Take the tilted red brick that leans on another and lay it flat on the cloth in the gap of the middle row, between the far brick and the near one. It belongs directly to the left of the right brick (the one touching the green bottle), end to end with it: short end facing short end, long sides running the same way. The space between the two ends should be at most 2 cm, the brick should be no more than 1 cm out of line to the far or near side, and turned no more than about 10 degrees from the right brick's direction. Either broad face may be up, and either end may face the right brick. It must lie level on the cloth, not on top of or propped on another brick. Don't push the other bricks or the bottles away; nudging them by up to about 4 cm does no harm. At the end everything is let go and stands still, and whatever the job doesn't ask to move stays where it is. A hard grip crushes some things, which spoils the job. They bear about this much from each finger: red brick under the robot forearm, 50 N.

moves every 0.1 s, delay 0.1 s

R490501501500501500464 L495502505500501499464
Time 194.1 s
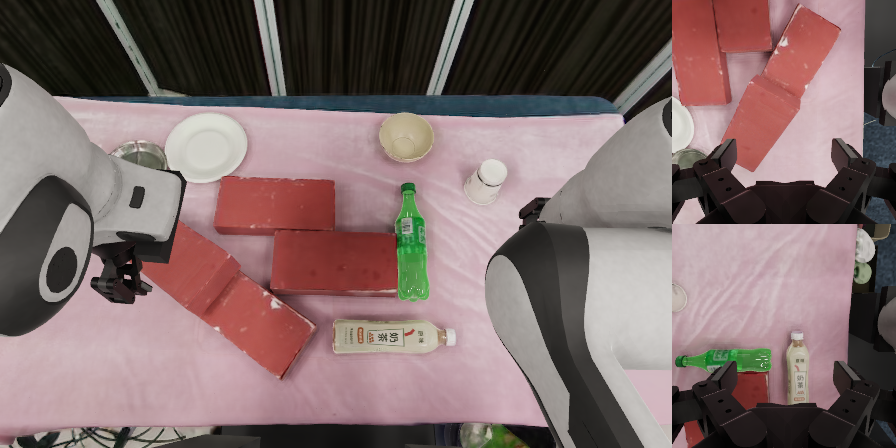C568 R561646292501600497497498400085e559559175 L440643298499600500492500400085e433559181

R480502501500503500464 L489505510499503498464
R460505503499505499468 L478511520498505495467
R448507505499507499478 L471514527497507494476
R439509507498508499488 L467517531497507493484
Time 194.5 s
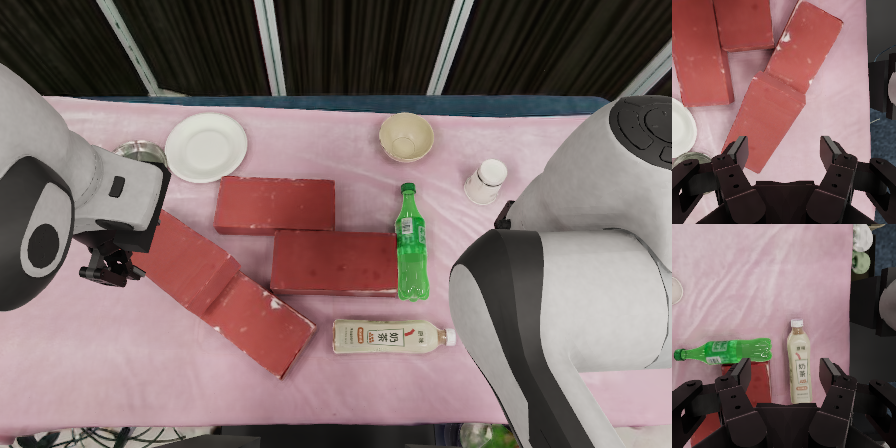C568 R547647292501600497490497401051e558558178 L432647305505600498485499401056e432556189

R438508507499509500500 L468518531497508493493
R439509507499509500500 L469520530497508493500
R438510506499508499500 L470521530497508492500
R438511506498508499500 L471523530497508492500
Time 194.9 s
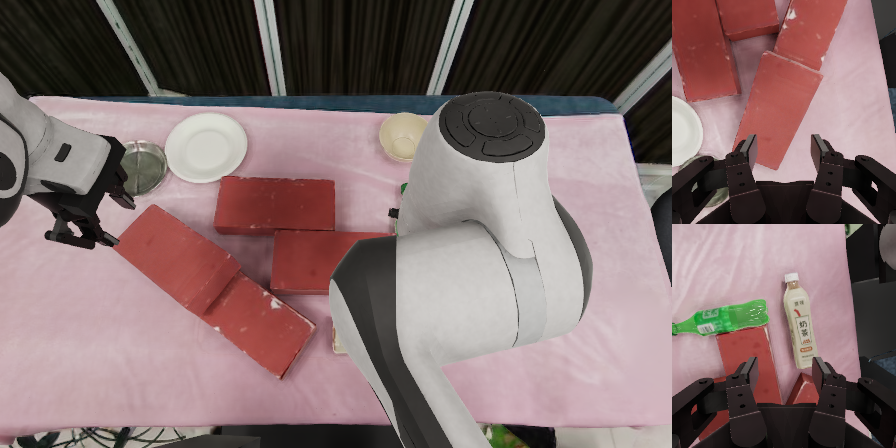C568 R524651294501600495479496402049e556555186 L420654315513599494475497403049e430552208

R438511507498509500500 L472525530497508492500
R439513507498509500500 L473528528497508493500
R439514506499508499500 L474529527497508492500
R438516506499508499500 L475532525497508492500
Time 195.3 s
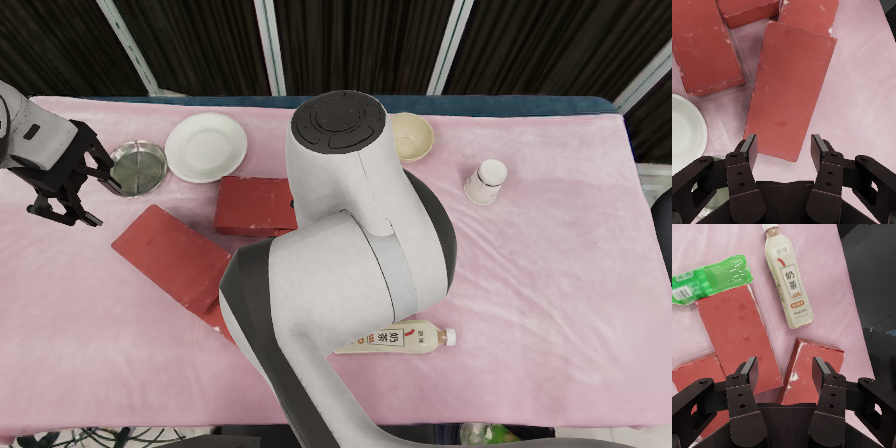C568 R495657296501600492465493406049e551552204 L407667328524596487462496408049e428554235

R440517507499509499500 L475534524497508492500
R441520508498509499500 L478536522497508493500
R441522508499508499500 L480537521498508492500
R443525507499508499500 L483539518498508492500
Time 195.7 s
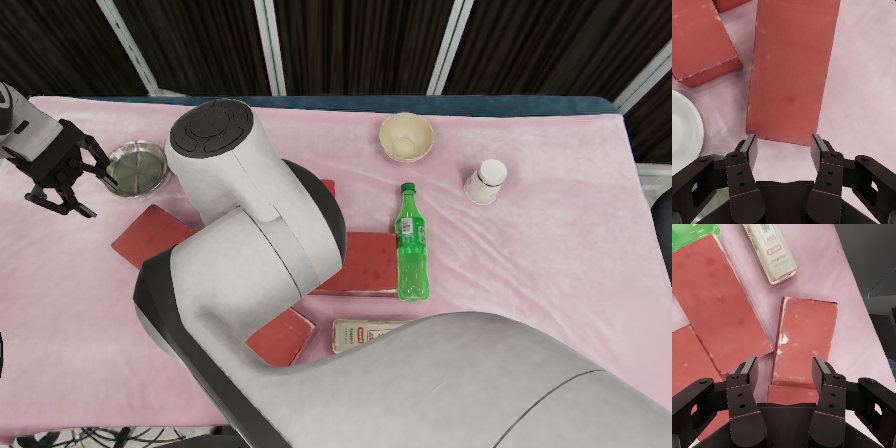C568 R470665298501599490453491412049e545554225 L397683336531593479451497413049e426563257

R446527506499508499500 L485540516497508492500
R456529505499507499500 L490536513497507494500
R463528505499506500500 L492532512498505494500
R477521504500504500500 L495521507499504496500
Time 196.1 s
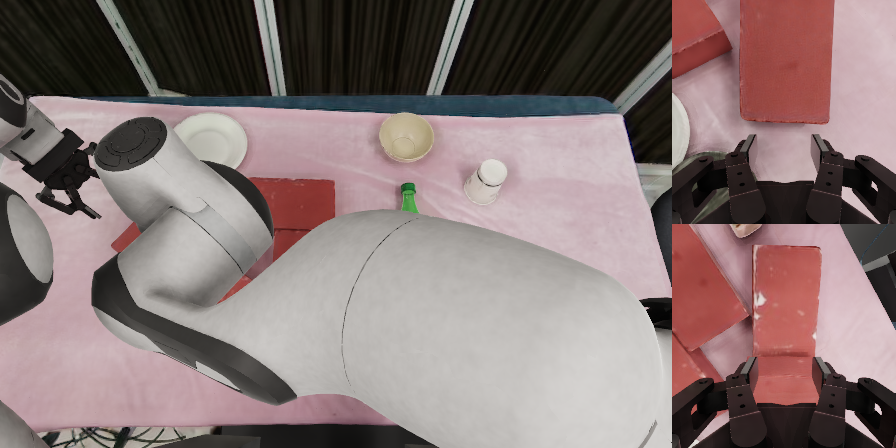C568 R451677299500599488444490418049e540561244 L392699341537589473442499418049e421575272

R485514503500503500500 L496514504499503497500
R495505502 L500504503
R498501502
hold
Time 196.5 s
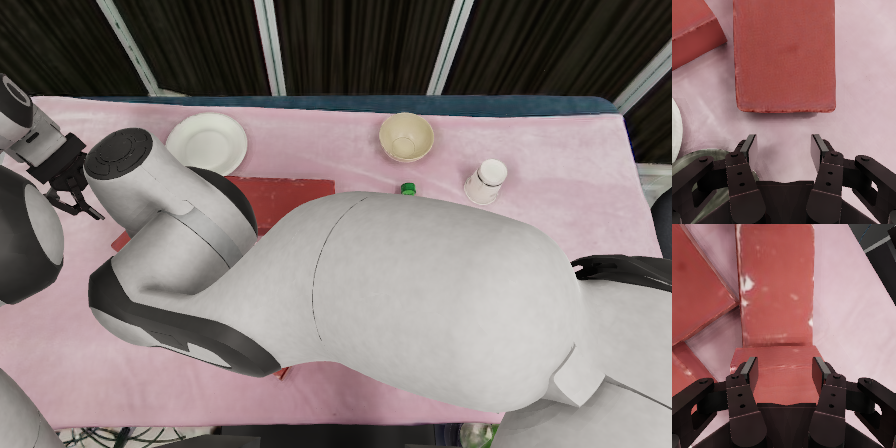C568 R448680300500599488442490419049e537564249 L391702342539588471440500420049e420579276

hold
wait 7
R501510498 L503509496
R503521497500499500500 L506519492500499500500
R503529496 L509527490
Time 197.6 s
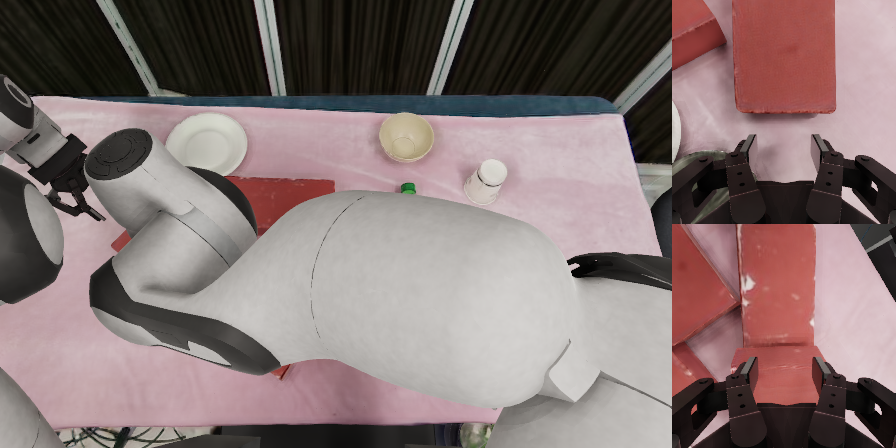C568 R448682300500599488442490419049e537565250 L391704341539587471440500420049e419580277

R503527498 L510524493
R502517499 L507515497
R500513500 L506511497
R499512500 L506510496
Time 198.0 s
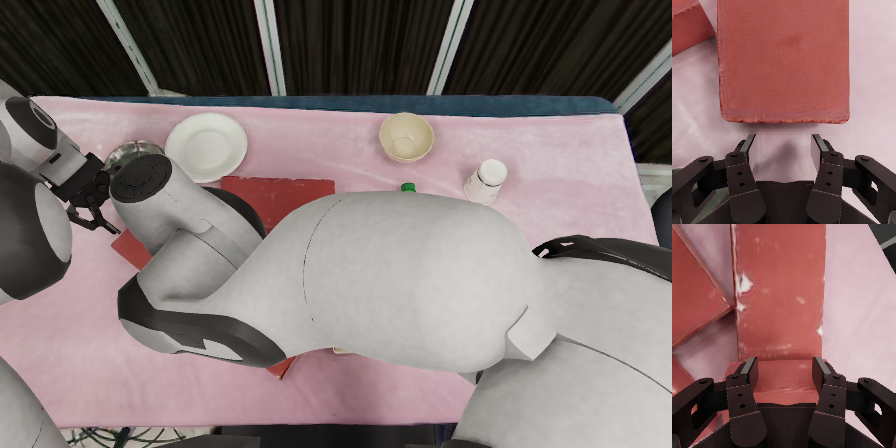C568 R449692299500599488443490419049e535567254 L395713338539587471441500419049e420581278

R499511500 L506510496
R497508502 L506505496
R496504504 L506501496
R495503504 L506499496
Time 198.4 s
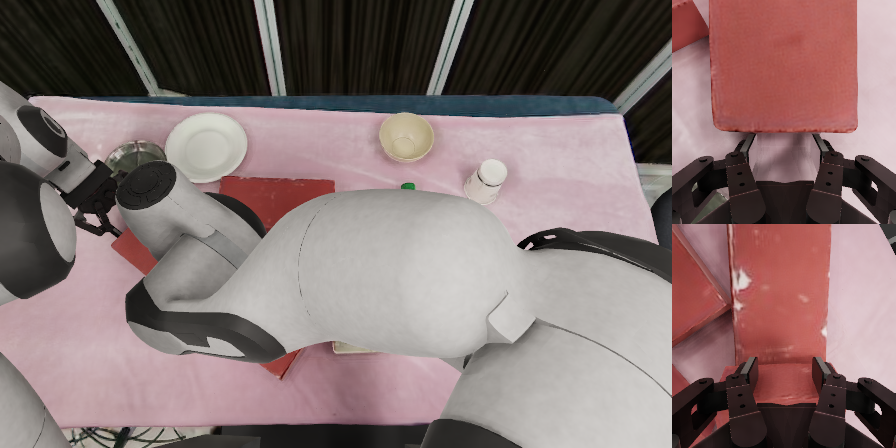C568 R448696300500599488443490419049e534569256 L397716336539587471441500419049e420581278

R495502504 L506498496
R493501504 L508498495
R491501505 L510497493
R491501505 L511497493
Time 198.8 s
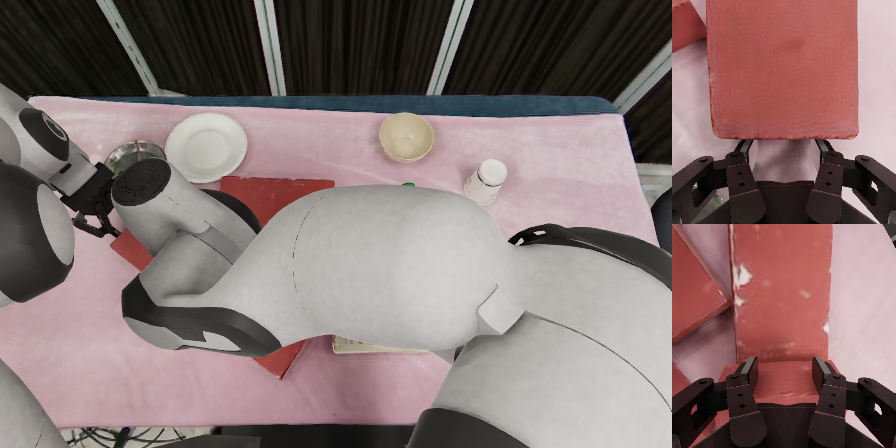C568 R448697300502599487442491419049e533570256 L397716336538588472441500419049e421580278

R491501505 L511497493
R491501505 L511497494
R491501505 L511497494
R491501505 L511497494
R491501505 L511497494
R491500505 L511497494
R491500505 L511497494
R491501505 L511497494
R491498505502500503500 L510492494499500499500
R491495505503499504500 L509488494
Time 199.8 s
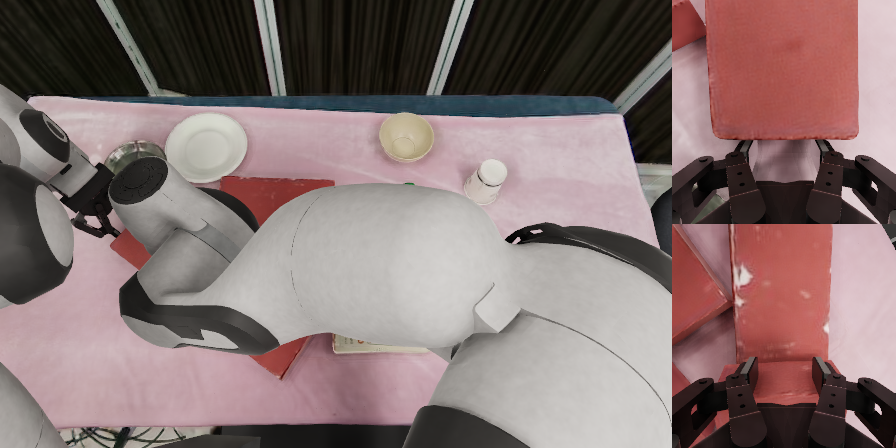C568 R448697300503599487442491419049e533570257 L397715336538589473441500419049e421579277

R489490506504497507500 L503478491501497502500
R487486508505495509500 L498472489501495503500
R483489511505491510500 L490472485502491504500
R479493513505488510500 L485476484502489504500
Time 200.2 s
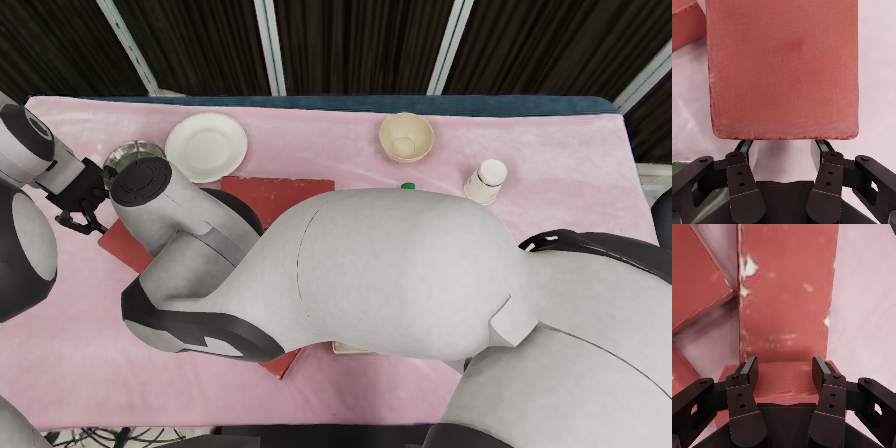C568 R447693302498600491448491415049e534569255 L392707336534592479446500416049e422574271

R475499516504487510500 L481485482502487505500
R474501516503486509500 L482488483502487505500
R472503518503486509500 L482492483501486504500
R470503518502486509500 L482493483501486503500
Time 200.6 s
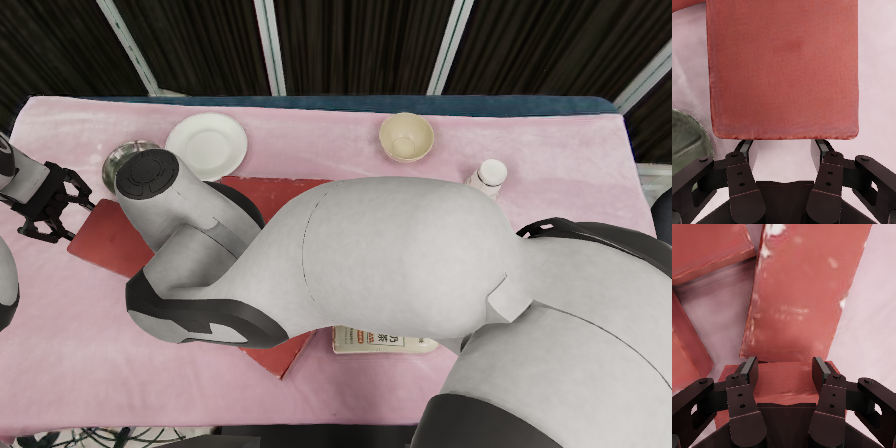C568 R441694308489599494467491406049e534572259 L380701330527596489464500407049e421567263

R468504517502485508500 L482495483501486503500
R468504518501485508500 L484496484501486503500
R469503516501487507500 L487497486500487502500
R470502514500488507500 L490498487500488501500
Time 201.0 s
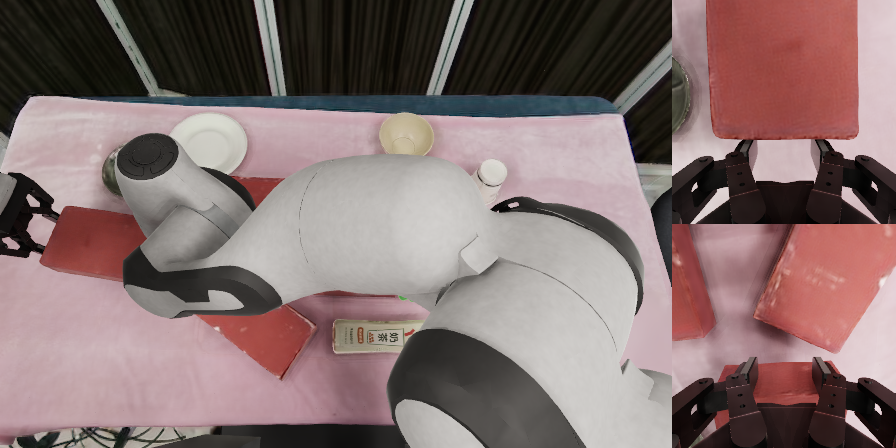C568 R431697316482598493490491401049e532580267 L366699323521598497487500401049e419565259

R475499510500491505500 L497499492500492500500
R480498506500494504500 L502500494500495499500
R486496501501498503500 L509500498
R488496499501499503500 L511500499
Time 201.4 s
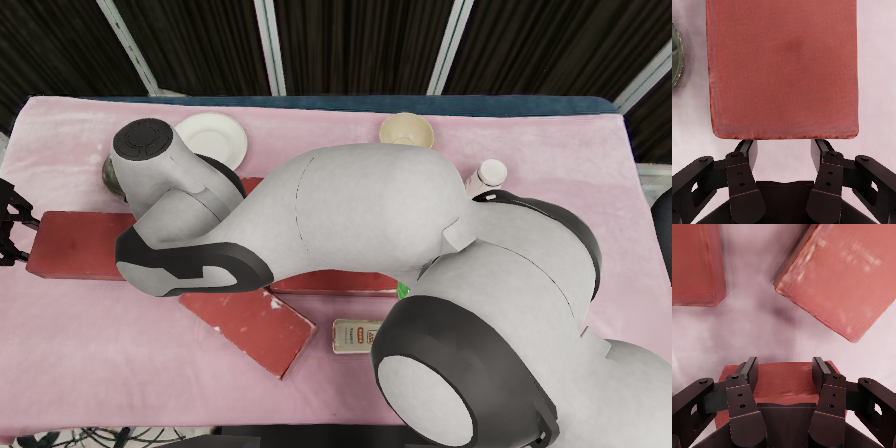C568 R426699319480598491500491400049e530585271 L361698321519598499496500400049e418564258

R489496498500500503500 L512500500
R489496498500500503500 L512500500
R489496498500500503500 L512500500
R489496498500500503500 L512500500
R489496498500500503500 L512500500
R489496498500500503500 L512500500
R489501497500500503500 L512506498
R489506495 L512511497
R489516496 L512521498
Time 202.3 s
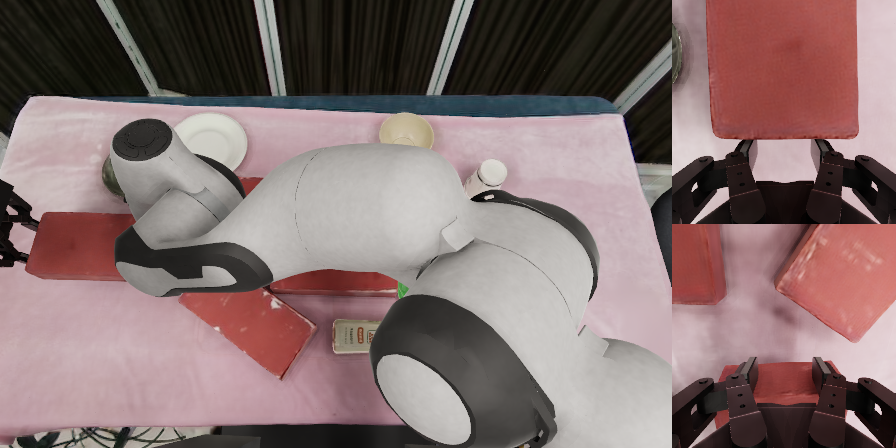C568 R427700318481598490500490400049e530587271 L361700320519598498496499400049e418565259

R489521498501500503500 L512527500
R489522499 L512528502
R489519500 L511525502
R488512500 L511518502
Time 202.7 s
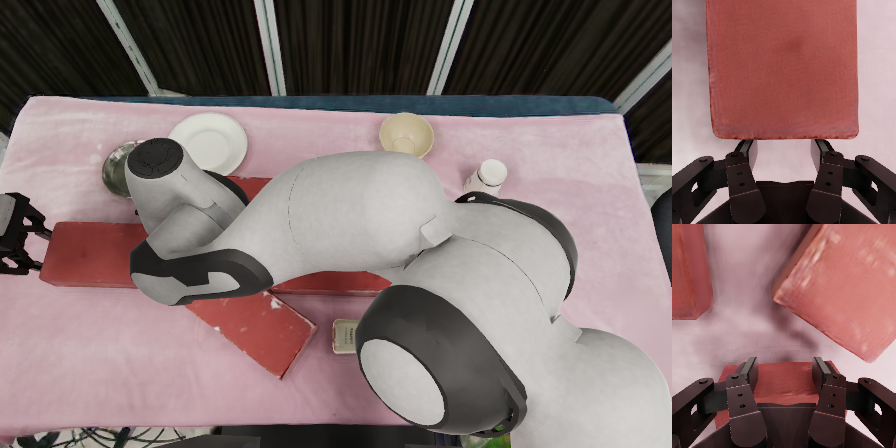C568 R427710318481598490500490400049e528590273 L362709320519598498495499400049e417569264

R488508499 L511514501
R488504499 L511509501
R489501499 L511506501
R495499499 L504502501
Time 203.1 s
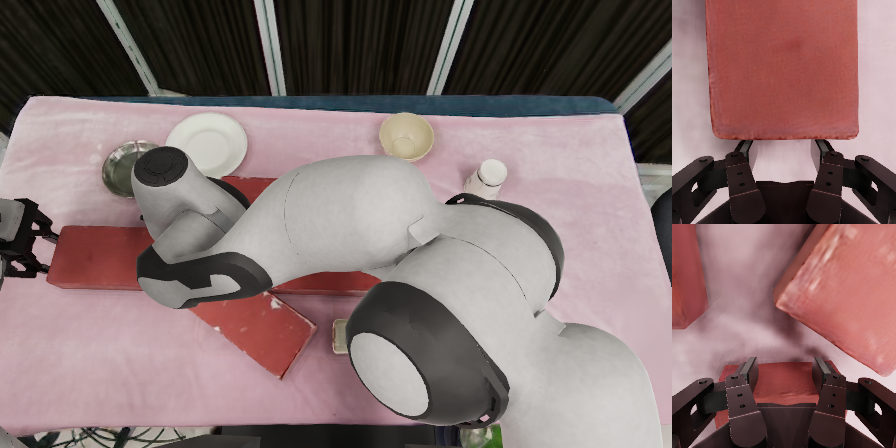C568 R427714318481598491500490400049e527592274 L361714320519598498495499400049e415571267

R502498499 L496500501
R504486498 L496487501
R505473498 L495476501
R504459499 L498463499
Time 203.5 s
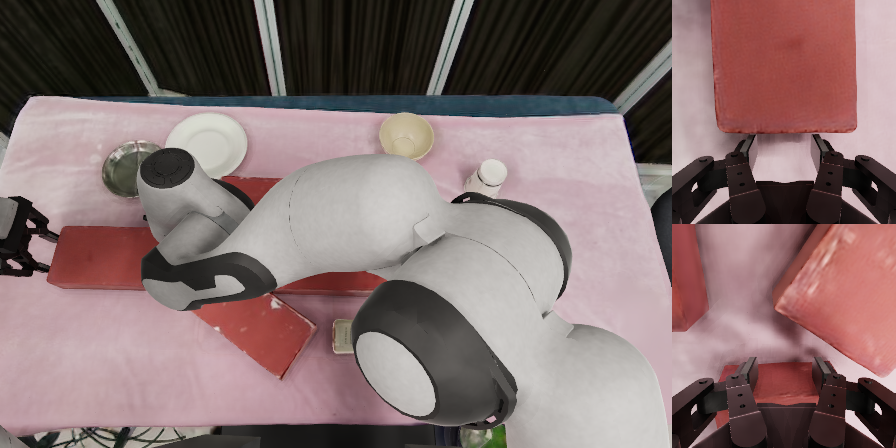C568 R427711318478597491500491400049e528591274 L360712321521598499495500400049e414571266

R503458498 L500458497
R502476498 L501475497
R502493498 L502493498
R501504498 L501506498
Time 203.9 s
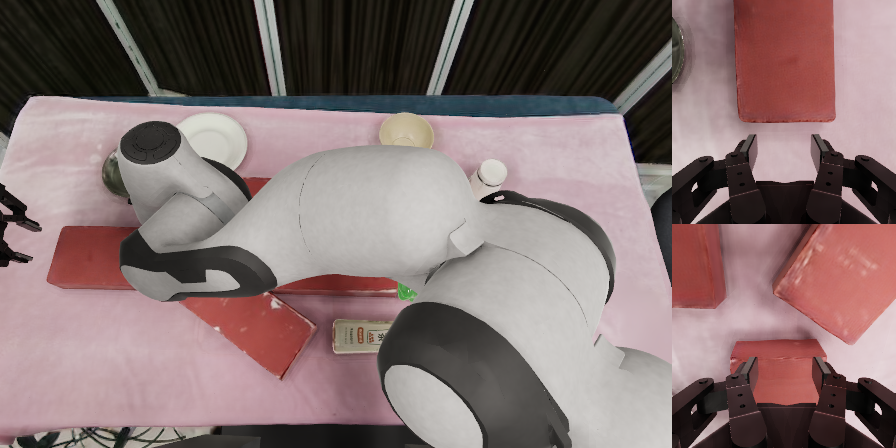C568 R428699318479597491500491400049e531583270 L359699320522598498495499400049e417565258

L500503500
R500498501
R500498500
hold
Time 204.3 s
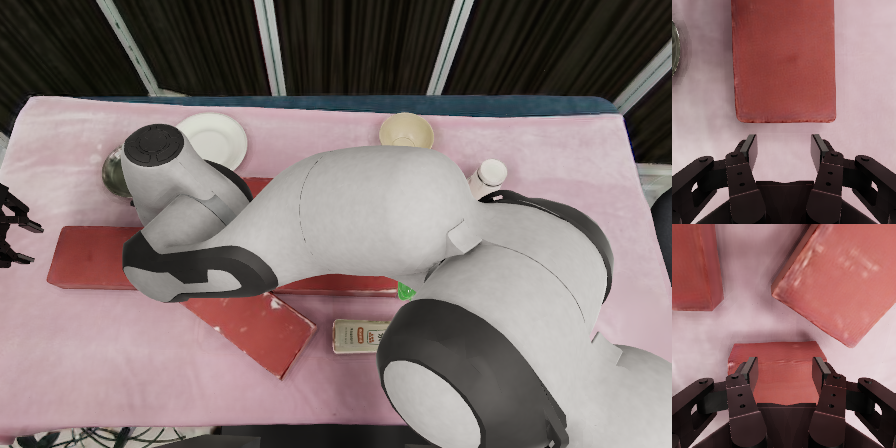C568 R428699318478597491500491400049e532584270 L359700321521598498495499400049e417565259

hold
hold
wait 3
R503497494501501500460 L509497500500502500460
R507494489502502500460 L518494500499504501460
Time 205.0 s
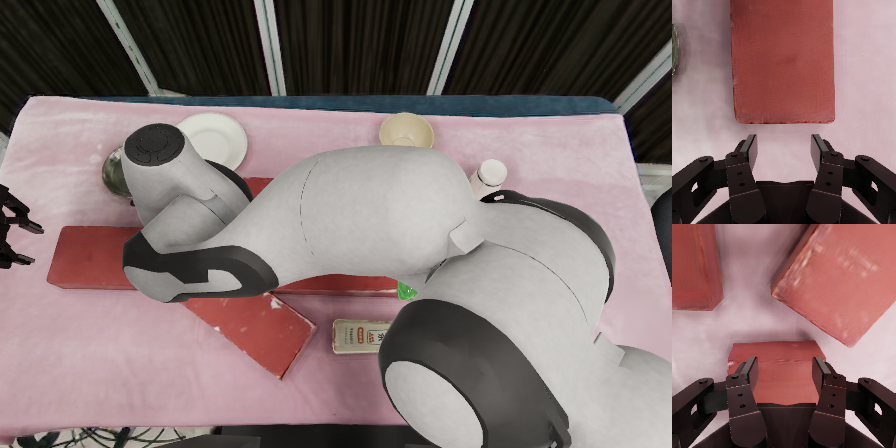C568 R428699317478597491500491400045e532581268 L360699321521598498494500400047e418564258

R516492477503503499460 L538492500498507502460
R521492469504504499464 L549492500497508504462
R526494462506505499475 L559494500497509504471
R526495461506505499485 L558495500497510504479
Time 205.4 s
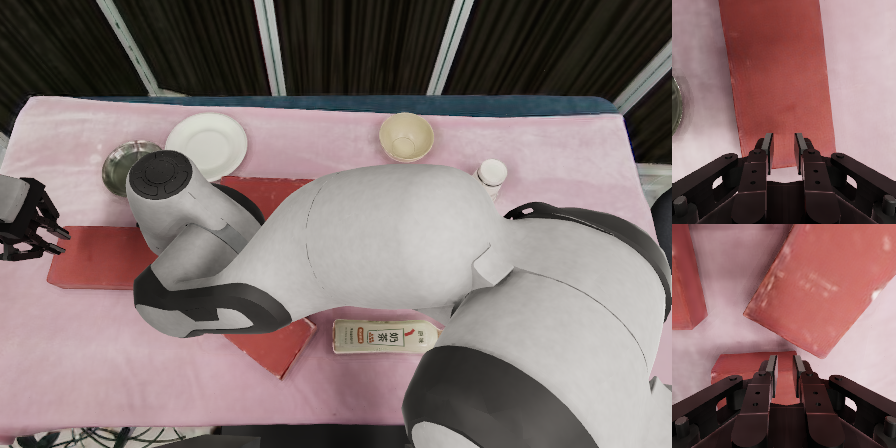C568 R436695306479598498494497400006e535572259 L380696321517598493482496402012e424560252

R526498461506505499494 L558497500496510504488
R525499464506505499500 L557498501497510505500
R526500463507505499500 L559499501497510504500
R526500462506505499500 L558500500497510504500
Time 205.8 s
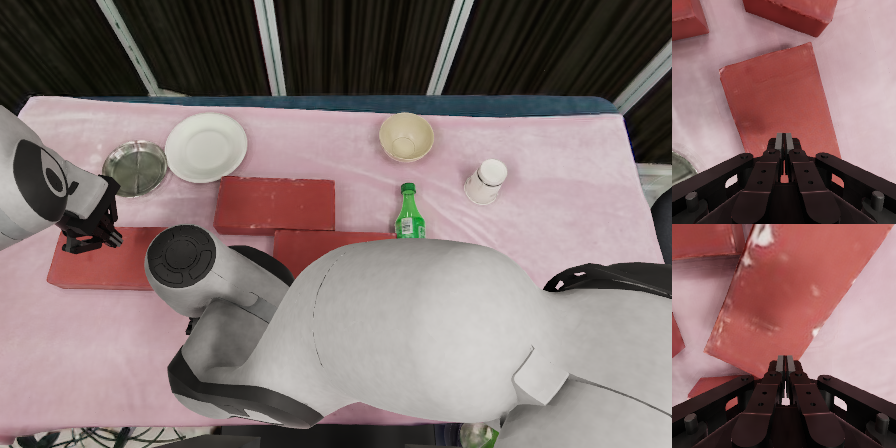C568 R447695289481598508487505401001e538562244 L406695322511598486467491406001e430557246

R525500462506505500499 L557501501497510504500
R525502463506505499499 L558501502497510504499
R525504465507505499499 L557503501497510504499
R524504465506505499499 L555504501497510504499
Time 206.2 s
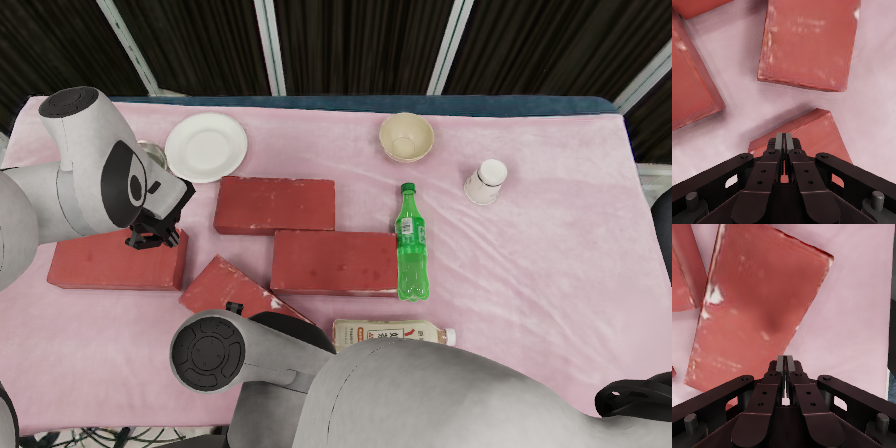C568 R457696275483597516481513403001e539556232 L428696322505598482454486412001e435556245

R520506470505504500499 L548506503497509504499
R518507475505504500499 L542507504497507503499
R510506484504503500499 L526507503498505503499
R506505491 L516506502499503502499
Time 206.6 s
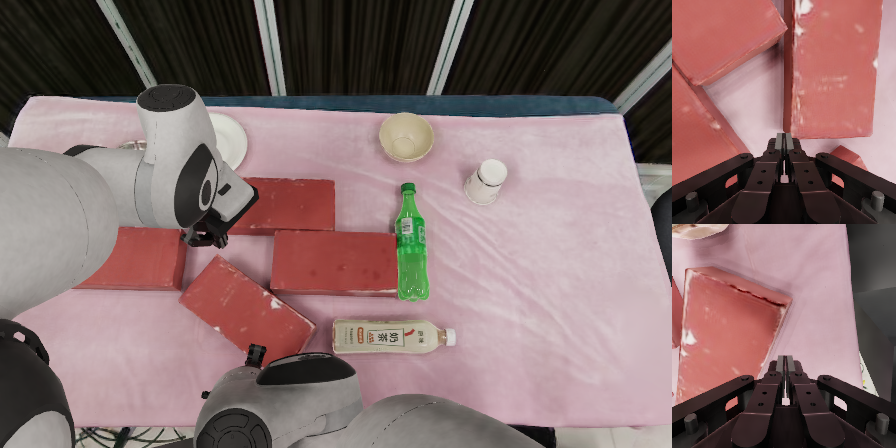C568 R466699262485596524476520405001e542554224 L449699322497597478444480420001e441558248

R501501498 L504503501
L500501502
L499500502
hold
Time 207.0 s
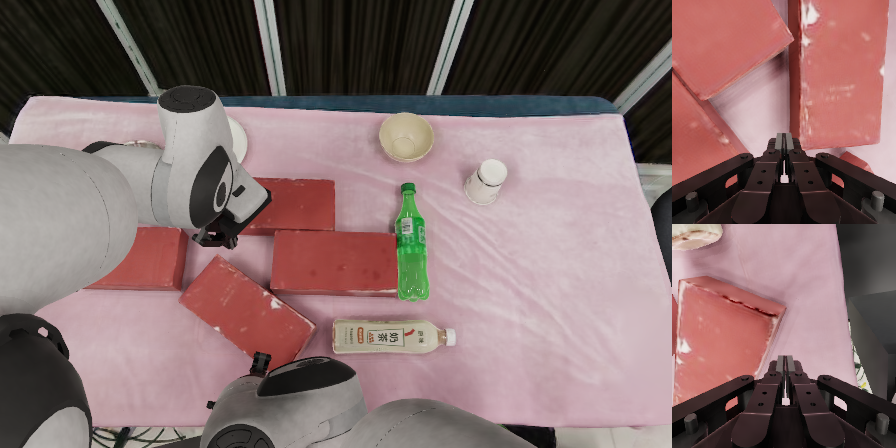C568 R467699261486596524476520405001e542554224 L451699322497597477443479420001e442558249

hold
hold
hold
hold
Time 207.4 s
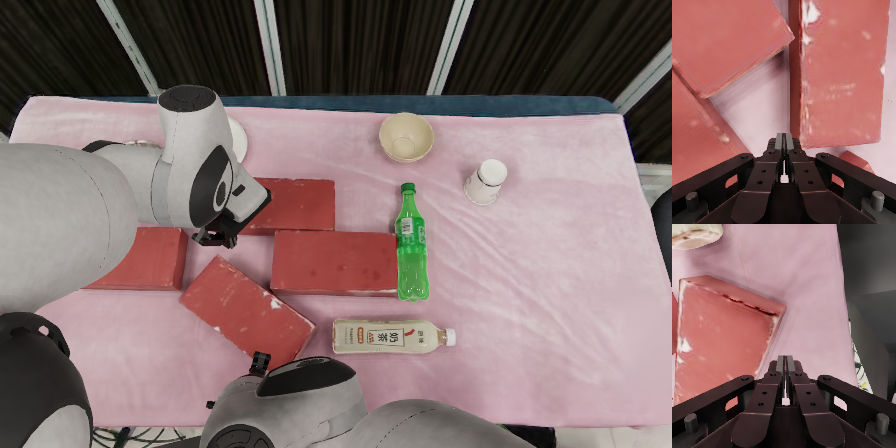C568 R466699261485596524476520405001e542554224 L450699323496597477443479420001e442558250

hold
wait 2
R500510500500500500499 L500511499
R500516499497499499499 L499521498
R499518499 L500518498
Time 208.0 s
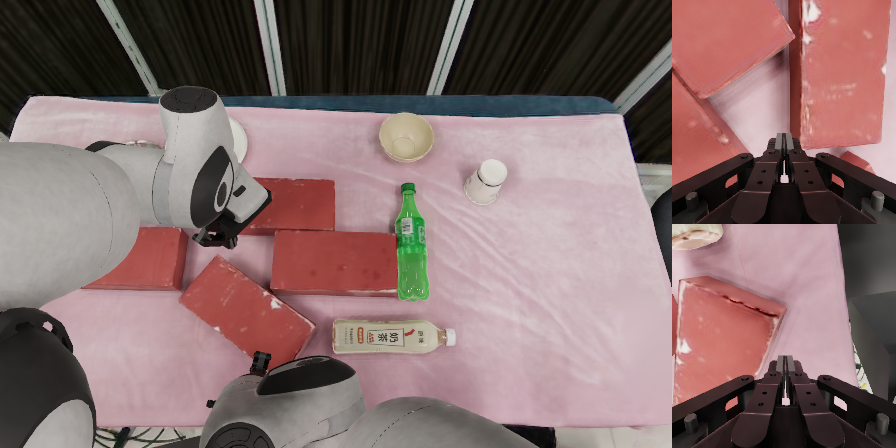C568 R467702261487597522476518405001e540555225 L450703322496597477443478421001e443559251

R499509501502501502499e482504490 L501506500
R500513501504501502499e464507468 L501507500
R500524498504501502499e446515459 L500521498
R502529504503501502499e441519462 L498527496
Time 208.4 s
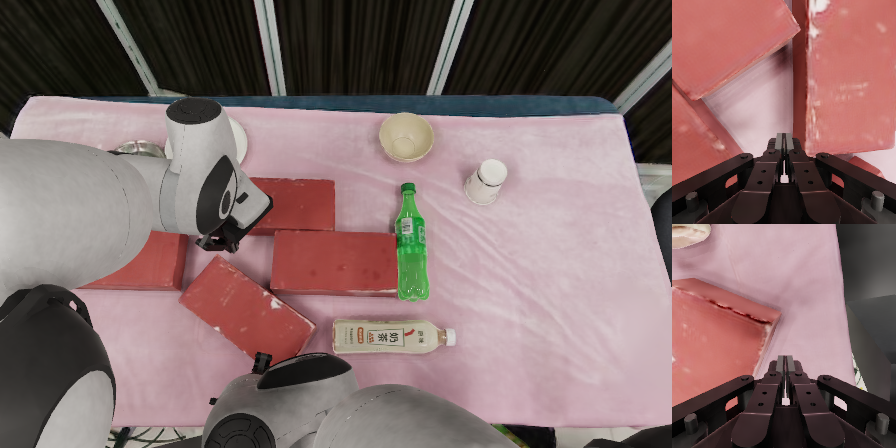C568 R467706260487597520477517404001e534557226 L450707322496597477443479420001e444561254

R502528513505501502499e441522464 L498521497
R502516518506499502499e456517468 L496506495500499499499
R503507517505497502499e473511477 L494501493500498499499
R507501508502494502499 L491499490500494499499
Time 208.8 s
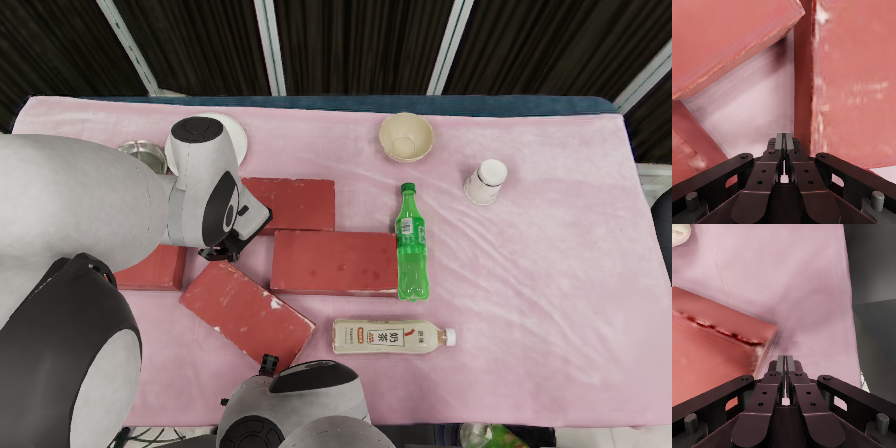C568 R467714263485596524477521405001e521561219 L448715320496597476445478420001e444563259

R513500498499491500499 L489498489501490499499
R514499498499488501499 L487498485501488500499
R513500498500486500499 L487499483501487500499
R514501499500485501499 L488500482500486500499
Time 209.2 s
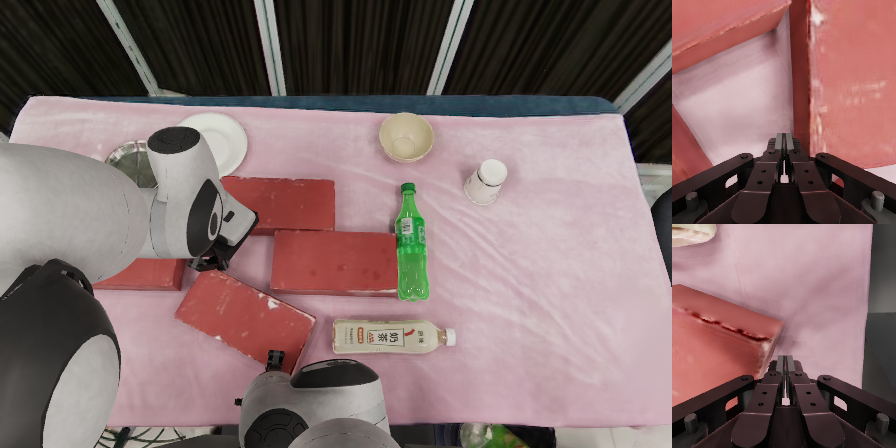C568 R472713263481596521494520402001e519562218 L443714314500597476459478411001e442562256

R514501500500486500499 L487499483501485499499
R513501500499487500499e504500513 L489499483501487499499
R513500501499488500499e506499515 L491499483501488499499
R509500501499491501499 L494499486500491500499
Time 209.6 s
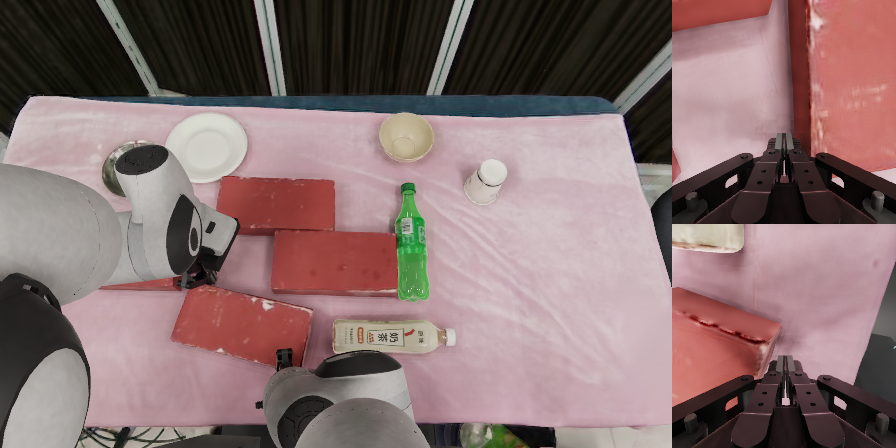C568 R477714263478596518512520403001e519562220 L439714308505597477476479405001e440560253

R507501499499493501499 L496499491500493500499
R503500498500496500499 L499497496501496500499
R502498499 L500496499
R500486495 L500485504
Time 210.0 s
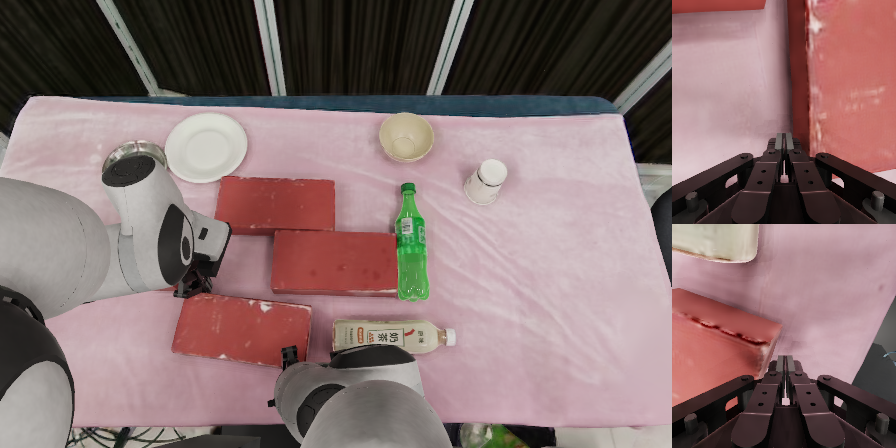C568 R479713263476596515519520404001e522561223 L437714305506597478484479404001e439558250

R499476491 L501475507
R501464492 L501462506
R503461496 L501459501
R502476499 L500476498
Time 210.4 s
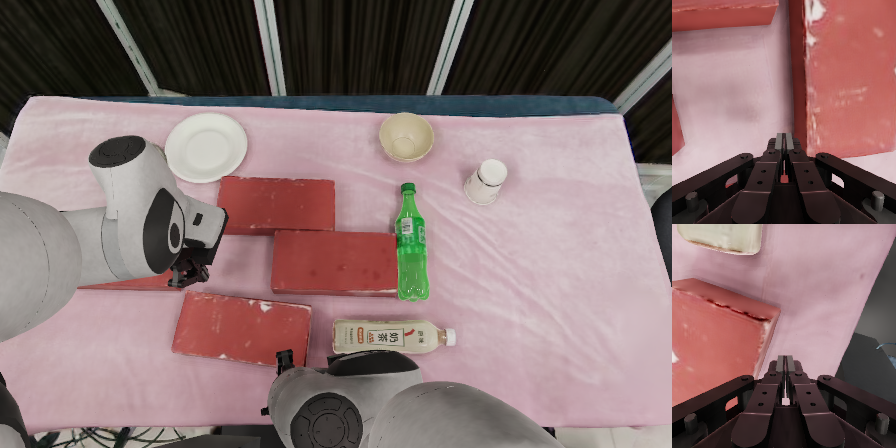C568 R478701260476596515520519404001e541555225 L438701308507597478484479404001e436555242

R502492502 L499493498
R501506498 L500505498
R498503497 L500503500
R499498501
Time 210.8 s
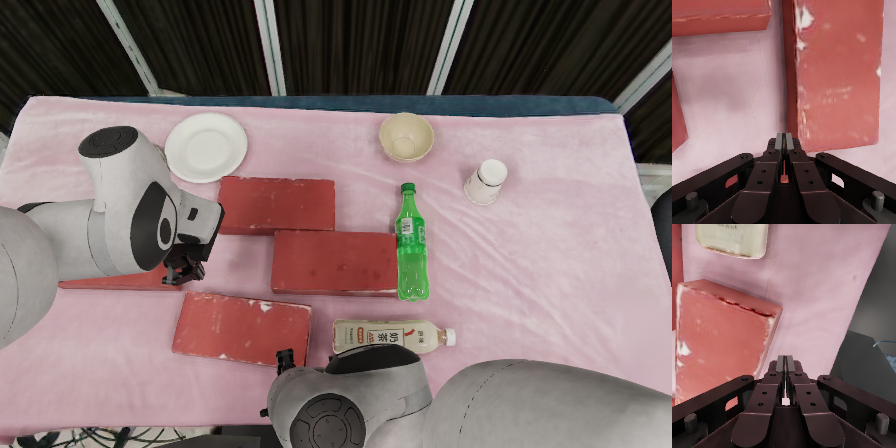C568 R479699260476596515520520404001e553553228 L437699307506597478484479404001e435554238

hold
hold
hold
hold
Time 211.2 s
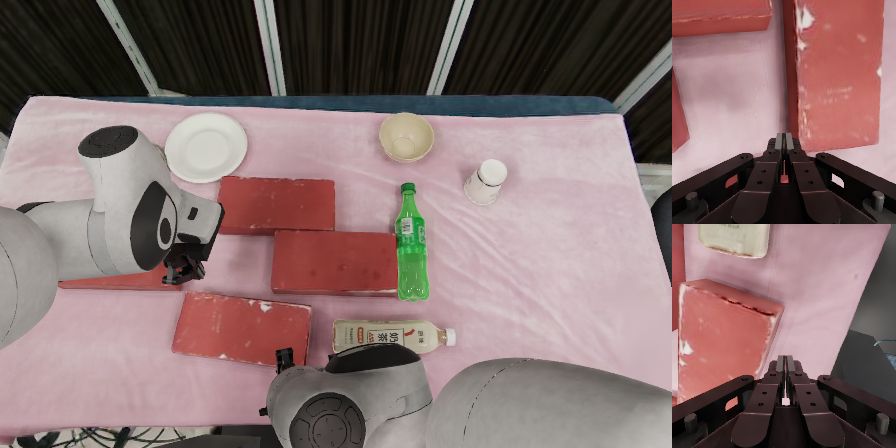C568 R479698261476596515519520404001e554553228 L438699307507597478484479404001e435554238

hold
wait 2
R500494502500500500540 L491497502500500499540
R501488505500500500540 L481494503501499499540
R507477512500500500540 L460492506502498498540
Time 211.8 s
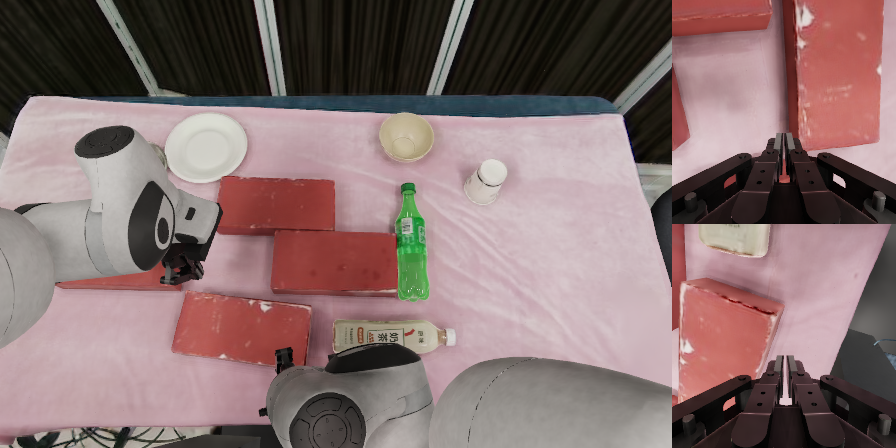C568 R479696261476596515519520404014e561554229 L434698308508597479484480403012e434554237

R513472516499500500540 L448493507503498498537
R522472519499500500540 L438495509504497498529
R527475519499500499540 L438497510504497498521
R531480519500500499540 L438500512504498497513
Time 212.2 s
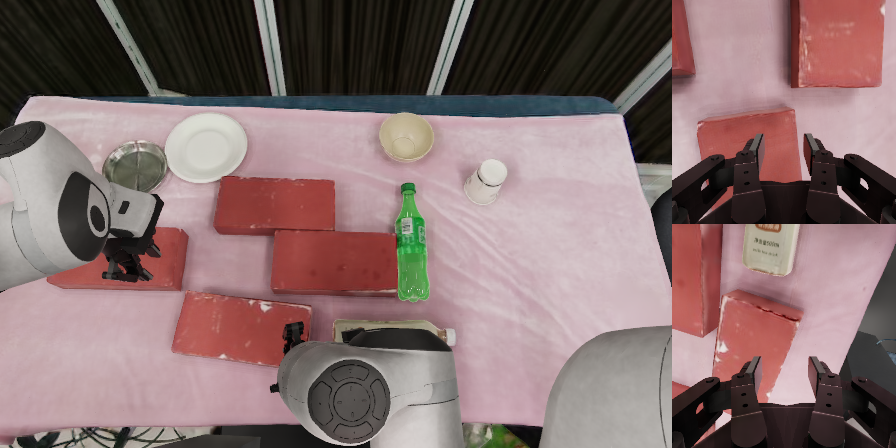C568 R486685270476596515519520404052e588560231 L410695311512598486488487402045e429554238

R532481518500500500533 L438501512503498497500
R534485518499499500524 L438502512503497497500
R535487518499499500515 L439502512503497497500
R534489517499500500505 L439504511504497497500
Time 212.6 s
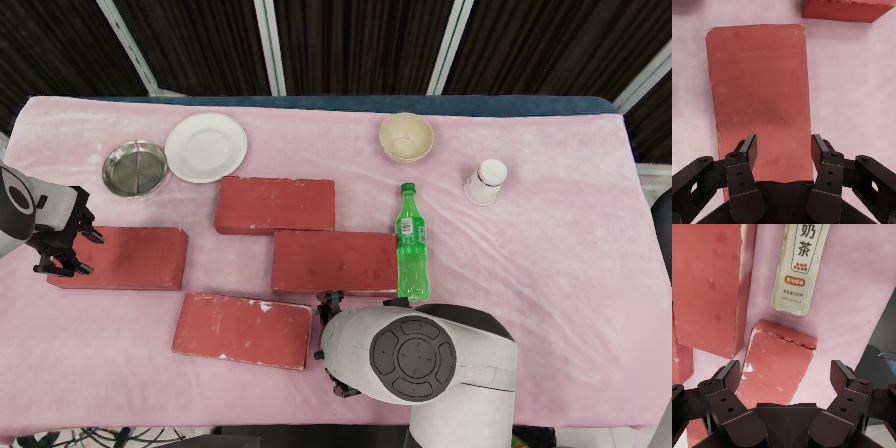C568 R500678279476596516519520404085e610569223 L384695316516598492492493401049e424557246

R534491516 L440505511504498497500
R530493513 L449506510503498497500
R526494512e521522483 L456507509502498497500
R517497507e515516492 L471507507
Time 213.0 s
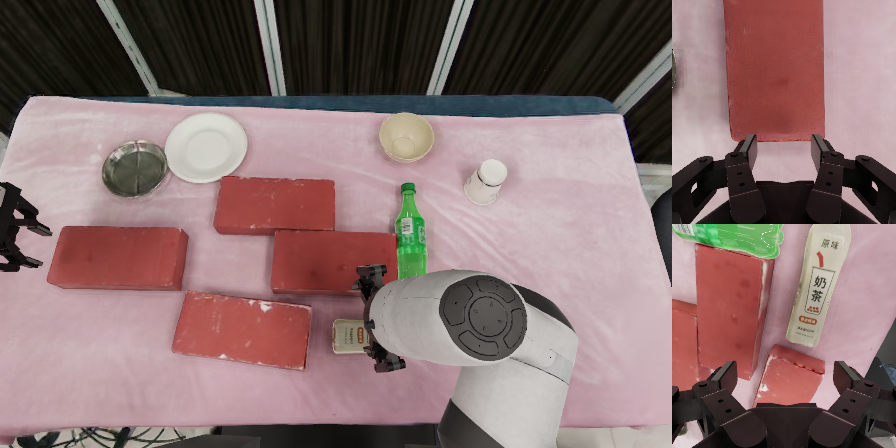C568 R513674285476596516518521404085e620578213 L361697319520598498496499400049e418563255

R511499505 L481507505501499499500
R504501501 L494504503
L499502502
hold
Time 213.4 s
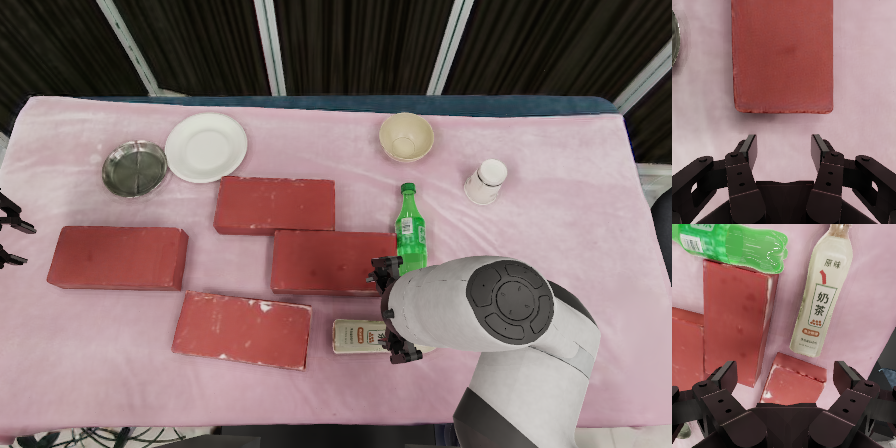C568 R516673287476596516518520404085e623581211 L357699320520598499497500400049e415565258

hold
hold
hold
hold
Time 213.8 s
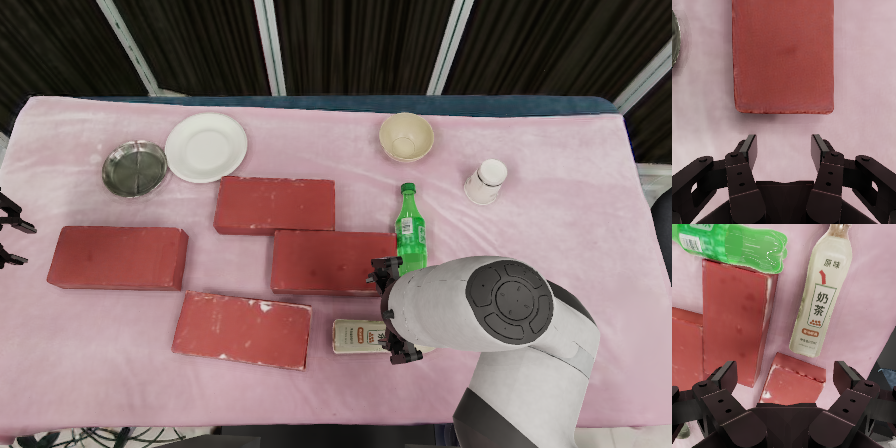C568 R516674287476596515519520404085e623581211 L357699320520598499497500400049e415566259

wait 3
L501510499
L502520499
L503530500
L504531501
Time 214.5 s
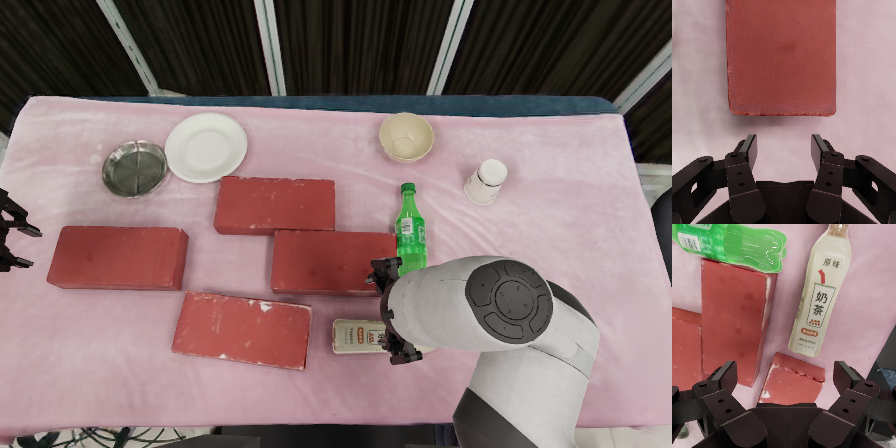C568 R516674287476596515519520404085e623581211 L357706320520598498497499400049e414568262

L506524501
L507518501
L512508501
L516503500
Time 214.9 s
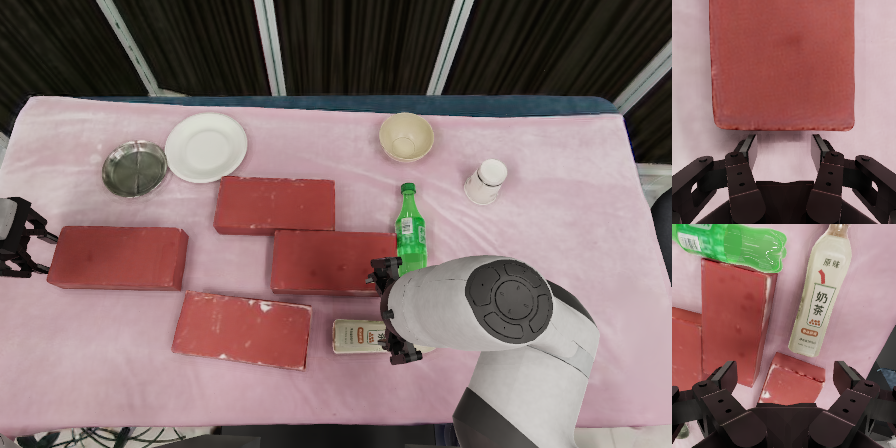C568 R516674287476596515519520404085e623581211 L360714320521598498497499400049e413571266

L522500500
L526499500501501500500
L531499499
L533499499
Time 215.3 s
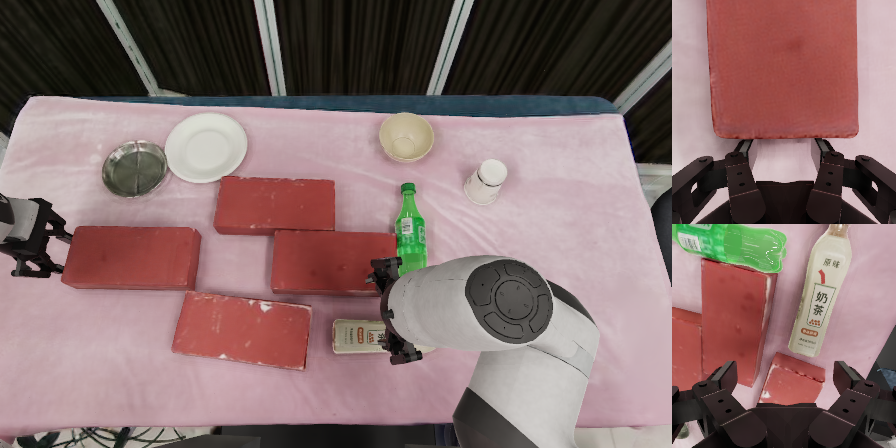C568 R516674287476596515519520404085e623581211 L369715320521598498495499400049e416569264

L535498498
L534499499
L533499498
L533499498
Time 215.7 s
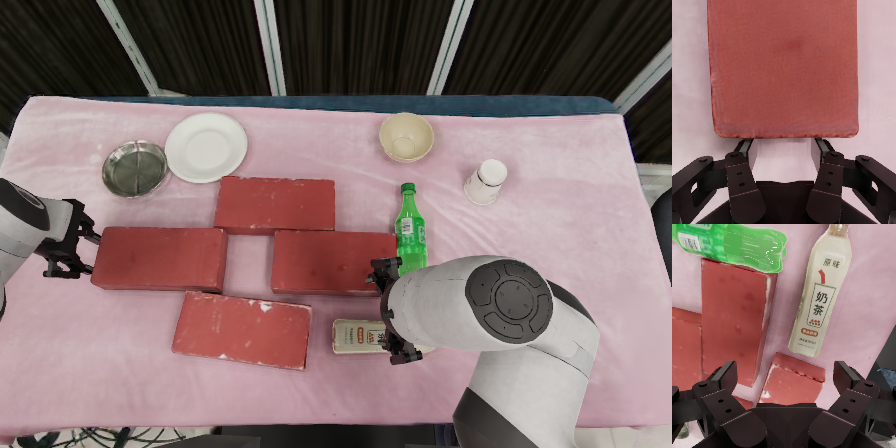C568 R516674287476596515519520404085e623581211 L383714320521598498495499400049e421566262

L532499498
L528499499
L520499499
L516499499
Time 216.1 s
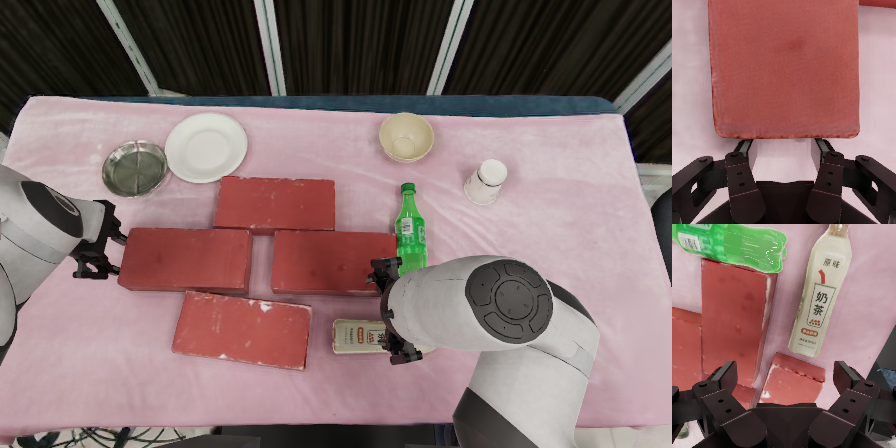C568 R516674287476596515519520404085e623581211 L396714320521598498495499400049e425564259

L514499498
L513499499
L511499499
L509499499
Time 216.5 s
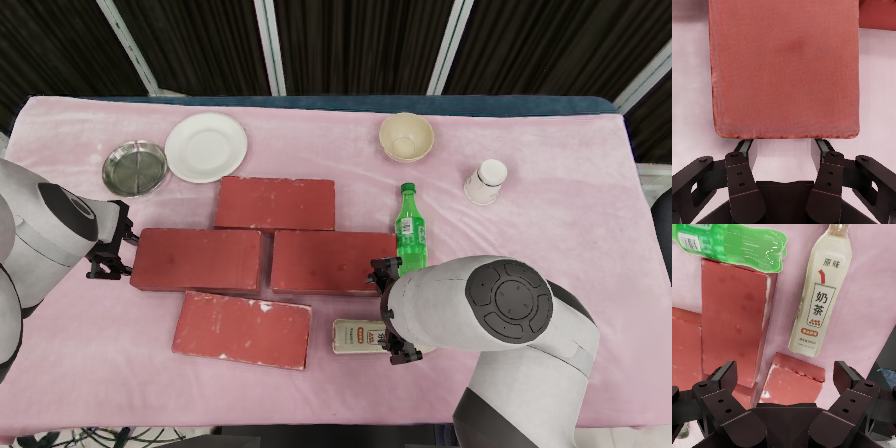C568 R516674287476596515519520404085e623581211 L401714320521598498495499400049e427563258

L508499499
L508499499
L506499499
L505499499
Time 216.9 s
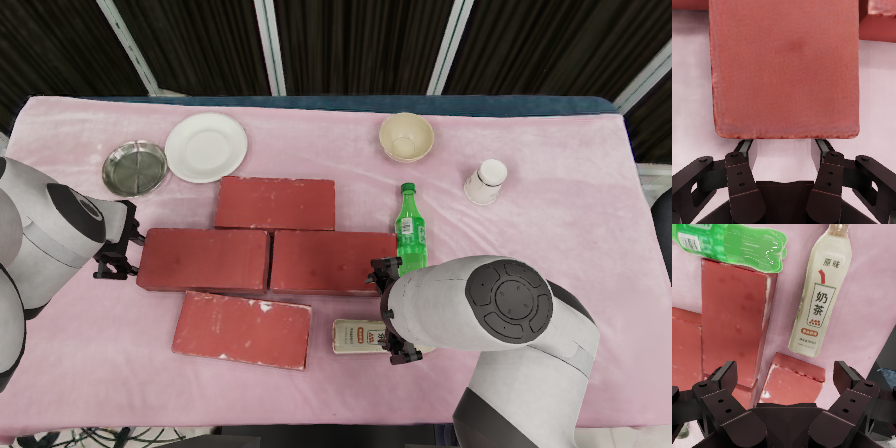C568 R516674287476596515519520404085e623581211 L404714319521598498495499400049e427563258

L505499499
L504499500
L502500499
hold
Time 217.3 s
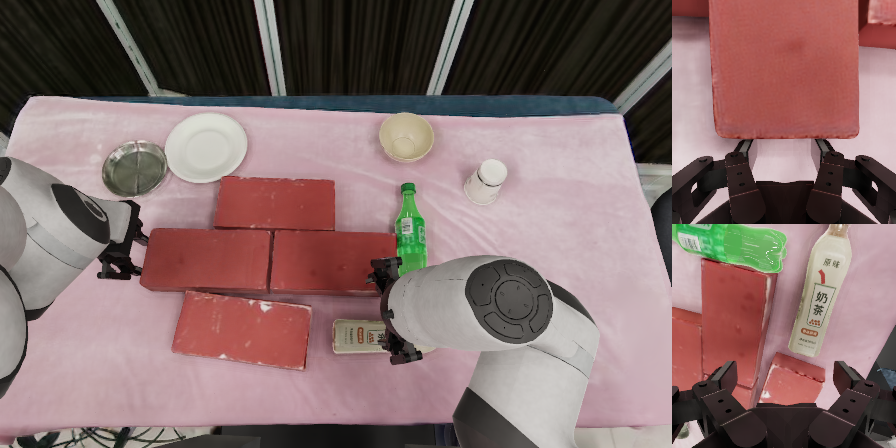C568 R516674287476596515519520404085e623581211 L405714320521598499495499400049e428562257

hold
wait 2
L495493500500500500536
L491487500500500500536
L485467500500500500533
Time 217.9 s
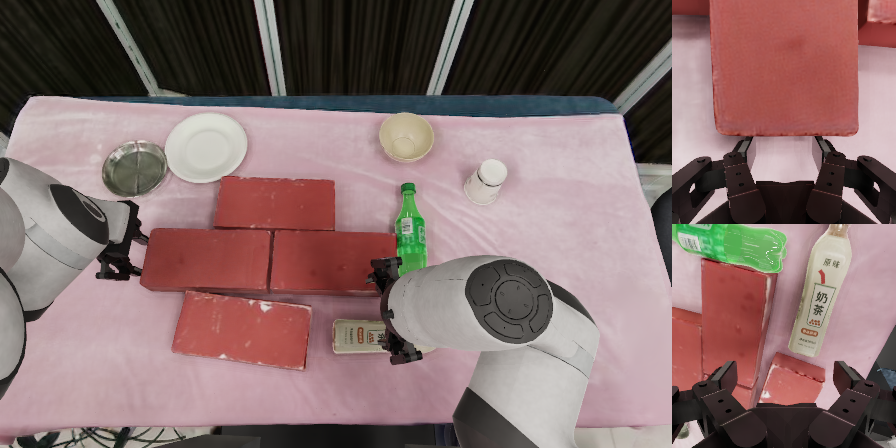C568 R516674287476596515519520404085e623581211 L403712320520598499496500400060e427561254

L484453499500500500525
L483444499499500500517
L484446497499500500509
L491471499
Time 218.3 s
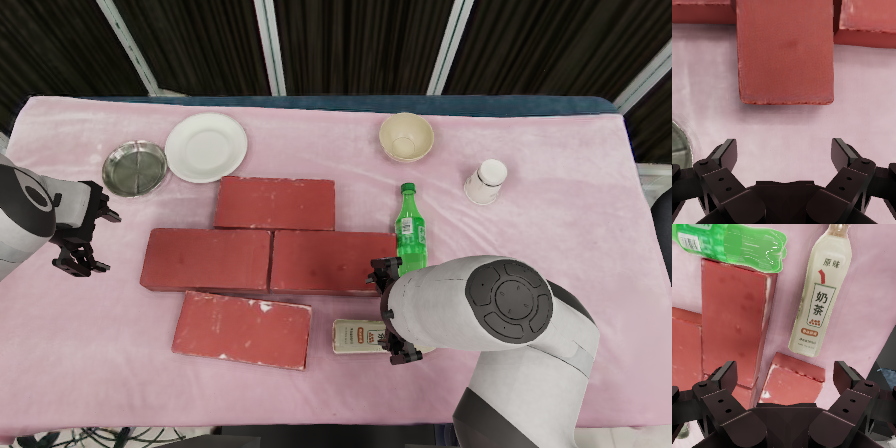C568 R516674287476596515519520404085e623581211 L396691320521598500496501400085e426555242

L497492499
L501507498
L500504501
hold
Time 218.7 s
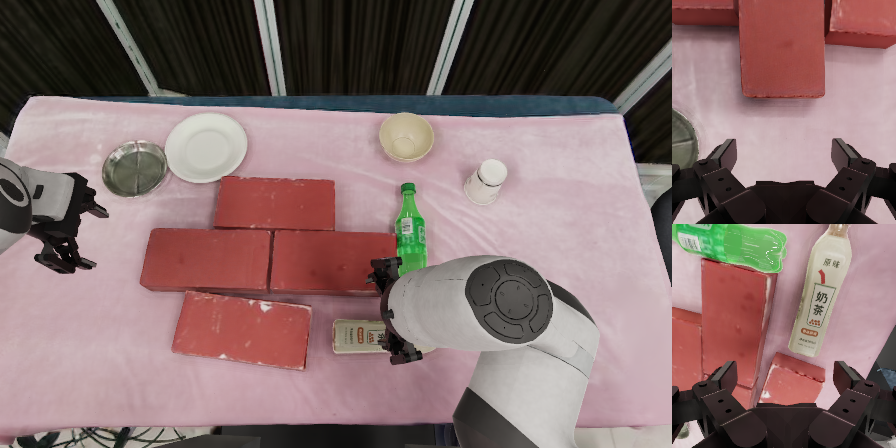C568 R516674287476596515519520404085e623581211 L396689319520598499496500400085e426554238

hold
hold
hold
hold
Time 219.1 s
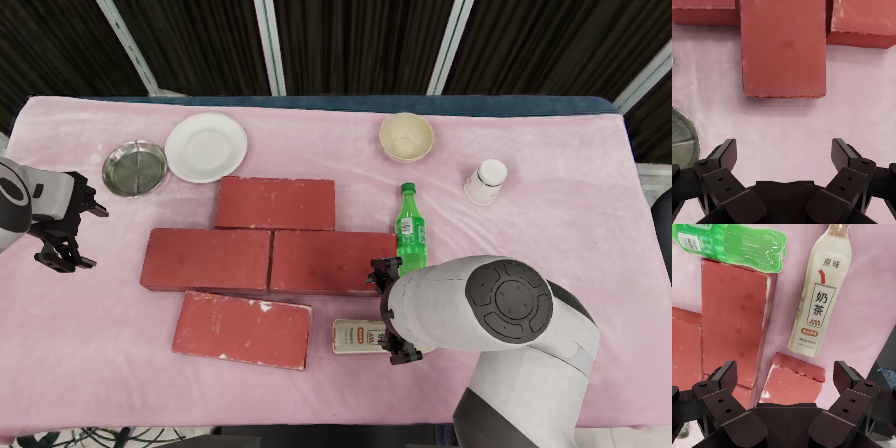C568 R516674287476596515519520404085e623581211 L396689320520598499496500400085e426554238

hold
hold
hold
hold
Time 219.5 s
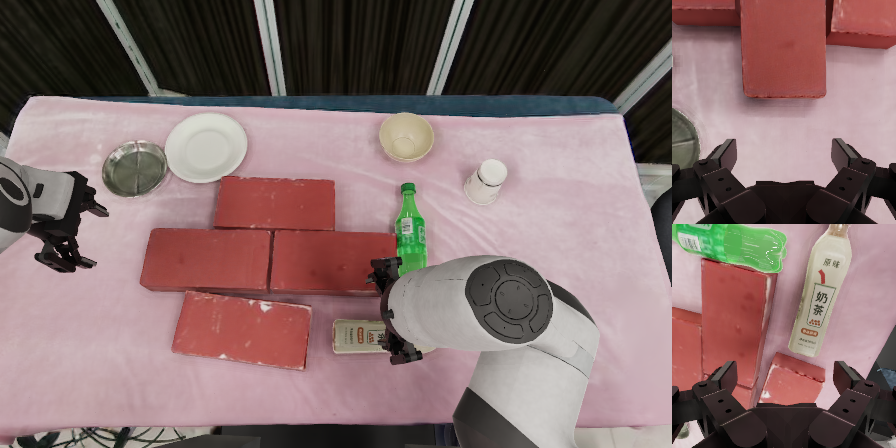C568 R516674287476596515519520404085e623581211 L396689320520598499496500400085e426554238

hold
hold
hold
hold
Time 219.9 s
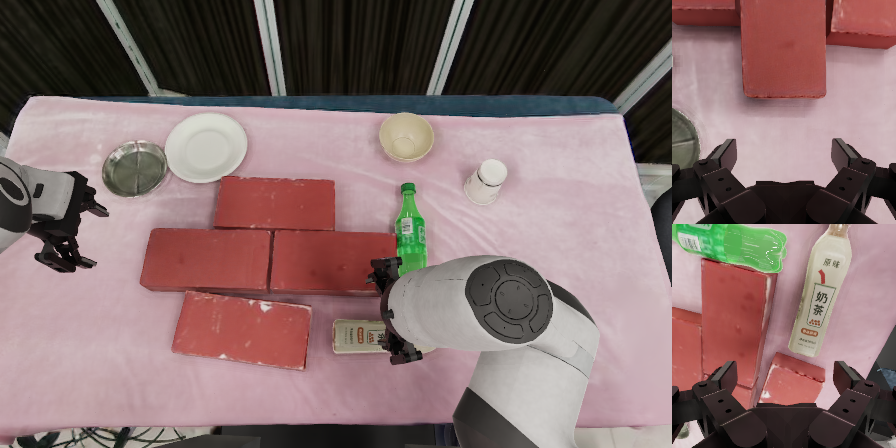C568 R516674287476596515519520404085e623581211 L396689320520598499496500400085e426554238

done
